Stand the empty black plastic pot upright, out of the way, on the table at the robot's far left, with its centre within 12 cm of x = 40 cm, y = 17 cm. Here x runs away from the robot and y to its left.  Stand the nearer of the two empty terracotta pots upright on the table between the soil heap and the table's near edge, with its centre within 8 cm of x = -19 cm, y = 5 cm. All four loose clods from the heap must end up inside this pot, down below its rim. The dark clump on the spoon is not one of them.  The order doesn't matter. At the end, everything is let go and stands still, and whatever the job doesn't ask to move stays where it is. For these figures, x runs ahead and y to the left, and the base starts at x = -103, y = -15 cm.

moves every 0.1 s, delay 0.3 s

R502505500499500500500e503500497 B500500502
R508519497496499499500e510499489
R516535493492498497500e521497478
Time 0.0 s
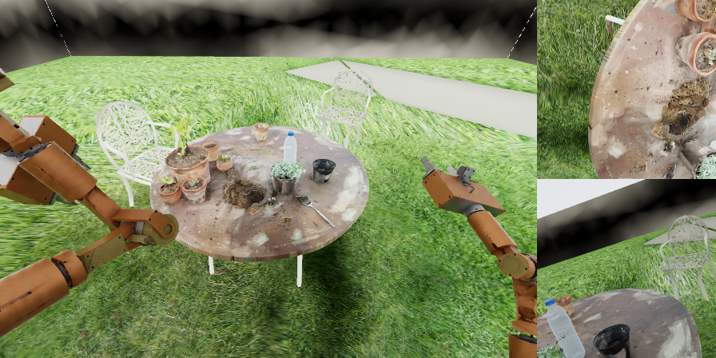C537 R617589388501487599595532503084e612652249 L386588362500589545501455589084e428596336 E500538

R525551487488498496500e532494468
R533562479484497495500e541489458
R541571469481496494500e548482450
R548574459479496494500e553473443
R554573448478496494500e557462440
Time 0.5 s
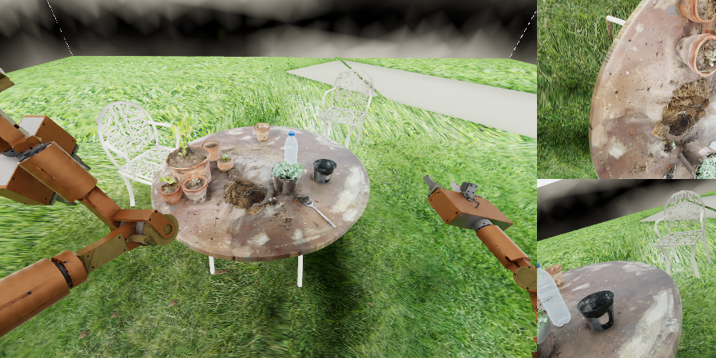C537 R624605383498501600596527502084e623649238 L386588362500589545501455589084e428596336 E500538

R557567439477495494500e558451439
R559559431476494495500e557441442
R559547425476494496500e554431447
R557535423477495497500e551422454
R553523424478494498500e546417463
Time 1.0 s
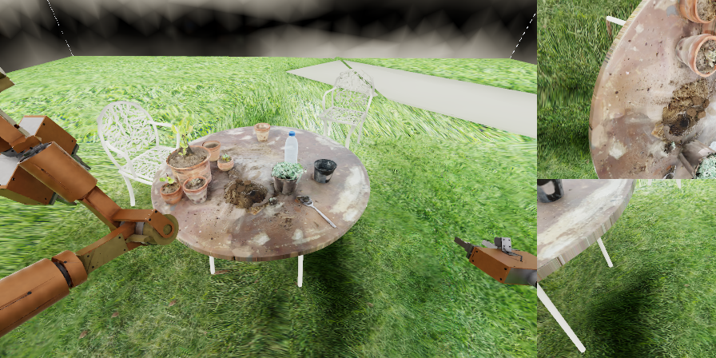C537 R651643357491541591599516503084e651630209 L386588362500589545501455589084e428596336 E500538

R548512428478494499500e540415474
R542501435480495499500e535416485
R537494442482495500500e529418493
R530490452484495501500e524425502
R524488461487496501500e519434508
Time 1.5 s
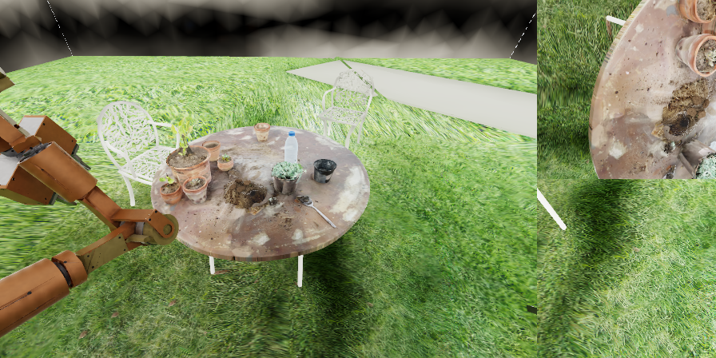C537 R679657318484575565599513509084e676589190 L386588363500589545501455589084e428596336 E500538

R519487470489497502500e514445510
R514489478491498502500e510457512
R509491486494499501500e507469510
R505495492496500501500e503483506
R502498497e501494502
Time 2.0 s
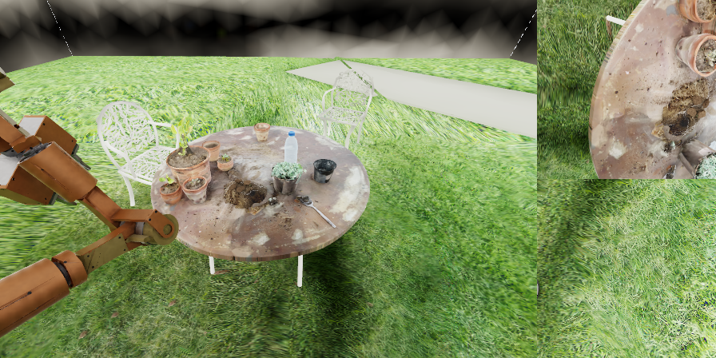C537 R692651296478588542597518514084e687555191 L386588363500589545501455589084e428596336 E500538

hold
hold
hold
hold
hold
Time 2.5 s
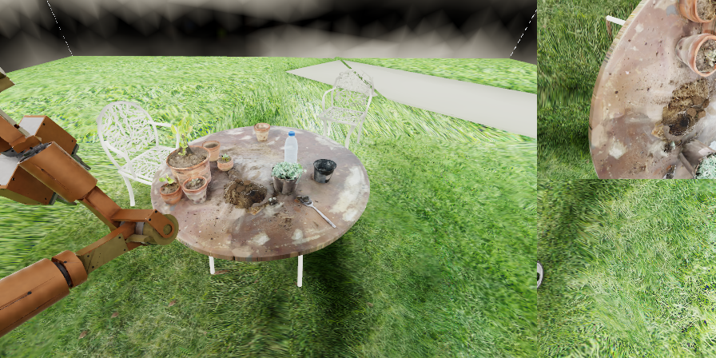C537 R694649293477590538597519513084e689547194 L386588363500589545501455589084e428596337 E500538

hold
B505499505
B510498509
B515498513
B518497515
B519497517
B519496517
B518496517
B518496518
B518496517
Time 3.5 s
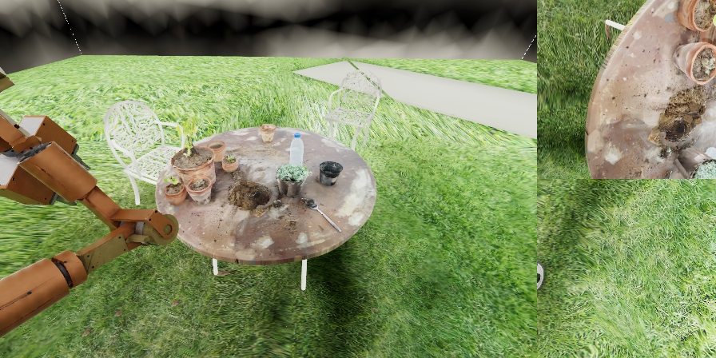C537 R695652296477590538597520514084e691549196 L387591363500589545501455589084e429598337 E500538

B519496517
B519496517
B519496517
B519497518
B519497518
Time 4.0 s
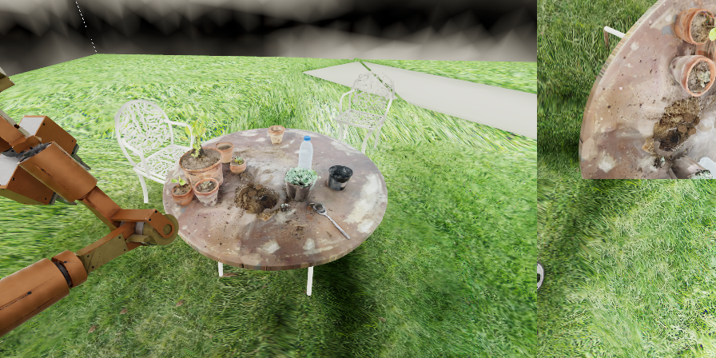C537 R692653292477590537597520514084e689551192 L384592358499589545501455589084e426600332 E500538

B519497518
B519496517
B518496517
B518496517
B518496517
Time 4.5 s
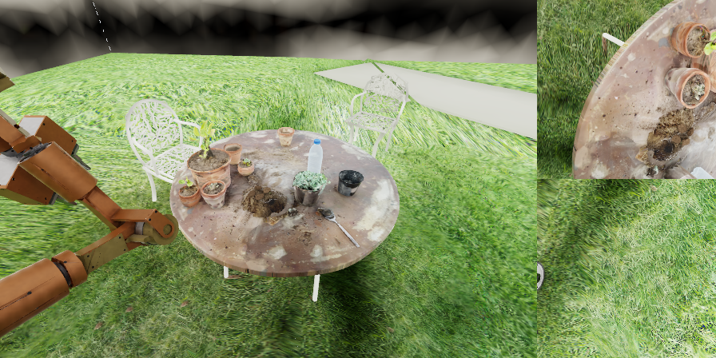C537 R695654295477590537597520514084e691552195 L387593361499589545501455589084e429600336 E500538

B519496517
B519496517
B519496517
B519496518
B519496518
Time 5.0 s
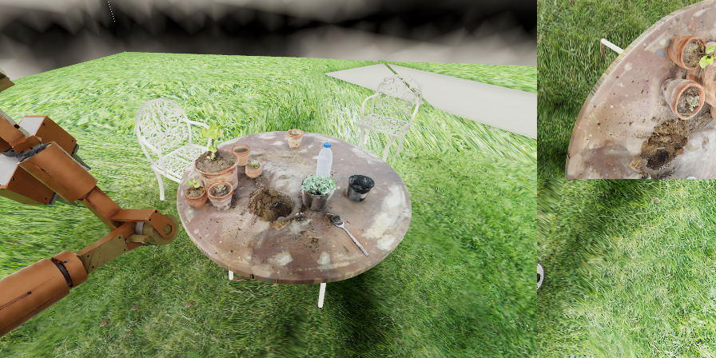C537 R692650290477590538597520513084e687548190 L384589358500589545501455589084e426597332 E500538

B519496518
B518496518
B518497517
B518497517
B519497517
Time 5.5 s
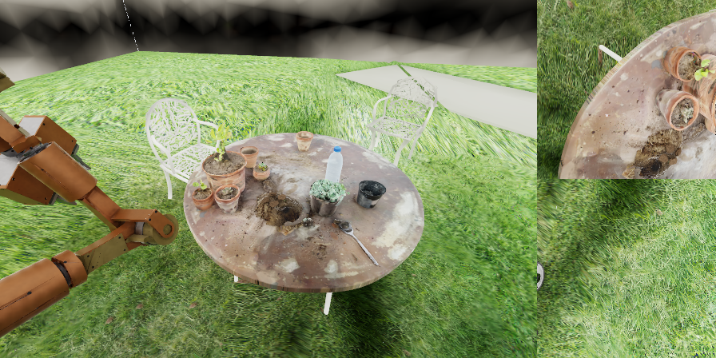C537 R692646293476590537597520514084e688544193 L384585358499589545500455589084e426592333 E500538

B519497517
B519497517
B519497518
B519498517
B519498518
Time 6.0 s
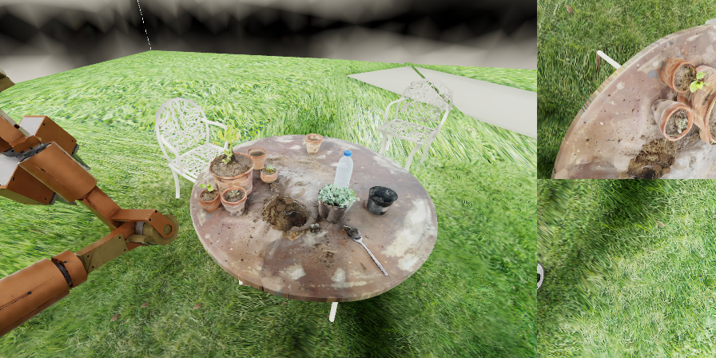C537 R694649291477590537597520514084e691546192 L386588358499589545501455589084e428595332 E500538

B519498517
B519498517
B519498518
B519498517
B519498518
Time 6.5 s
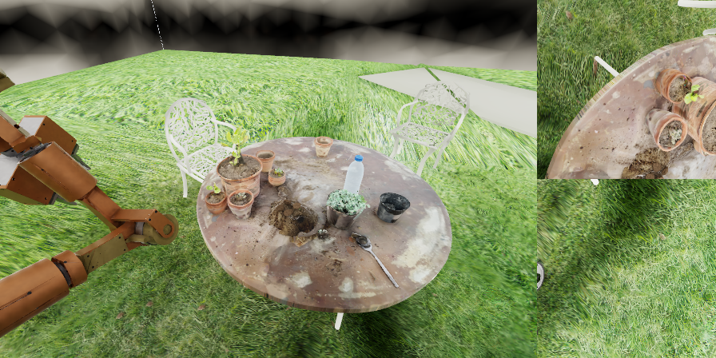C537 R689648296477590537597520514084e685546197 L381587363499589545501455589084e423595337 E500538

B519498518
B519498517
B519498517
B519498517
B519497517
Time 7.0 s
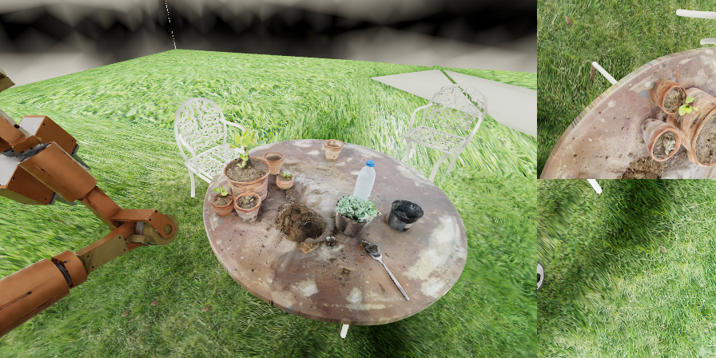C538 R694649293477590537597520514084e690546193 L386588359499589545501455589084e427595333 E500538

B519497517
B519497518
B519498518
B519498518
B519498517
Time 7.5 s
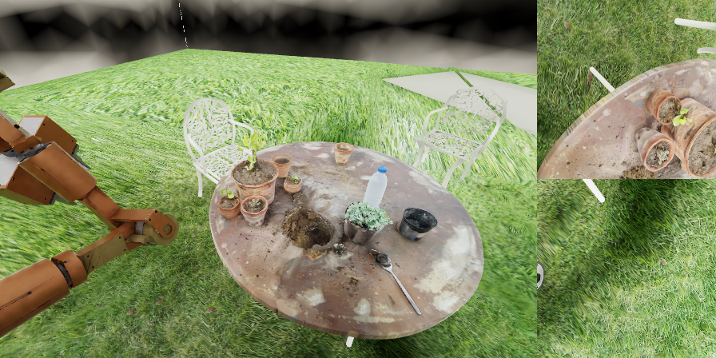C538 R692650293477590537597520514084e688547193 L384589359499589545501455589084e425596333 E500538

B519498517
B519498517
B519498517
B519498517
B519497518
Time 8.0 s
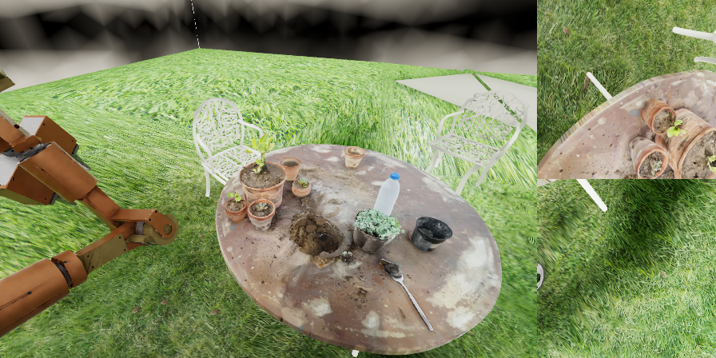C537 R694650293477590538597520514084e690548193 L386589360499589545501455589084e428596334 E500538

B519497518
B519497518
B519498517
B519498517
B519498517
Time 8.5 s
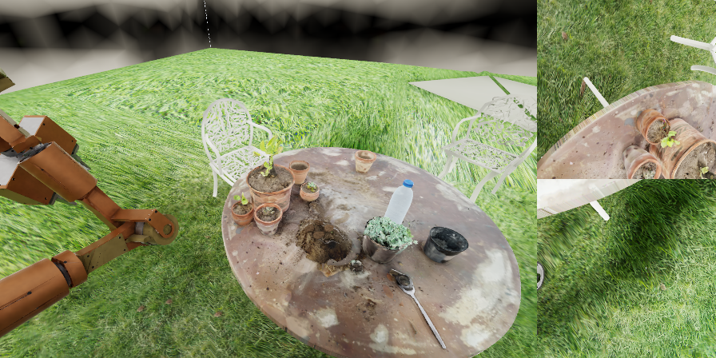C537 R693647293477590538597520513084e688545193 L385586362500589545501455589084e427593336 E500538

B519498517
B519497517
B519497517
B519497518
B519498518
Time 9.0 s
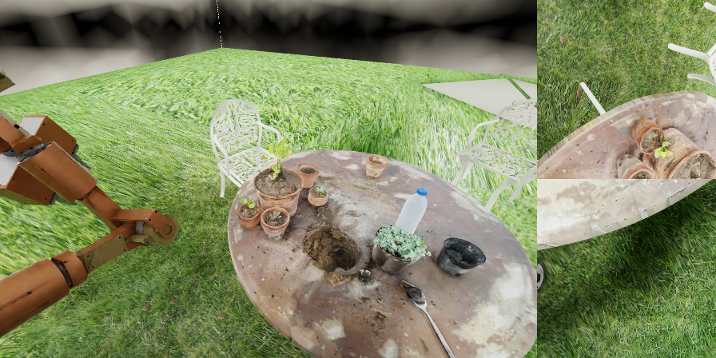C537 R694648290477590538597520513084e689546190 L387587361500589545502455589084e428594334 E500538

B519498518
B519498518
B519497517
B519497517
B519497517
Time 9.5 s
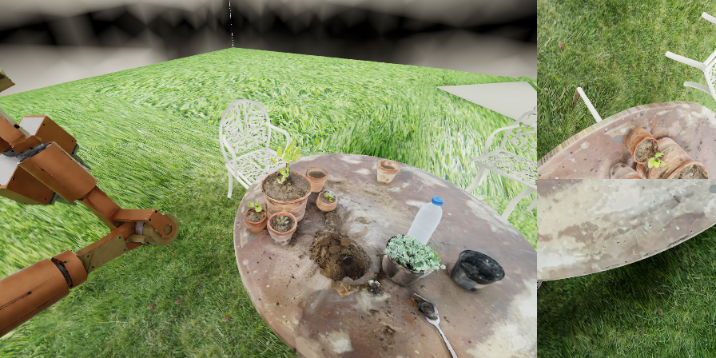C538 R696647293477590537597520514084e692544193 L388586359499589545501455589084e430593334 E500538

B519498517
B519498517
B519498517
B519497517
B519497518
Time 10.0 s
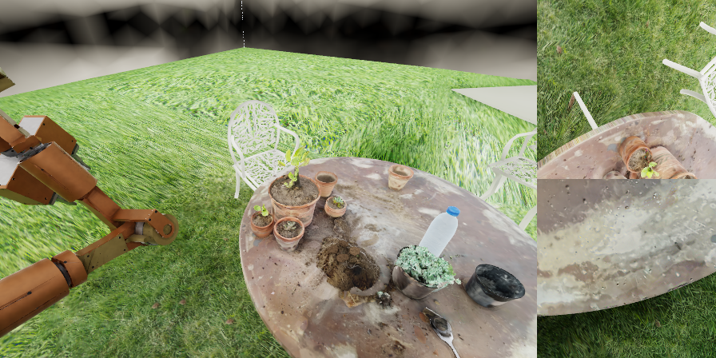C537 R692649293477590538597520514084e688547193 L384588360500589545501455589084e426596334 E500538

B519497518
B519497517
B519498517
B520498517
B520498517
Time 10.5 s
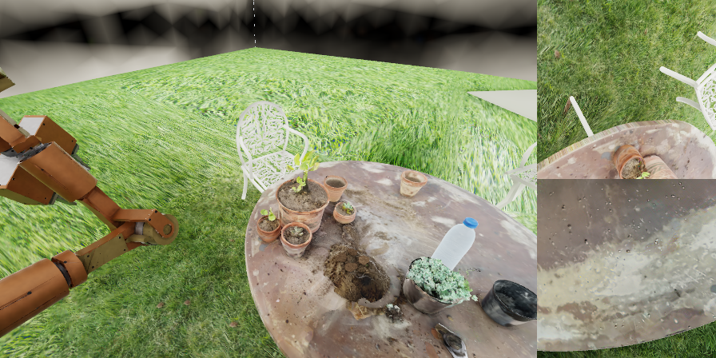C536 R694648293477590538597520513084e689545193 L386587362500589545501455589084e428594336 E500538

B519497518
B519497518
B519497518
B519497517
B519497517
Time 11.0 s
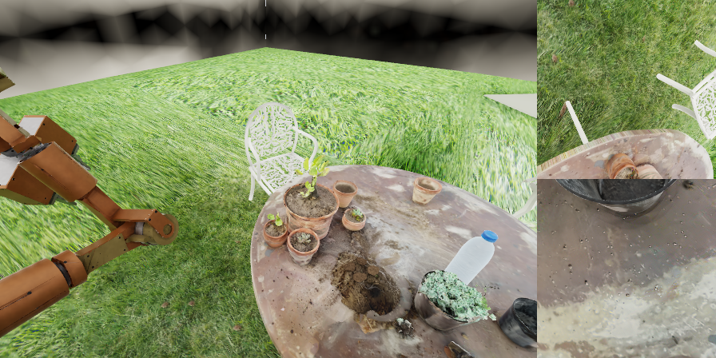C537 R694648292476590537597520514084e690545192 L386587358499589545500455589084e428594332 E500538

B519497517
B519497517
B519498517
B514498513
B509499508
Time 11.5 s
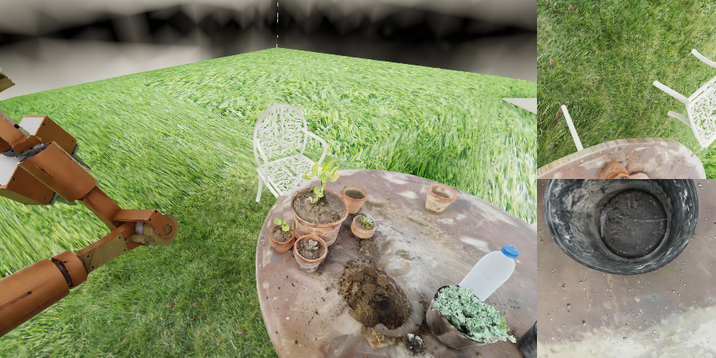C538 R694647296477590538597520514084e690544196 L386586363499589545501455589084e428593337 E500538

hold
hold
hold
hold
hold
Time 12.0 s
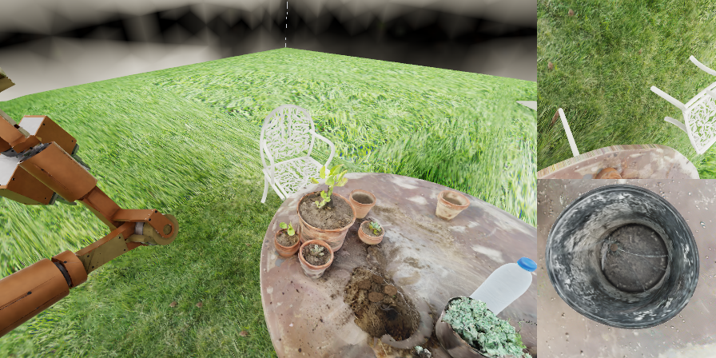C538 R693650295476590537597519515084e690547194 L384589357499589545500455589084e426596332 E499538

E258572
E258572
E304526
E375502
E446501
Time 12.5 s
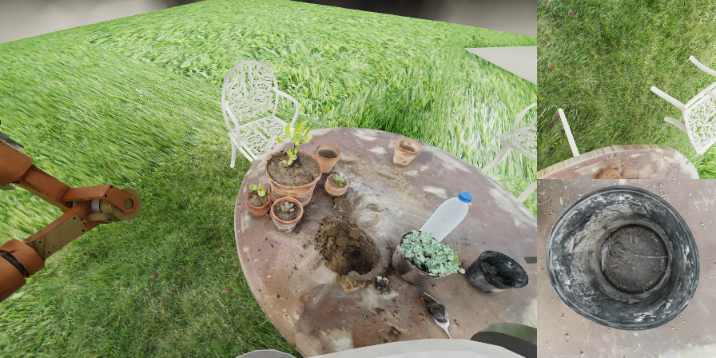C547 R685648319471590533594519529084e697545220 L371587337493589544487455588084e416594318 E487547

E488501
hold
hold
R502512507501500500460
R503523514501500500460
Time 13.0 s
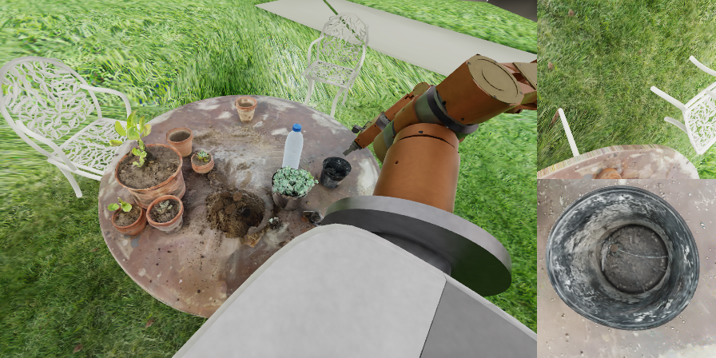C549 R589645416457590508555519581084e660543346 L332584234466589530435455561084e379592247 E452552

R503534518500503501478
R504544521501506502493
R500540513501505502500
R498534503
R499527500
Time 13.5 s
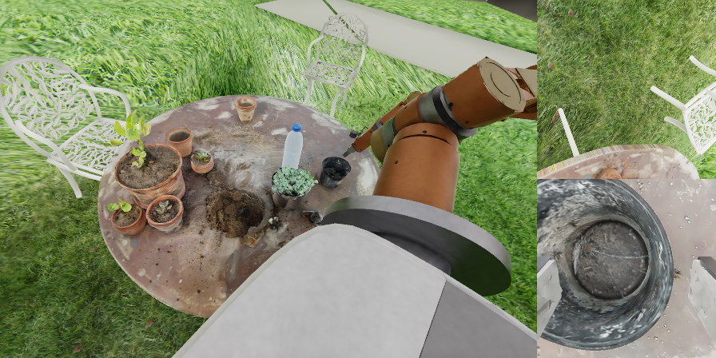C549 R592657421457590510558519579044e659551349 L332584234466589530435455561084e379592247 E451552

R498522500
R499512500501500500460
R499503500501500500460
R500500500500500500478
R500500500500500500495
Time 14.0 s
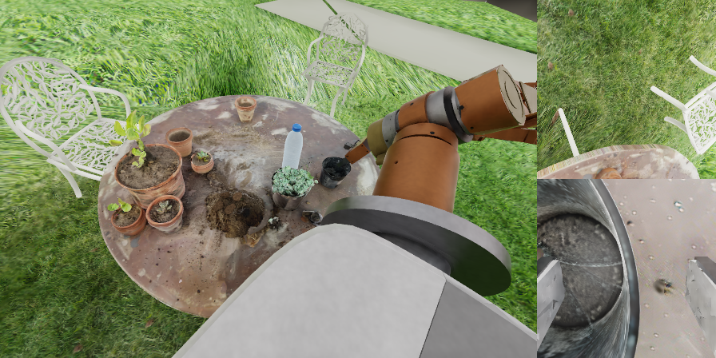C549 R592672423456589512560520577032e658565350 L332584234466589530435455561084e379592247 E451552

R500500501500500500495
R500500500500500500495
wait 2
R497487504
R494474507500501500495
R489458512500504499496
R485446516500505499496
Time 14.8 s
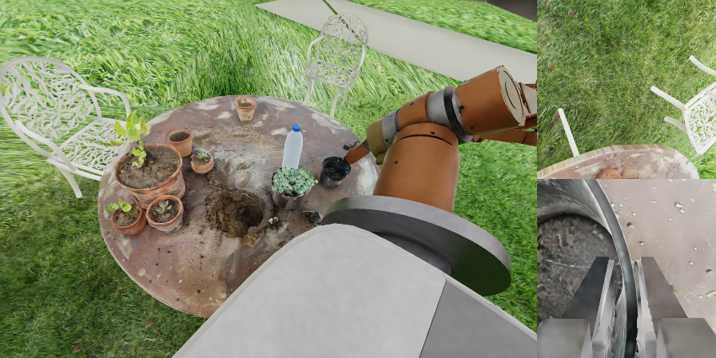C549 R591671424456589512561520577004e657564350 L332584234466589530435455561084e379592247 E451552

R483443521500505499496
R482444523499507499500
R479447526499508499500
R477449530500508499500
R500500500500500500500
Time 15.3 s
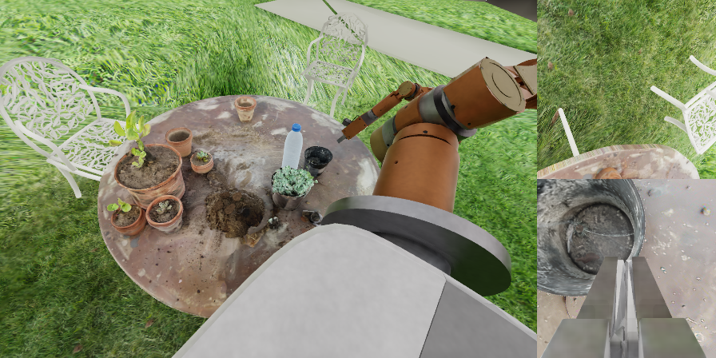C549 R584646433457589517567519571000e657546357 L332584234466589530435455561084e379592247 E451552

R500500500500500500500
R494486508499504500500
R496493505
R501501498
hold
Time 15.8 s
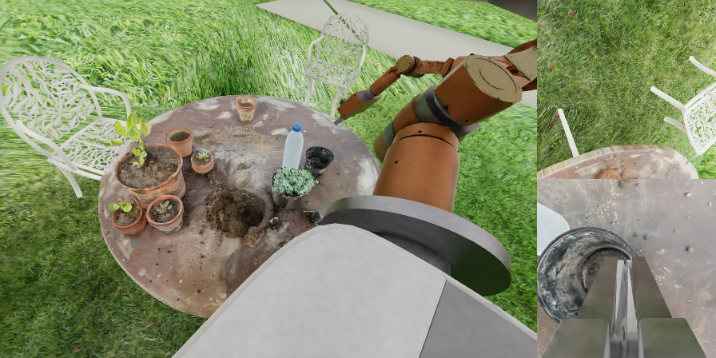C549 R578632441459589520573519566000e653535362 L332584234466589530435455561084e379592247 E451552

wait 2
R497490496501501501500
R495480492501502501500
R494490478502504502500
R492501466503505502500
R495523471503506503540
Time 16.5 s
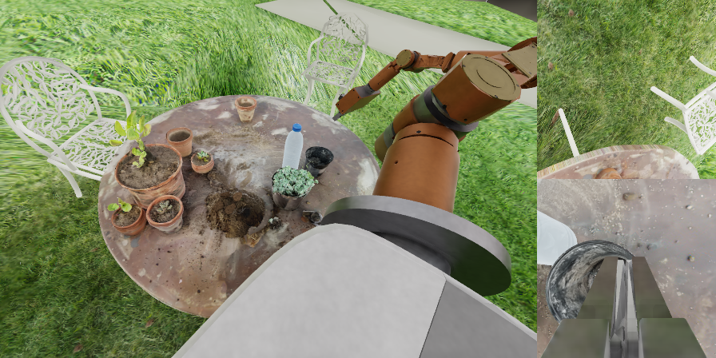C549 R576628440459589521574519565000e653534362 L332584234467589530435455561084e379592247 E451552

R498541480504507503540
R499538489502505502527
R498531496501502502505
R499516500
R499503500
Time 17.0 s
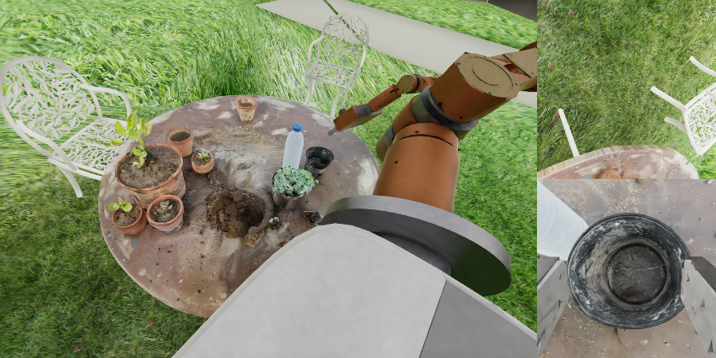C549 R574638427458586530580519557040e657533354 L332584234467589530435455561084e379592247 E451552

hold
hold
R504511508
R508523516
R510534521499503499500
R511541523499506499500
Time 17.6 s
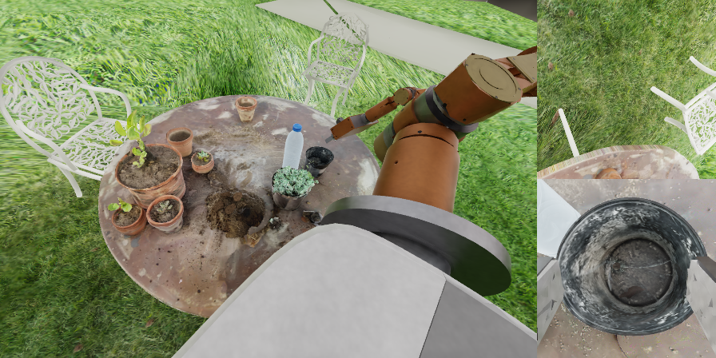C549 R574645427457585531580519557043e657538355 L332584234467589530435455561084e379592247 E451552

R507540514500505499500
R499536504
R498529501
R498522501
R499511500500501500460
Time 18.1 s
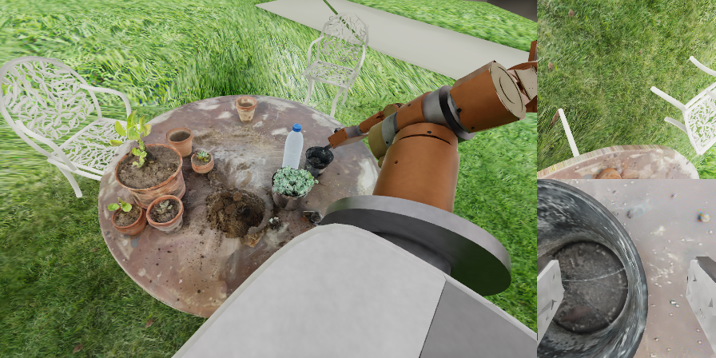C549 R579664436461586533584518551043e655552361 L332584234466589530435455561084e379592247 E451552

R499503500500501500460
R499500501500500500477
R500500501500499500493
R500501500500500500494
R500500500500500500494
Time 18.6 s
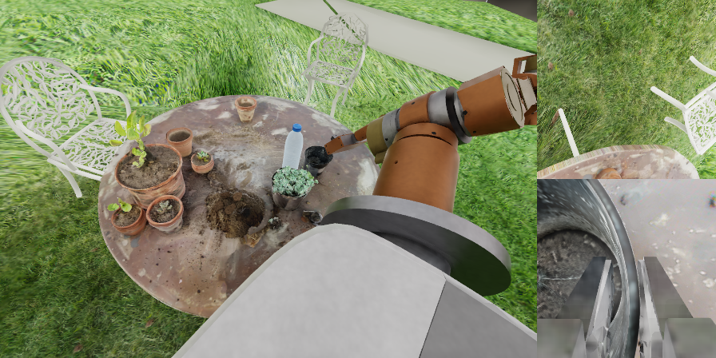C549 R579671436461586534584519550006e654560361 L332584233466589530435455561084e379592247 E451552

hold
hold
hold
R502487504
R505474509
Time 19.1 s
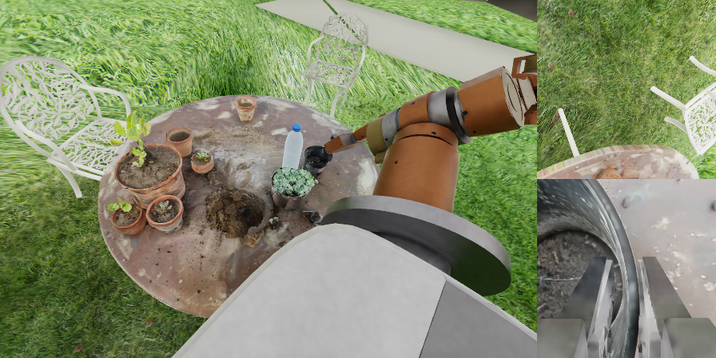C549 R578671436461586534584519551006e654559362 L332584233466589530435455561084e379592247 E451552

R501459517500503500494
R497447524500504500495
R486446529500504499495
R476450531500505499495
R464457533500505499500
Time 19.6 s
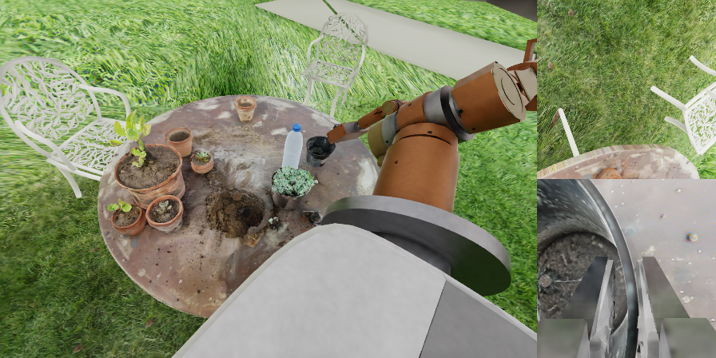C549 R579657442461585535585519549005e653549365 L332584234467589530435455561084e379592247 E451552

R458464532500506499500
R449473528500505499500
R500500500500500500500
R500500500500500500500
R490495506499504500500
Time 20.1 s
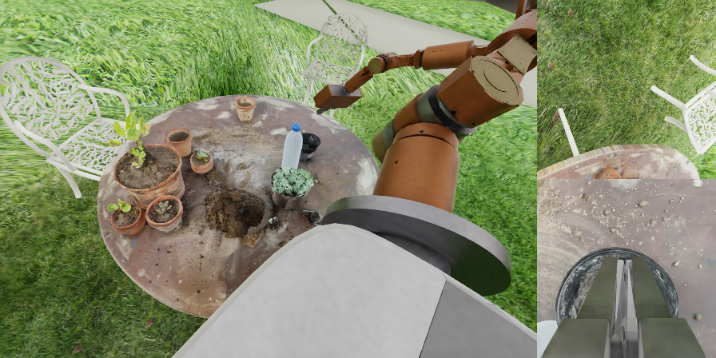C549 R562633460466585539590519538000e642530380 L332584234466589530435455561084e379592247 E451552

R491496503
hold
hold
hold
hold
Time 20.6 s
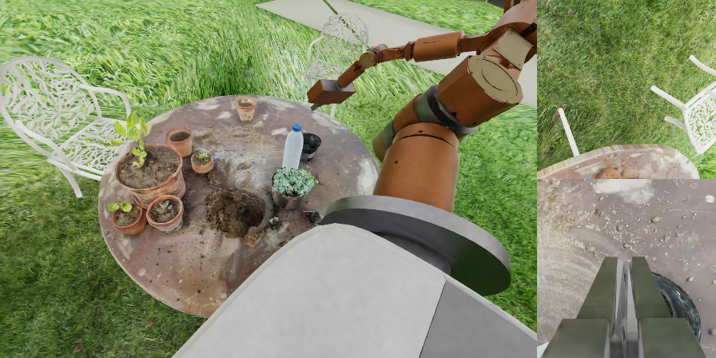C550 R558632461467586539591518538000e638527384 L332584234467589530435455561084e380592247 E451552

R503488500497507501500
R506476499494513501500
R513478493492519501500
R518484487489525502500
R517497483488527502540
R515507481488527501540
R509517485488527501527
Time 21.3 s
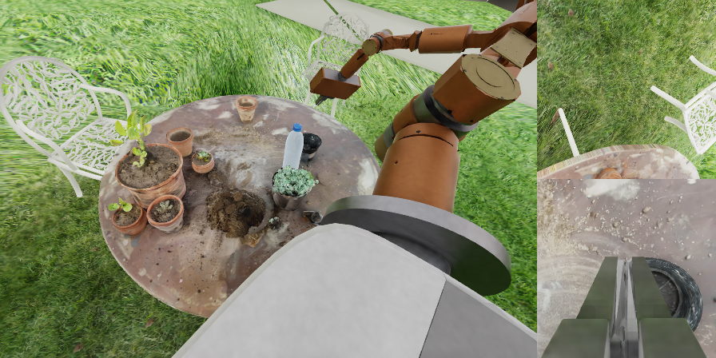C550 R562624459474589537596523512000e639527382 L332584234467589530435455561084e380592247 E451552

R503524490488527502505
R500528493488526501500
R499530495488526501500
R498529497491520501500
R498527498494514501500
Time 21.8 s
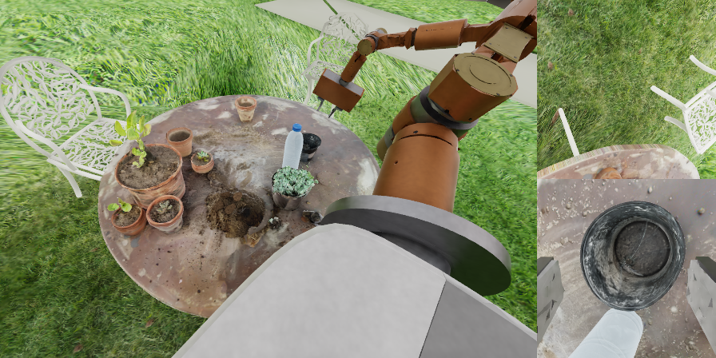C550 R568632451488596526587523456043e635523385 L332584234467589530435455561084e380592247 E451552

R500515499497507500500
R500503500
hold
hold
hold
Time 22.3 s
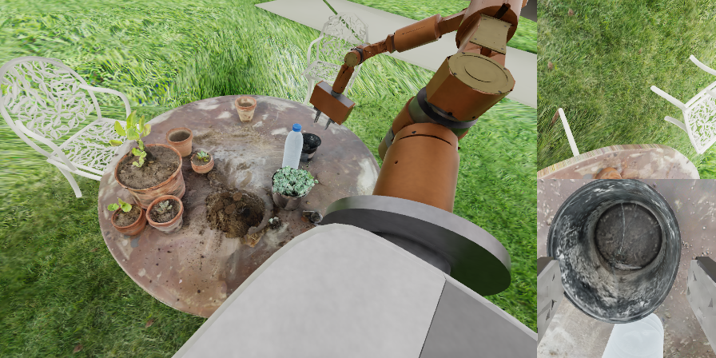C550 R567644449492598516571517431043e622518396 L332584234467589530435455561084e380592247 E451552

R500510494
R500520489
R500532484
R499541481500498500500
R500539486
R502535493
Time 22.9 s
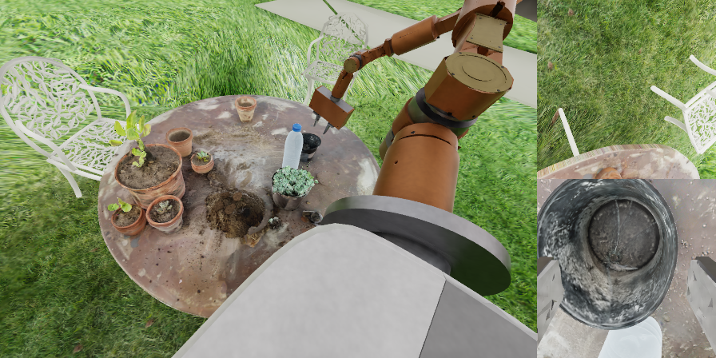C550 R567650447492598517570518431043e618517398 L332584234467589530435455561084e380592247 E451552

R501530498
R502527498
R502522498
R500519499
R501510500
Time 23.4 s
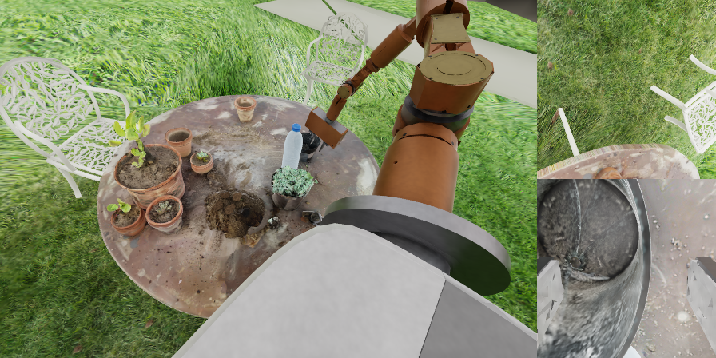C549 R567668442491598516571518432043e598518410 L332584234467589530435455561084e380592247 E451552

R501503499
R500501500500500500495
R500500500500499500495
R500500500500499500493
R500500500500500500493
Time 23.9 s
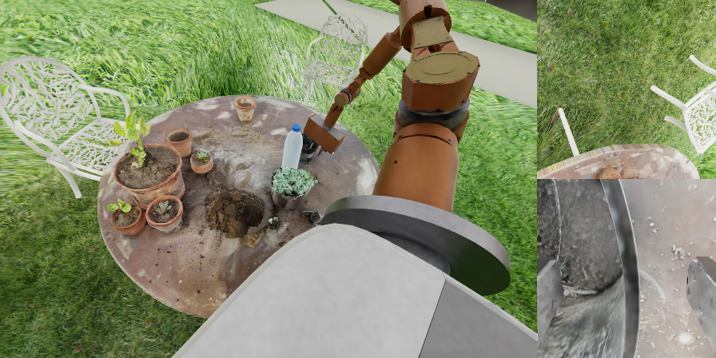C549 R567674442492598516572517432041e592522413 L332584233467589530435455561084e380592247 E451552

R500500500500500500493
R499500500500500500493
R500500500500500500493
R500500500500500500493
R500500500500500500493
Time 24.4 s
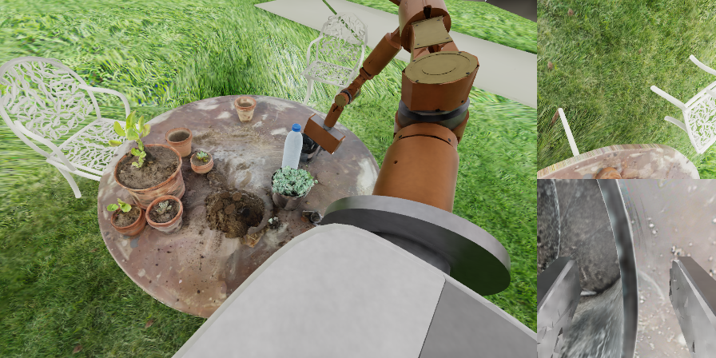C549 R567674442492598516572517432029e592523413 L332584233467589530435455561084e380592247 E451552

R500500500500500500493
R500500500500500500493
R499500500500500500493
R500500500500500500494
R500499500500500500495
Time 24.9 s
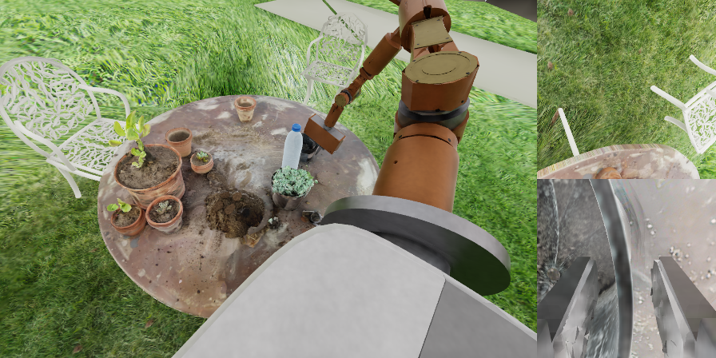C549 R567674442492598516572517432016e592523413 L332584234467589530435455561084e380592247 E451552

R500500500500500500495
R500500500500500500495
R501500500500500500495
hold
hold
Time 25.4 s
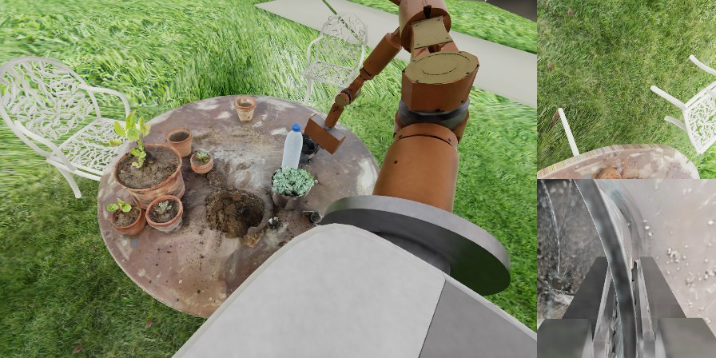C549 R567675442492598516572517432004e592522413 L332584234467589530435455561084e380592247 E451552

hold
R500500500500500500506
hold
hold
hold
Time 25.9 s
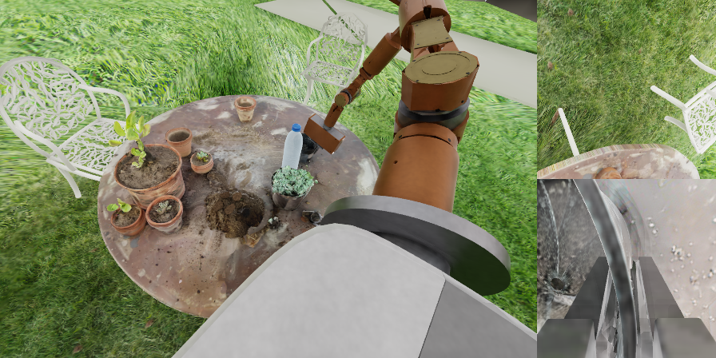C549 R567674442492598516572517433003e592522413 L332584234467589530435455561084e380592247 E451552

R495494503
R491488505
R479490512
R469494517
R462496521
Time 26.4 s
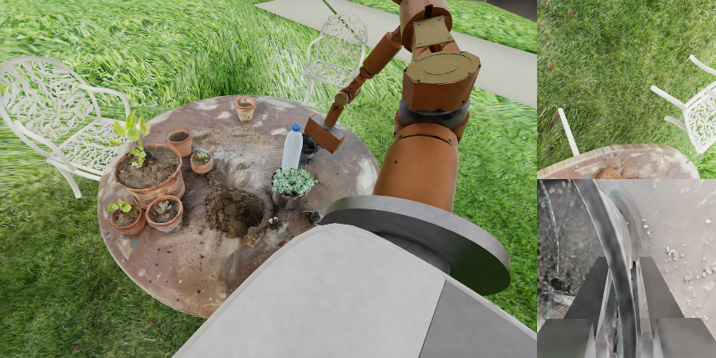C549 R566673442492599515572516432003e591522413 L332584234467589530435455561084e380592247 E451552

R456498523500498500500
R455499523500497500500
R455500523500497499500
R454501521500497499500
R453501519500496500500
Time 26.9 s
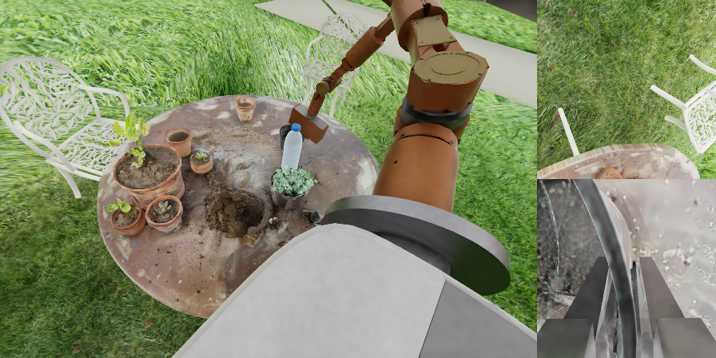C549 R548670453492598516573517433003e583524416 L332584233467589530435455561084e380592247 E451552

R451500516500496500500
R452500513500497499500
R450501508501496499500
R449501504500495500500
R449500500500496500500
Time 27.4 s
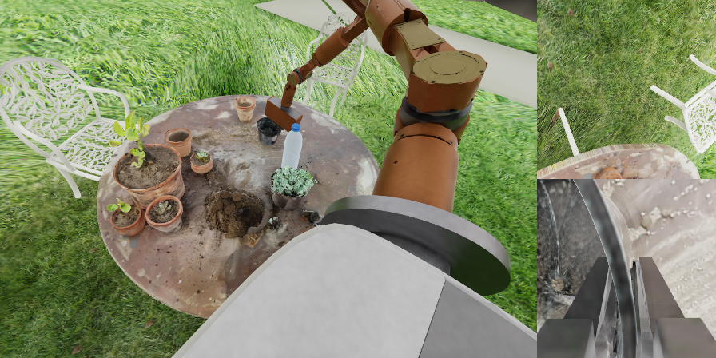C549 R523670464492598516577516438003e566531419 L332584233467589530435455561084e380592247 E451552

R449501495500496499500
R449501493500495499500
R448501493500496499500
R448501494500496499500
R448501494500496500500
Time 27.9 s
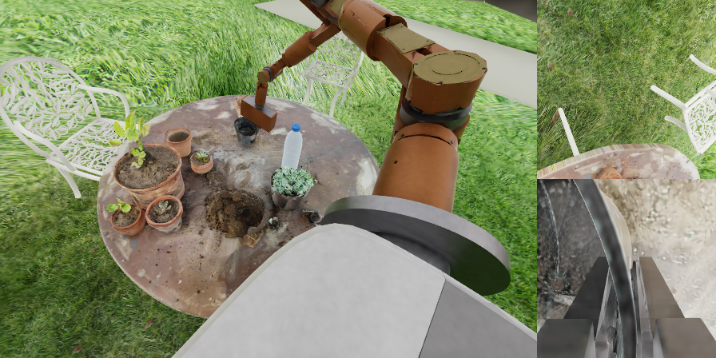C549 R497671465493599515582515444003e547537419 L332584233467589530435455561084e380592247 E451552

R452501495
R454502495500498500500
R463505495
R472507496500499499500
R483509497
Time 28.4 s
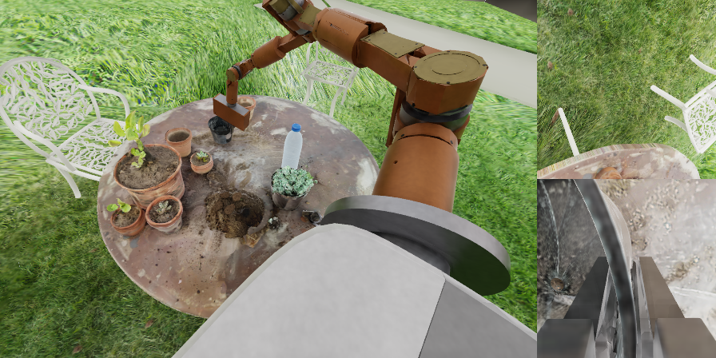C549 R470670464492598516585515449003e528545414 L332584234467589530435455561084e380592247 E451552

R491512498
R497510499
R500507499
R500503500
hold
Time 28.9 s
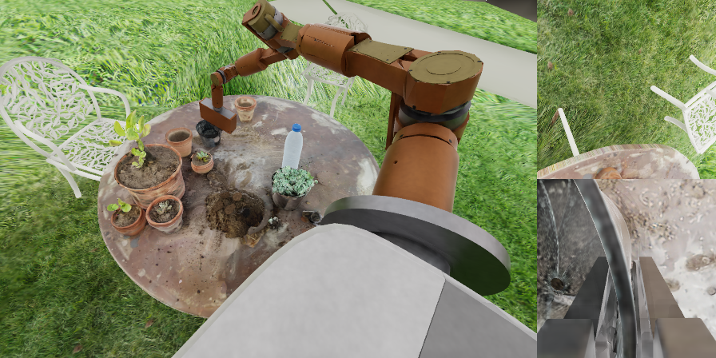C549 R458675462492599515586514450003e518553410 L332584234467589530435455561084e380592247 E451552

hold
hold
R500500500500499500532
R500500500500499500532
R501487499500500500514
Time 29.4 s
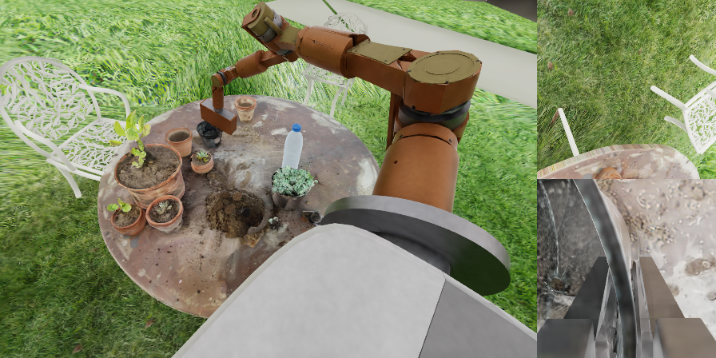C549 R459676462492599515585514450003e518554410 L332584234467589530435455561084e380592247 E451552

R502475498
R501459499502497500500
R499446498503494500500
R482450497506486500508
R465458497510479499508
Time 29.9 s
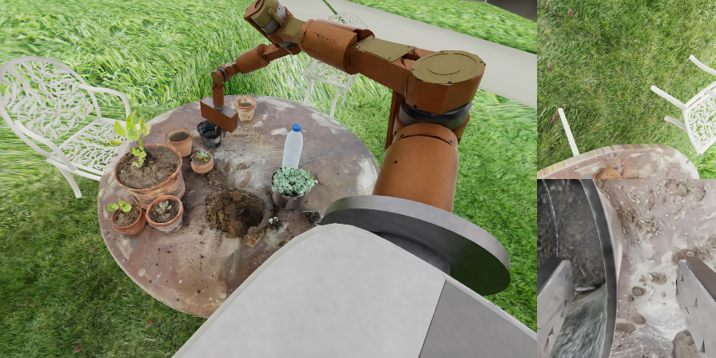C549 R460670461493599515586513451035e519548410 L332584234467589530435455561084e380592247 E451552

R455473491512475498500
R451484486512473498500
R450493479512473497500
R450498475512473497500
R456499477510478498500
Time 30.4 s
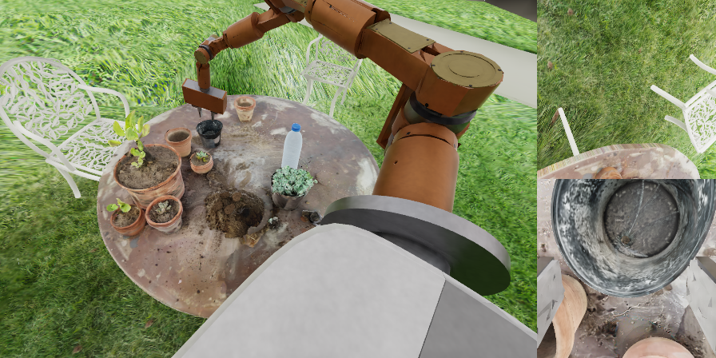C550 R445649459488595528598517485043e516532408 L332584234467589530435455561084e380592247 E451552

R461499480507484499500
R472501486504490499500
R482503492502495499500
R491502497
R498501499
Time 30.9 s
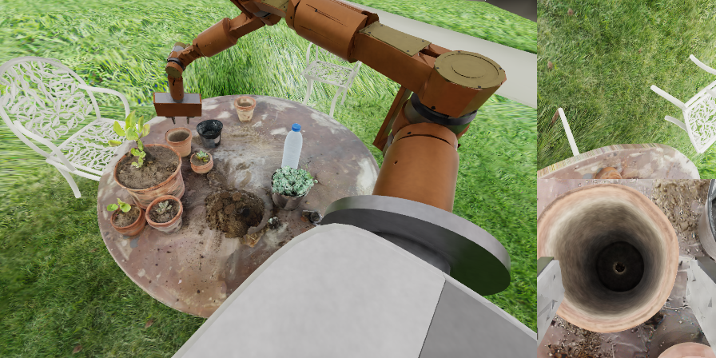C550 R423648448479590537596511527043e502532399 L332584234467589530435455561084e380592247 E451552

R500500499
hold
R509509504500501500494
R519518508500503500494
R524527510501511500500
R525532510501517500500
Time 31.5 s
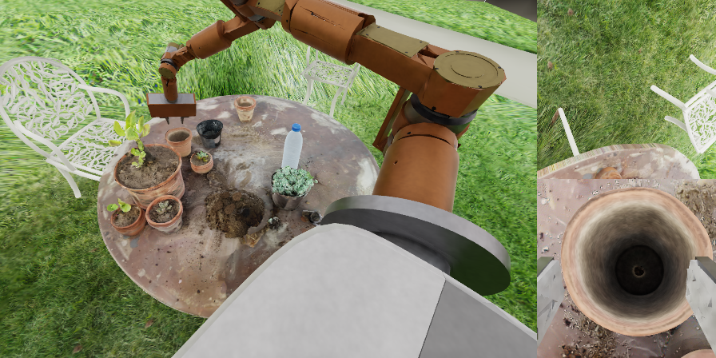C550 R419649447478590538595511530041e500534398 L332584234467589530435455561084e380592247 E451552

R514533504500512499500
R503532500500507499500
R500527499500503500500
R500523499
R500512500500500500462
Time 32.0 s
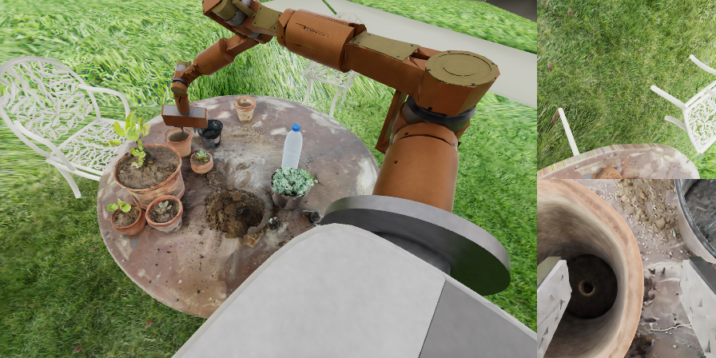C550 R429664452486589543599510510038e498542397 L332584234467589530435455561084e380592247 E451552

R500503499500500500462
R500500499500500500483
R500500500500500500489
R499500500500500500489
R499500500500500500489
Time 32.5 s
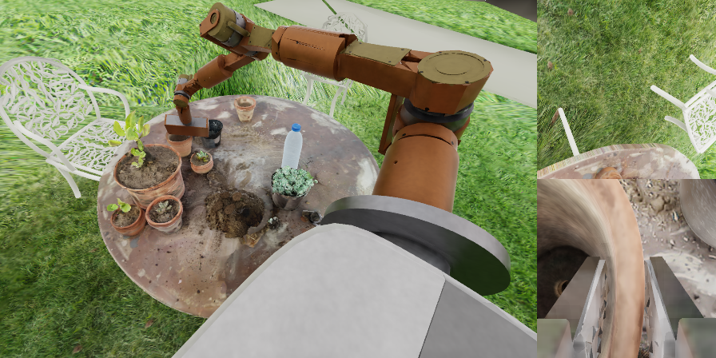C550 R430672451488590543599510508011e496550396 L332584234467589530435455561084e380592247 E451552

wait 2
R500495500
R500491500
R500489501
R499488501
R499493500
R499498500
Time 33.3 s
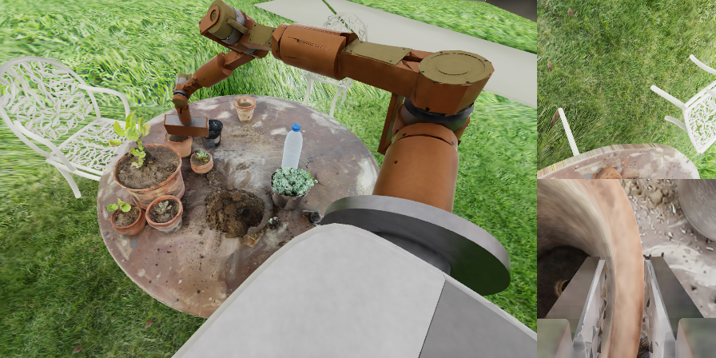C550 R430671450488590542599509508011e496549396 L332584234467589530435455561084e380592247 E451552

hold
hold
R502484499500498500490
R503469497500496500490
R507454495500491500490
R512445490500486500490
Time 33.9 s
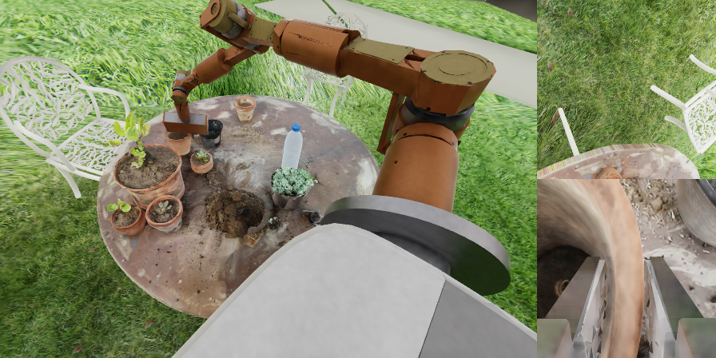C550 R430668450488590542599509509011e498544397 L332584234467589530435455561084e380592247 E451552

R521446483500483500490
R527451477500480500490
R534462471500478500490
R538471466500477500490
R537481459500474499490
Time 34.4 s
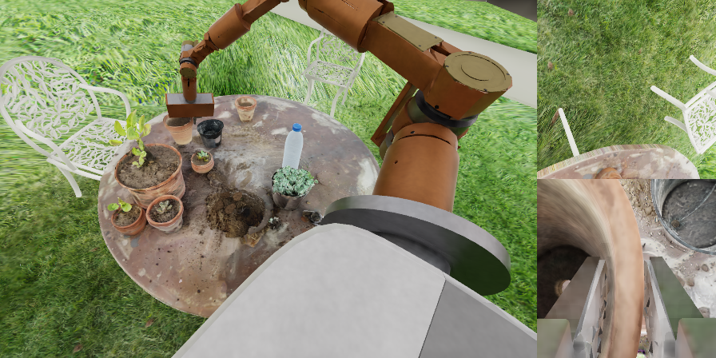C550 R438644443479590538594508533011e512520402 L332584234467589530435455561084e380592247 E451552

R533488454500473499490
R525495448500472500490
R518500443499471500490
R512505442499470499490
R506509441499470499490
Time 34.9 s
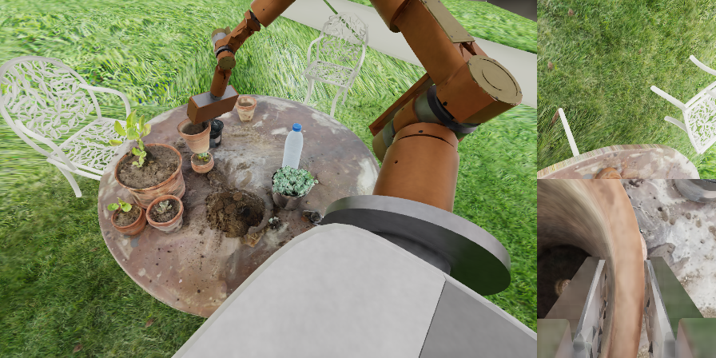C550 R457633421466591523568507573011e534502406 L332584234467589530435455561084e380592247 E451552

R503512441500470499490
R501514441500470499490
R501516441499471499490
R502517441499472499490
R502518442499473499490
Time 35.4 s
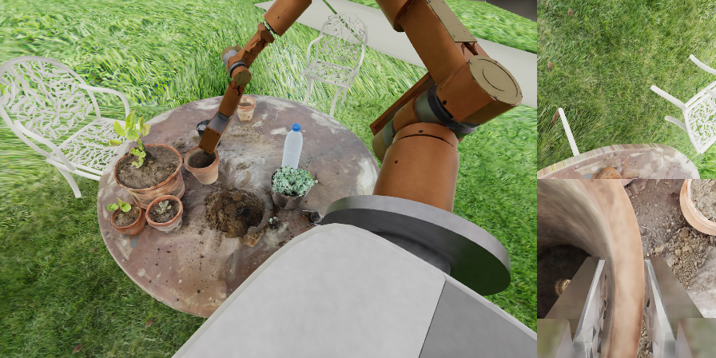C550 R461637390460592500516507599011e537503407 L332584234467589530435455561084e380592247 E451552

R502520442499473499490
R502521443500475499490
R503522443500477499490
R504527445500479499490
R504531447499481499490
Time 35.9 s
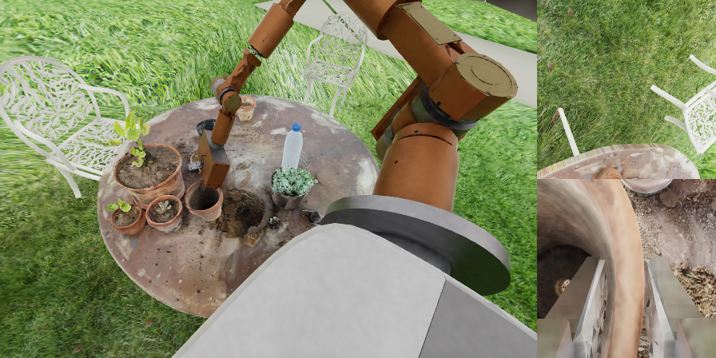C550 R460646359467592479463508593011e525513407 L332584234467589530435455561084e380592247 E451552

R503536460499485499490
R502540473500489499490
R502532486500493499490
R501523496500497500490
R501515499
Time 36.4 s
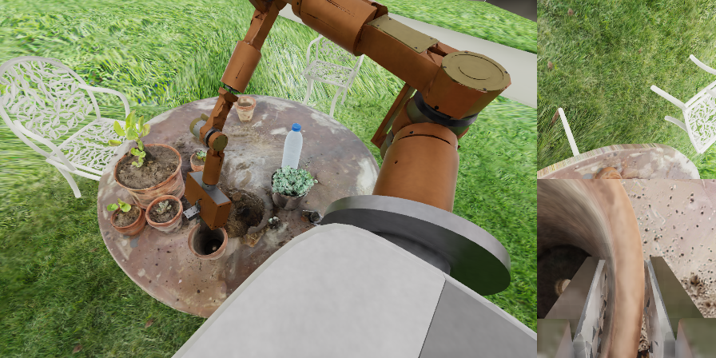C550 R462662333478592469434509575011e504526399 L332584234467589530435455561084e380592247 E451552

R500509499
R500504499
hold
hold
hold
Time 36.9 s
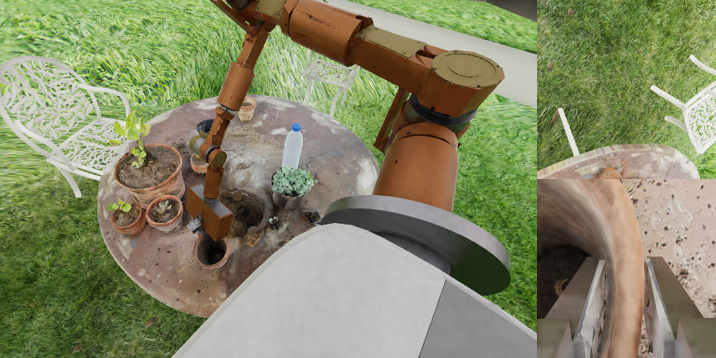C550 R462672331480593468431509572011e499536398 L332584234467589530435455561084e380592247 E451552

R499499500500500500525
R499499500500500500525
R498487501500499500512
R498475502
R498464510505496498500
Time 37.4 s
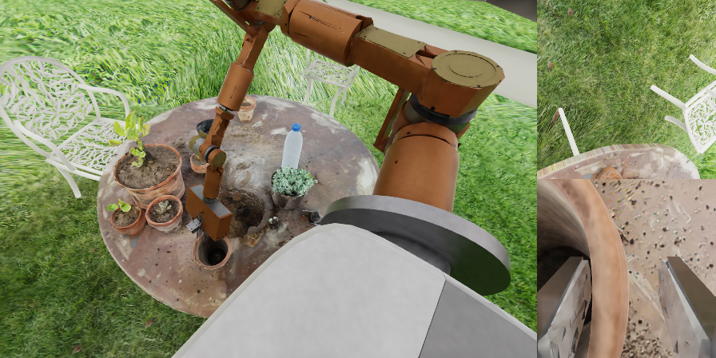C550 R462672331479593468431509572029e500534398 L332584234467589530435455561084e380592247 E451552

R499457517510491496500
R506463533515486494520
R513473549519482493520
R514489550517484494505
R514502545514487495500
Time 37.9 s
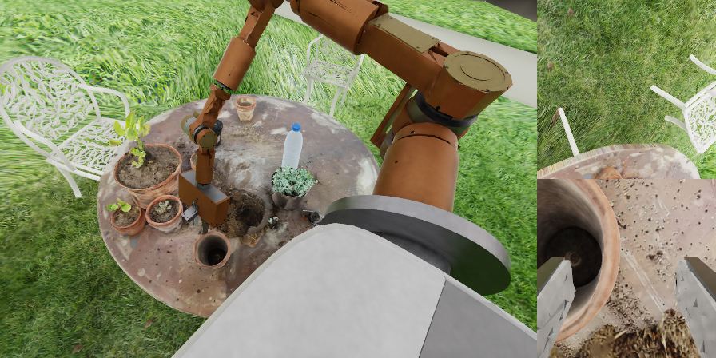C550 R463657336487596476423506564043e503523398 L332584234467589530435455561084e380592247 E451552

R511508532509492496500
R507509520504496498500
R504505509
R502501501
hold
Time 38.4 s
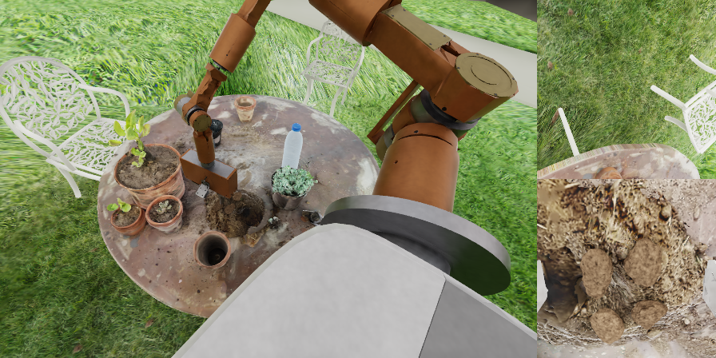C550 R469654359500600500411500545055e505514396 L332584234467589530435455561084e380592247 E451552

hold
R499511508500505500500
R499522516500510500500
R500525516500520500500
R500524513500529499500
R500521509500531499500
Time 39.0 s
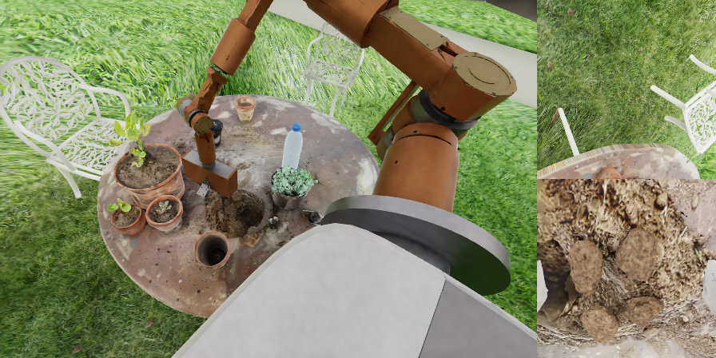C550 R469658362500600500413500549055e504517397 L332584234467589530435455561084e380592247 E451552

R501518506500531500500
R501519503500528500500
R500521501500526500500
R501522499500514500500
R501522499
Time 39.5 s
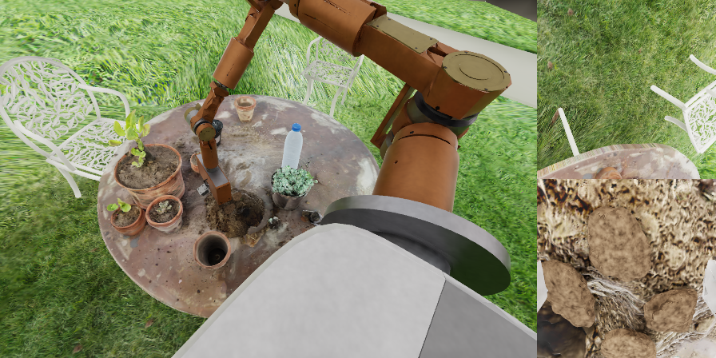C550 R469670368500600501451499587055e503526398 L332584234467589530435455561084e380592247 E451552

R501514499
R501506500
R500502500499500500460
R500500500499500500460
R500500500500501500464
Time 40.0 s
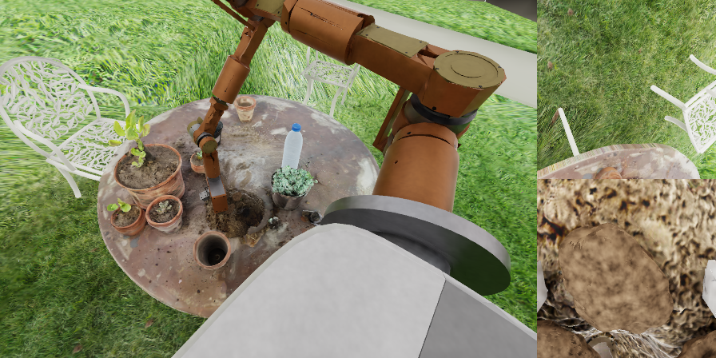C550 R469679368500600501467499595055e499533397 L332584234467589530435455561084e380592247 E451552

R500500500500500500468
R501500500500500499468
R500500500500500500468
hold
hold
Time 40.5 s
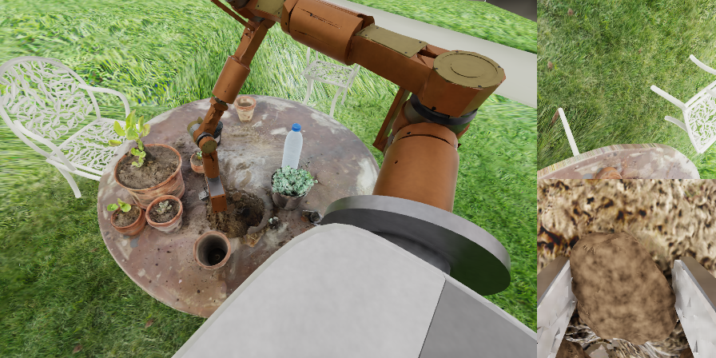C550 R469680368500600500467500594032e500534398 L332584234467589530435455561084e380592247 E451552

R500485498
R500470496501500499490
R500458479502498499490
R499451462503497500490
R499459448503495500490
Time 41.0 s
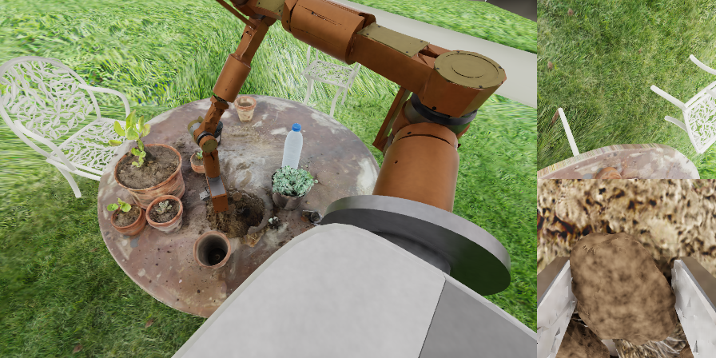C550 R470676367501600500467500594032e499531396 L332584234467589530435455561084e380592247 E451552

R499469441504494500490
R500483436504495499490
R501495434503495499490
R502509446502496500490
R503519460
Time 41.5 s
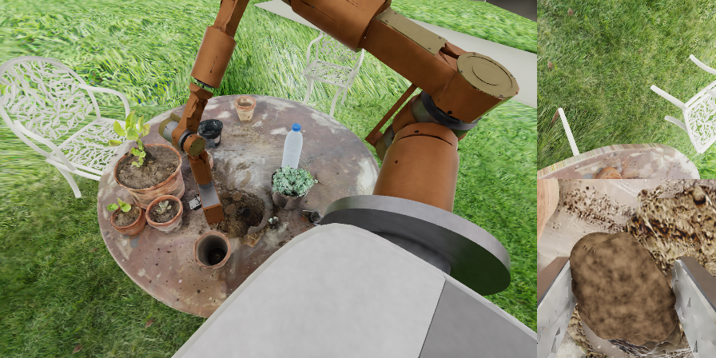C550 R470656343502600506463495593032e490515382 L332584234467589530435455561084e380592247 E451552

R502528481
R501535497
R502539502
R502541503
R502533502
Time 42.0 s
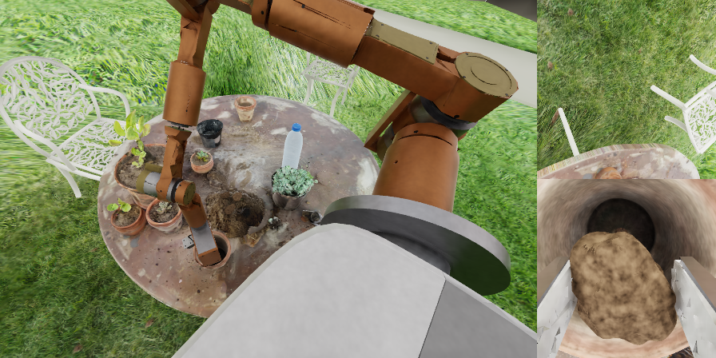C550 R470664323501600509458493591032e475522364 L332584234467589530435455561084e380592247 E451552

R502524501
R501513500500500499514
R501504499500500499508
R500500500
hold
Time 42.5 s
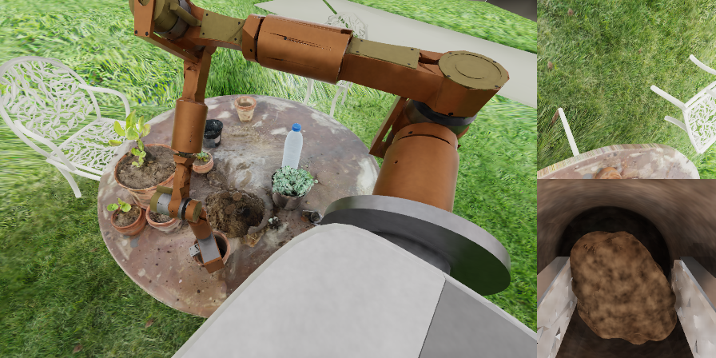C550 R470681324502600509459493591033e472537364 L332584234467589530435455561084e380592247 E451552

hold
hold
R499486499
R499472498
R498462497
R498457496
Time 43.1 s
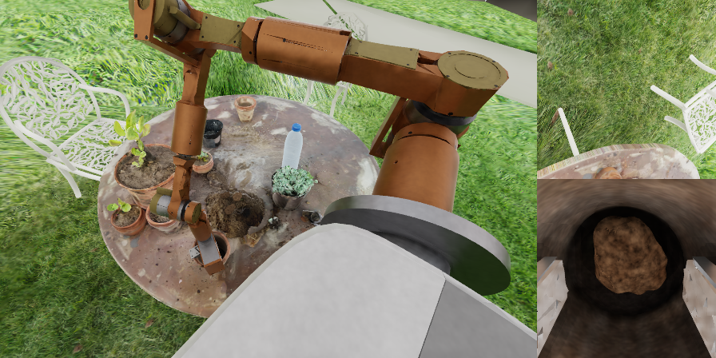C550 R471681323503600508458494591040e472537364 L332584234467589530435455561084e380592247 E451552

R500467503
R502479510
R506489531499501501506
R510495548498502502506
R506492559497504501500
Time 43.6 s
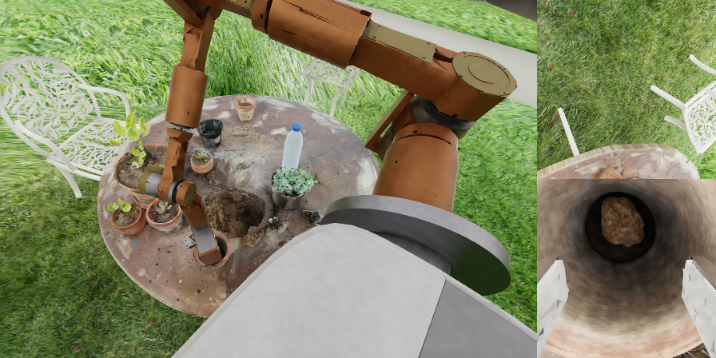C550 R471663324503600509458493591040e477522368 L332584234467589530435455561084e380592247 E451552

R499488564497505501500
R495487565497506502500
R494487566496505502500
R496498561497504501500
R499510555499504501500
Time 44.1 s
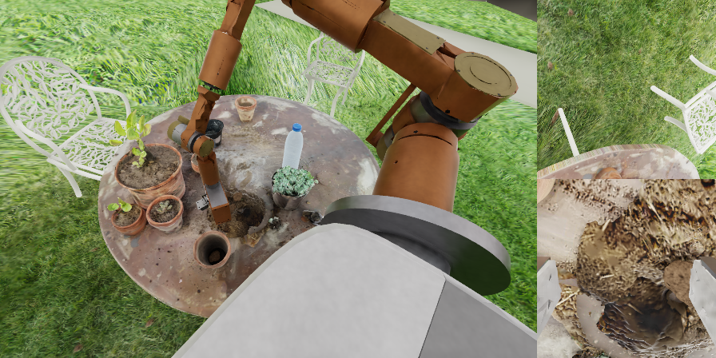C550 R474659351502600504462497593045e495517389 L332584234467589530435455561084e380592247 E451552

R501518537
R501522521
R501513508
R501503502
hold
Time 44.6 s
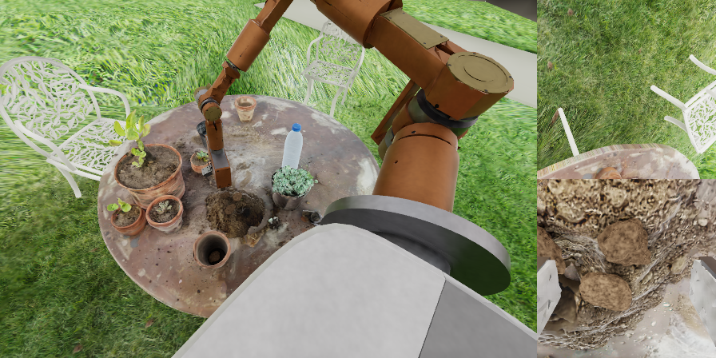C550 R472661379500600501468499595045e514519404 L332584234467589530435455561084e380592247 E451552

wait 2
R502511499499494500506
R504522498499489500506
R504526499500484500500
R503527499500479499500
R502524499500488499500
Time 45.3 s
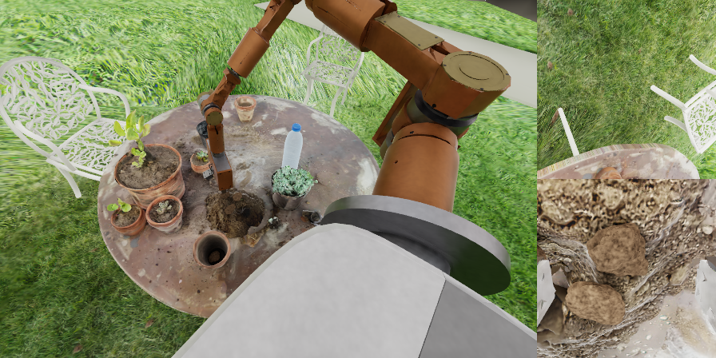C550 R473666380499600500462500592050e514524405 L332584234467589530435455561084e380592247 E451552

R501521499
R500513500
R500506500
R500502500500501500460
R500501499500501500460
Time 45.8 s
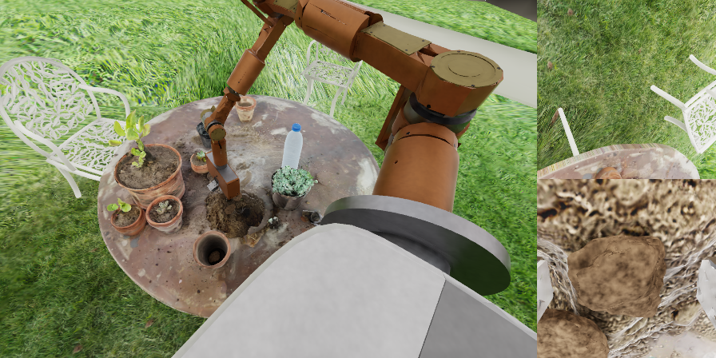C550 R474678380501600500444500583051e510533405 L332584234467589530435455561084e380592247 E451552

R500500500500500500467
R500500500500500500467
R500500500500500500467
hold
R500486499500499500490
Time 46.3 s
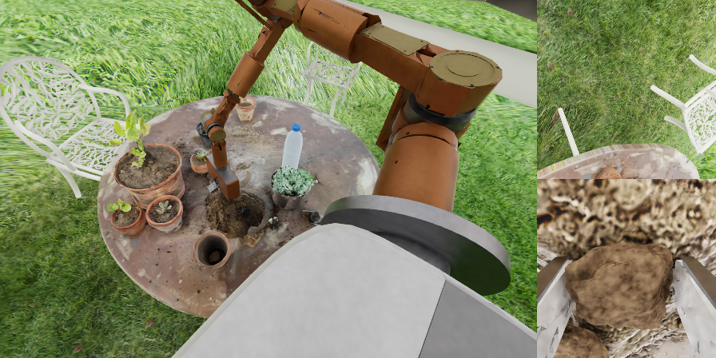C550 R474679380501600500444500583032e510534405 L332584234467589530435455561084e380592247 E451552

R500472497500498500490
R498460481501495500490
R497453465502492500490
R496463450503489500490
R494473441503488499490
R493484436503487499490
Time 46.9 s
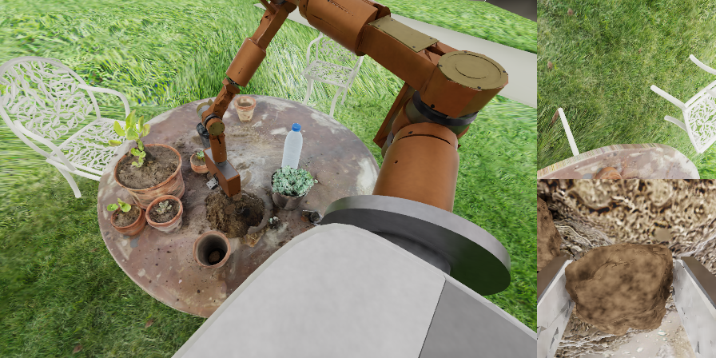C550 R475667373501600501440500580032e509526403 L332584234467589530435455561084e380592247 E451552

R494493434503487499490
R496499436503489499490
R499504438502491499490
R501510451501494499490
R501514465
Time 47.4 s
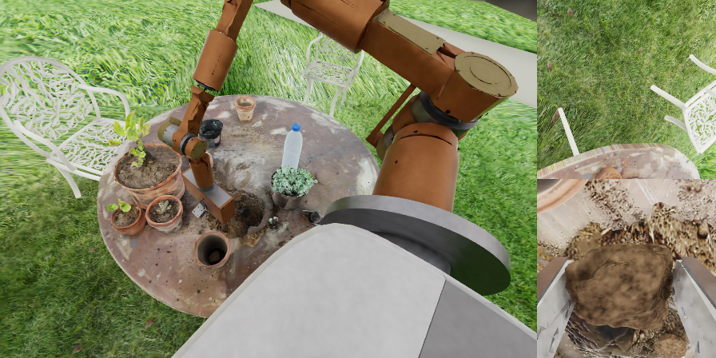C550 R471657341502600507425497566032e491518384 L332584234467589530435455561084e380592247 E451552

R500523484
R501532498
R502537503
R502539504
R502531502
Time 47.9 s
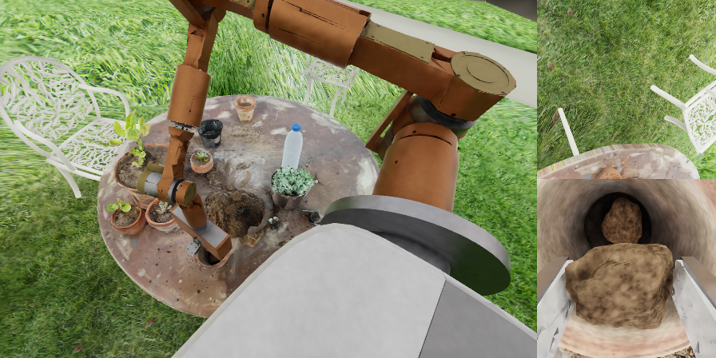C550 R470665323501600509420496560032e476526368 L332584234467589530435455561084e380592247 E451552

R502524501
R501512500500500500514
R500503500500500500507
hold
hold
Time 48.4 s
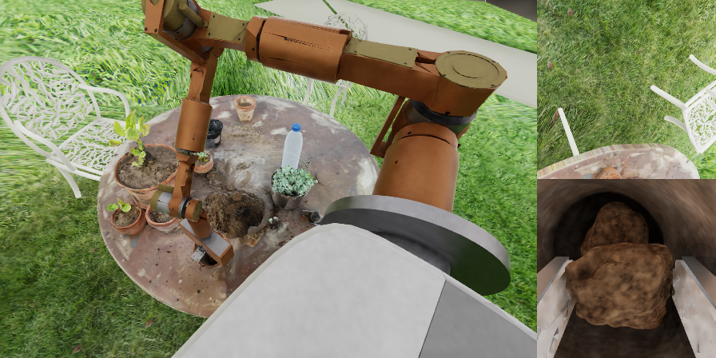C550 R471680324502600509420496560035e474540369 L332584234467589530435455561084e380592247 E451552

hold
hold
hold
R500488499
R499475498
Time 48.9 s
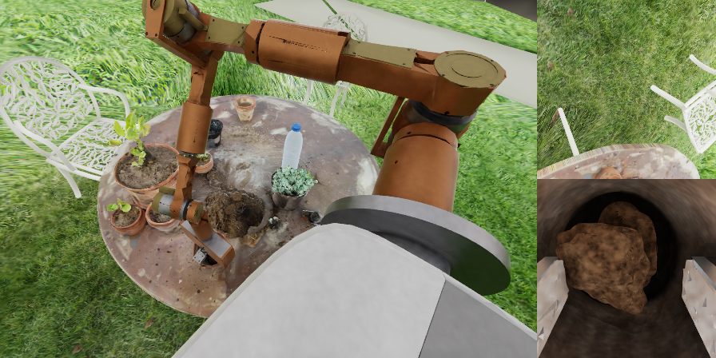C550 R471681324502600509420496560040e474540369 L332584234467589530435455561084e380592247 E451552

R499465497
R498459497
R499465504
R501474511499499500500
R504480530498497500505
R508483546498495501505
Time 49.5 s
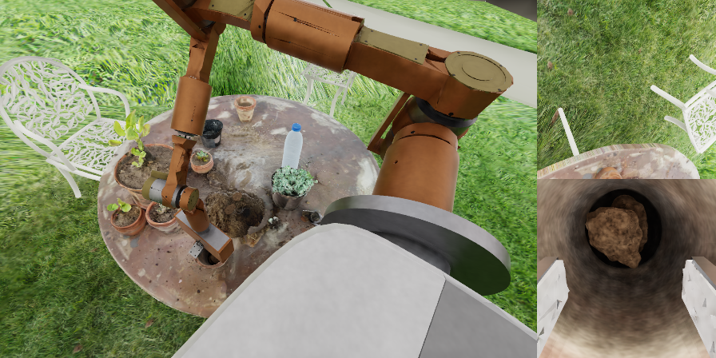C550 R471666323502600508420497560040e477529371 L332584234467589530435455561084e380592247 E451552

R510488557497494501500
R511492560496492501500
R510504555496493501500
R510514550497495500500
R507519533498497500500
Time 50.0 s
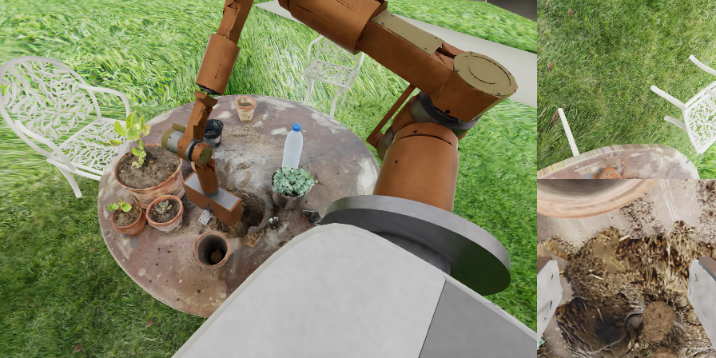C550 R475657344501600504414499551044e493518387 L332584234467589530435455561084e380592247 E451552

R504522517
R502513506
R501503501
hold
hold
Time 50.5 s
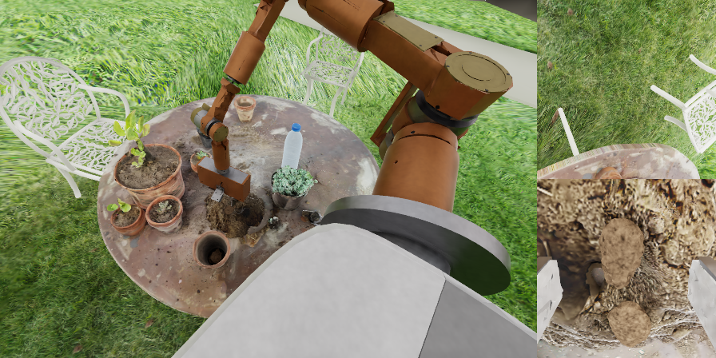C550 R479664363500600501410500544044e508522401 L332584234467589530435455561084e380592247 E451552

hold
R501510503
R502519507
R503526506
R502529503
R501525500
R501520500
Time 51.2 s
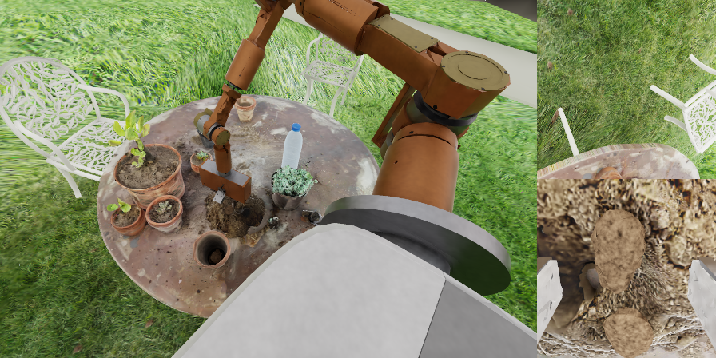C550 R479669365500600500410499545044e507526402 L332584234467589530435455561084e380592247 E451552

R501512500
R501505499
R500502500500500500460
R500501500500500500460
R501501499500499499471
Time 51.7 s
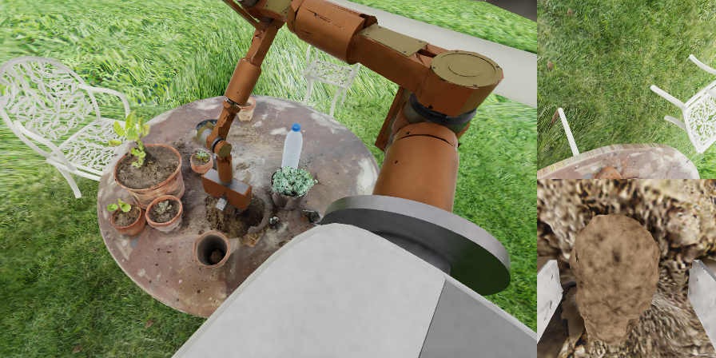C550 R479679365500600501410500544044e505535402 L332584234467589530435455561084e380592247 E451552

R501500499500500499471
R501500500500500500471
hold
hold
hold
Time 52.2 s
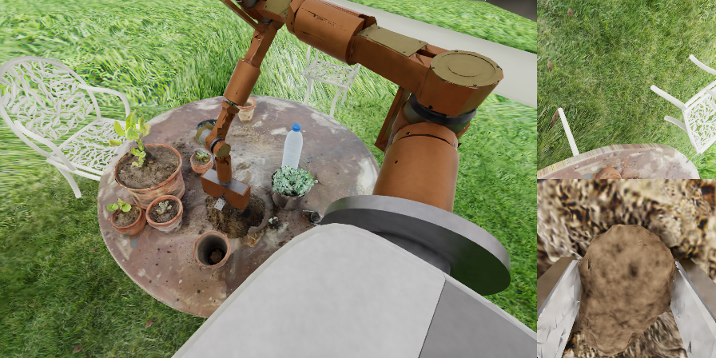C550 R478680365499600501410499544029e504535401 L332584234467589530435455561084e380591247 E451552

R500487499
R500474498
R496461484501497499490
R492451472502496499490
R488458457503495500490
R485467449504494500490
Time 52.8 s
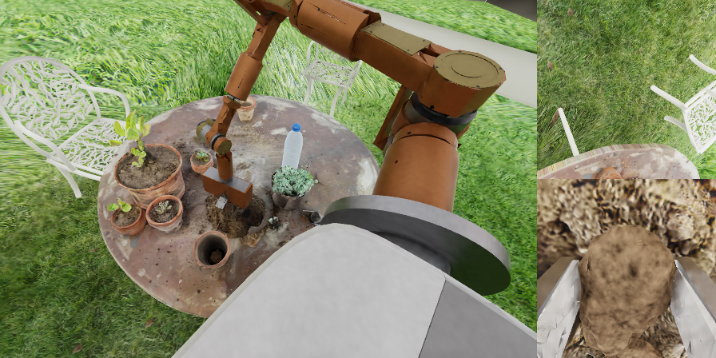C550 R480673363501600501410501543029e504530400 L332584234467589530435455561084e380592247 E451552

R484479442503493499490
R486488439503494499490
R491504447502495499490
R496517456502496499490
R498525475
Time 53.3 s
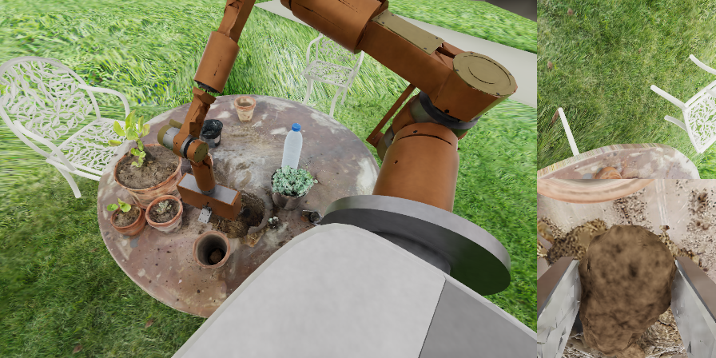C550 R472655338502600506406500535029e491519386 L332584234467589530435455561084e380592247 E451552

R500531492
R502535501
R502537502
R502530502
R502522501
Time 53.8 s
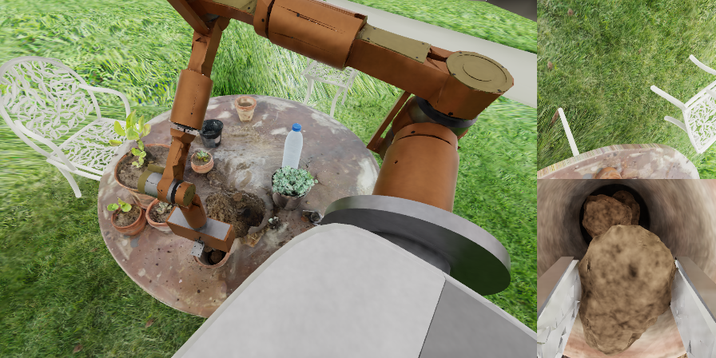C550 R470666323502600509405499531029e477530372 L332584234467589530435455561084e380592247 E451552

R502512500499500500514
R501504500500500500508
hold
hold
hold
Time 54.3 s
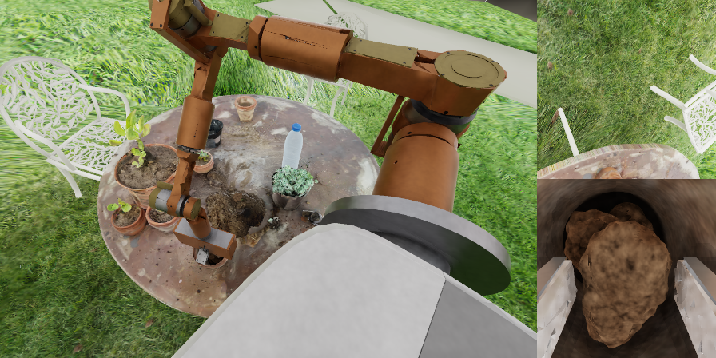C550 R471678324502600508405500531037e476541371 L332584234467589530435455561084e380592247 E451552

hold
hold
R499487499
R499474498
R499467497
R498464498
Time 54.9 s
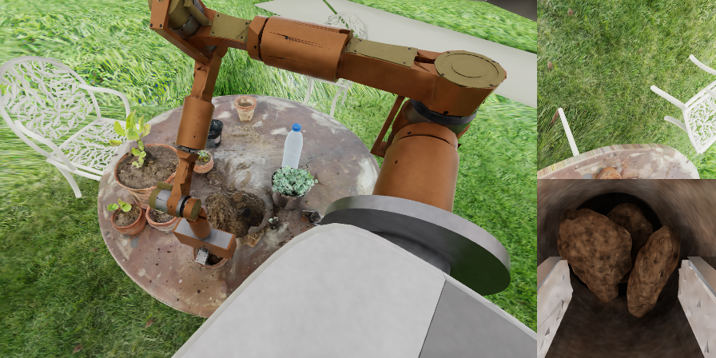C550 R471678323503600509405500531037e476539371 L332584234467589530435455561084e380592247 E451552

R499472508499500500513
R501482517499500500513
R505488536499499501500
R509490552499497501500
R513491560498497501500
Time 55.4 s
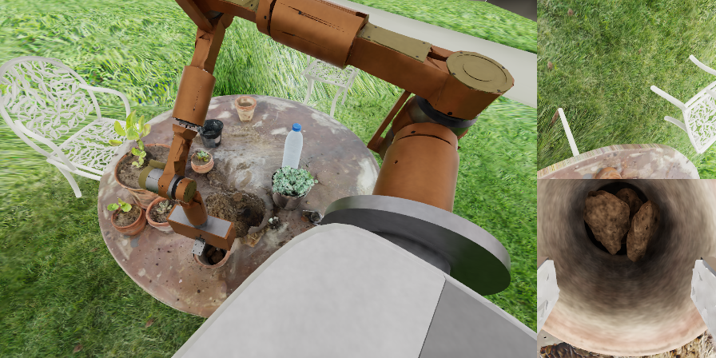C550 R471662325503600508405500531048e481527376 L332584234467589530435455561084e380592247 E451552

R515491561497498501500
R518493561497498501500
R520495561497497501500
R517506555497498501500
R513517550498499500500
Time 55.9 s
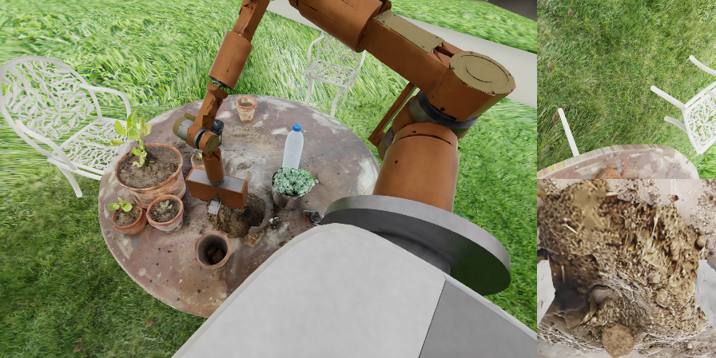C550 R478658353502600504403501524049e502520395 L332584234467589530435455561084e380592247 E451552

R509522533
R505523518499500500500
R502513506
R501503501
hold
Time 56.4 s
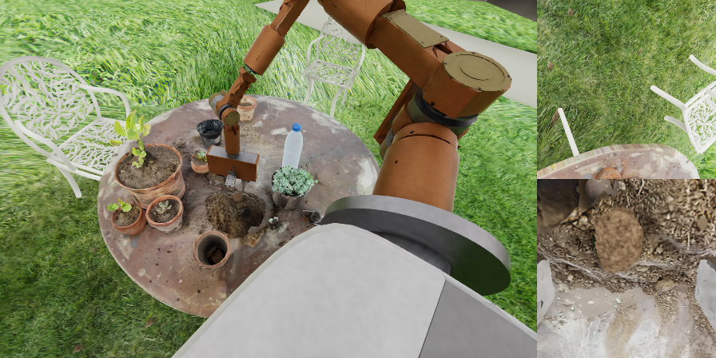C550 R485663378501600501402500520049e522521409 L332584234467589530435455561084e380592247 E451552

hold
R500510501
R501520503
R501526502
R501529500501500500500
R501525500
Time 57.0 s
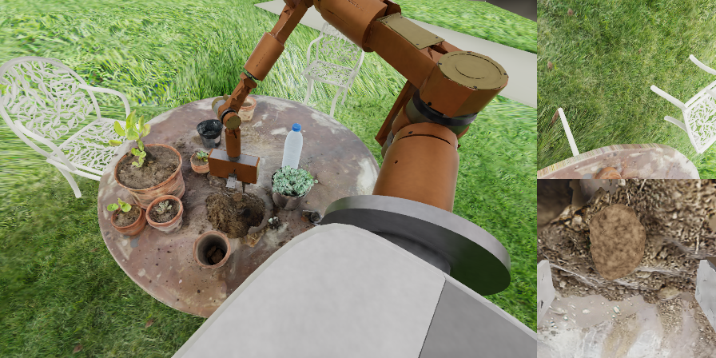C550 R485668379500600500402500520049e521526409 L332584234467589530435455561084e380591247 E451552

R501519499
R500511500
R500506500
R500503500500500500460
R500501500500500500460
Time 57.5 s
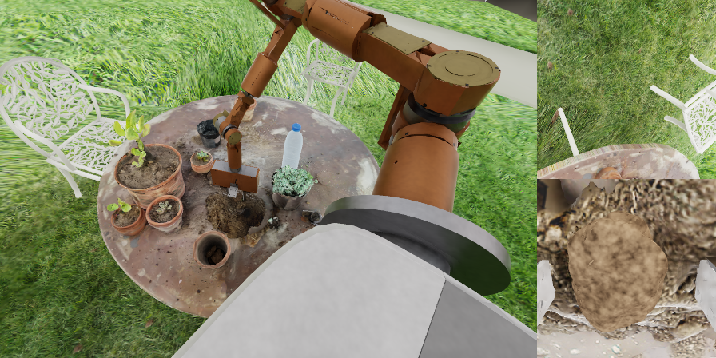C550 R485680379500600501402500520049e517535409 L332584234467589530435455561084e380591247 E451552

R501500500500500500469
R502500500500500500472
R501500500500500500472
R501501500500500500472
R501501500
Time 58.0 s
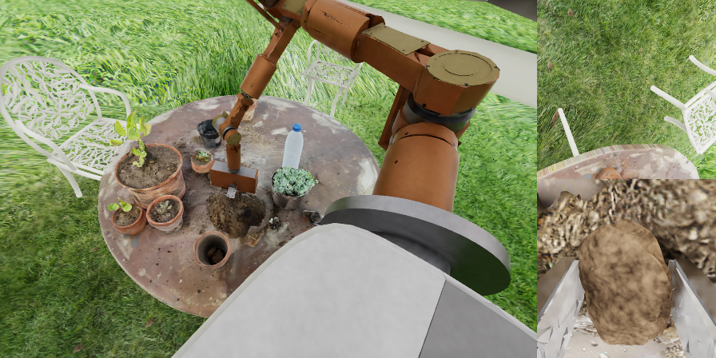C550 R484681380499600501402499520028e517536409 L332584234467589530435455561084e380591247 E451552

R501494499
R501488499
R500492500
R499498501
hold
hold
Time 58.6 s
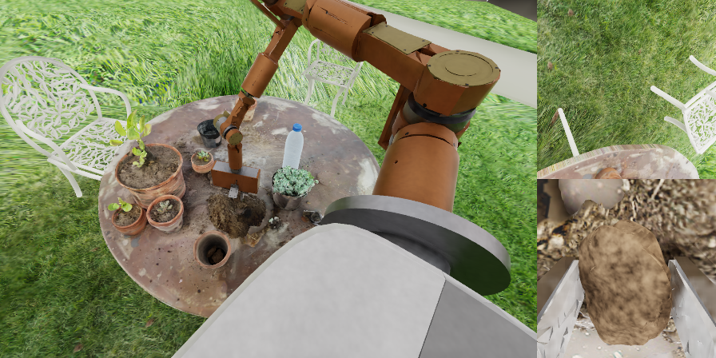C550 R486679378500600500402500520028e517534409 L332584234467589530435455561084e380591247 E451552

R500487499
R500474499500499500490
R495463484501498500490
R491456470502497499490
R485461456502495500490
R483470448502496500490
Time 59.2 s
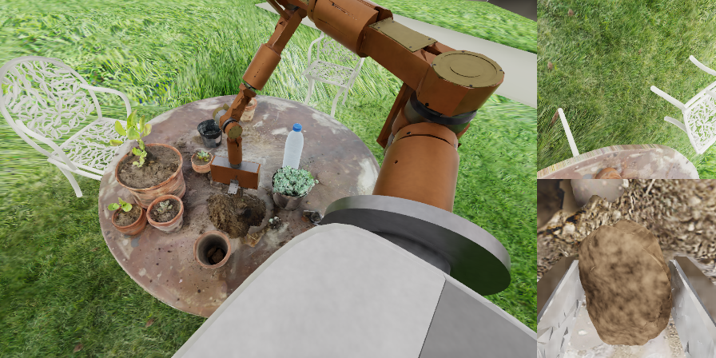C550 R486672377501600501402501520028e518529408 L332584234467589530435455561084e380591247 E451552

R482483443502495499490
R480493441503494499490
R484500439503494499490
R487504438502495499490
R491507447501497499490
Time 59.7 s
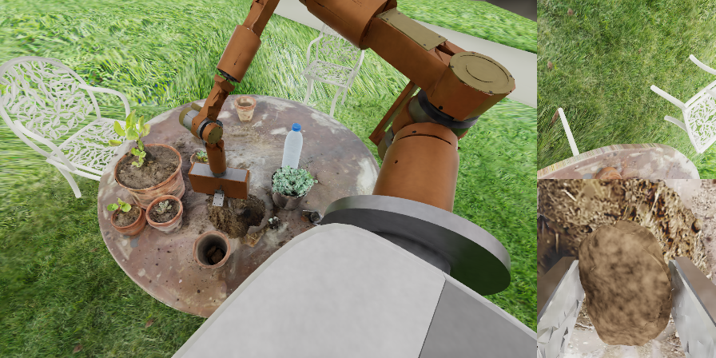C550 R477656352502600505401501513028e503519396 L332584234467589530435455561084e380591247 E451552

R494510456501498499490
R497516474
R500520487
R501528497
R501535502
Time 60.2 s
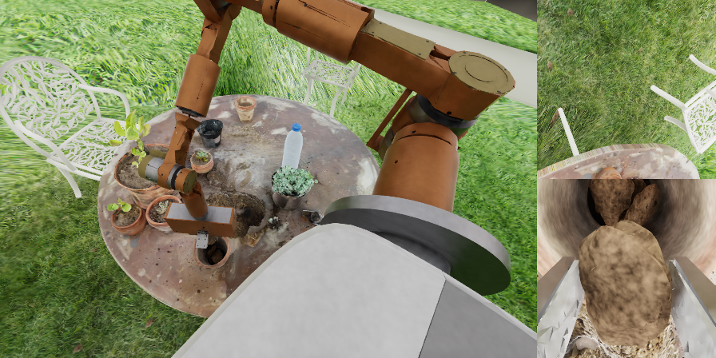C550 R471659325502600508400502507028e482526377 L332584234467589530435455561084e380591247 E451552

R502530502
R502522501
R501512500500500500514
R501504500500500500508
hold
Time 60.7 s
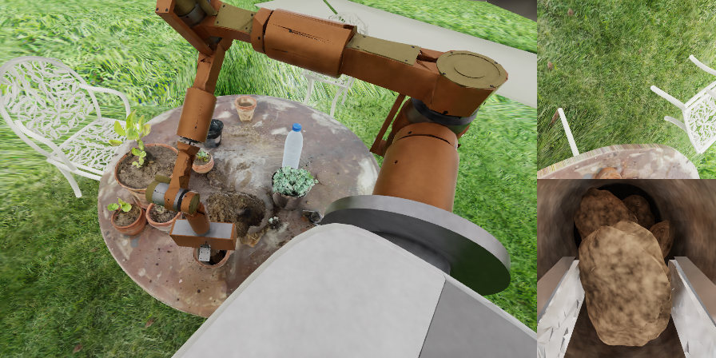C550 R471674324503600509400502507028e478538374 L332584234467589530435455561084e380591247 E451552

hold
hold
hold
hold
R499488499
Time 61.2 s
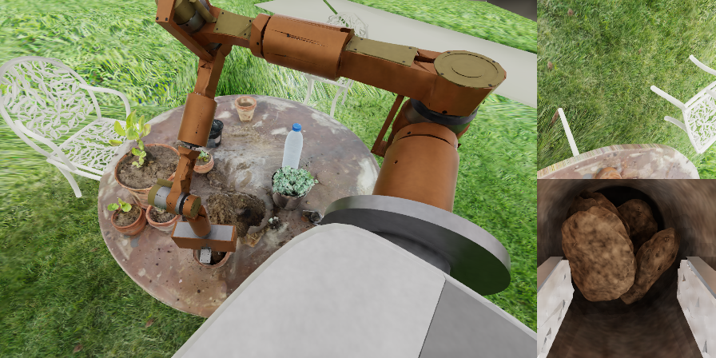C550 R471676324503600509400502507036e477540374 L332584234467589530435455561084e380591247 E451552

R499476498
R499463497
R498453497
R497455492500499501540
R498460489500500501540
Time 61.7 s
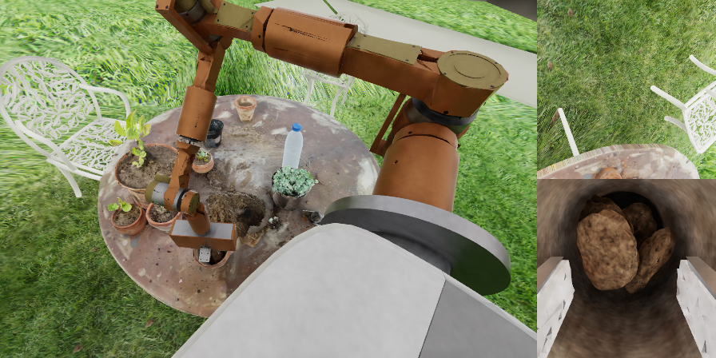C550 R472669322503600508400503507036e478536374 L332584234467589530435455561084e380592247 E451552

R499468489500500500527
R499475490500500500508
R499487495
R500497499
hold
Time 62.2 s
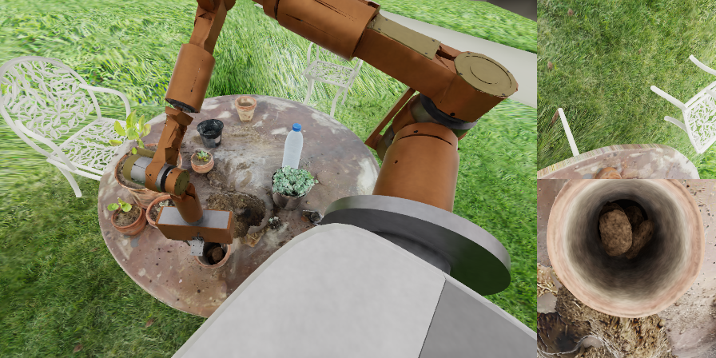C550 R471649318503600508400502507082e481520373 L332584234467589530435455561084e380592247 E451552

hold
hold
hold
hold
hold
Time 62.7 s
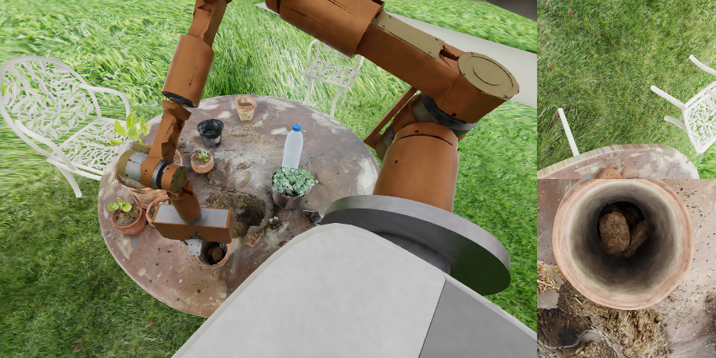C550 R470646317502600508400502507082e481517373 L332584234467589530435455561084e380592247 E451552

hold
hold
hold
hold
hold
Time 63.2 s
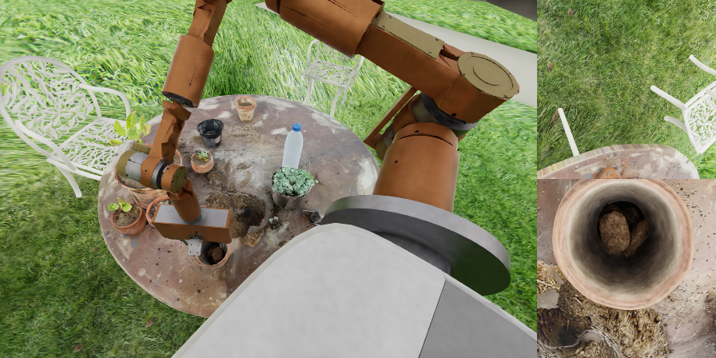C550 R470646317502600508400502507082e481517373 L332584234467589530435455561084e380592247 E451552

hold
hold
hold
hold
hold
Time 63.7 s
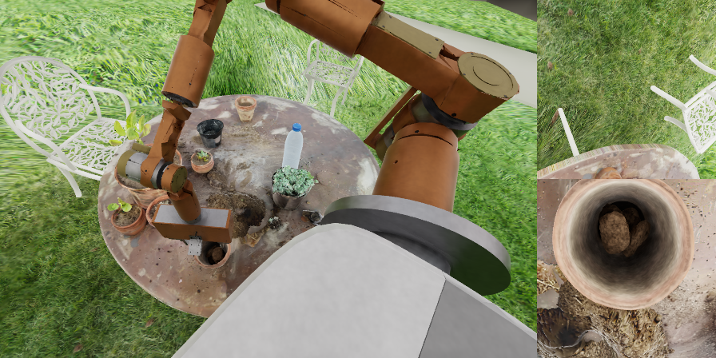C550 R470646317502600508400502507082e481517373 L332584234467589530435455561084e380592247 E451552

done
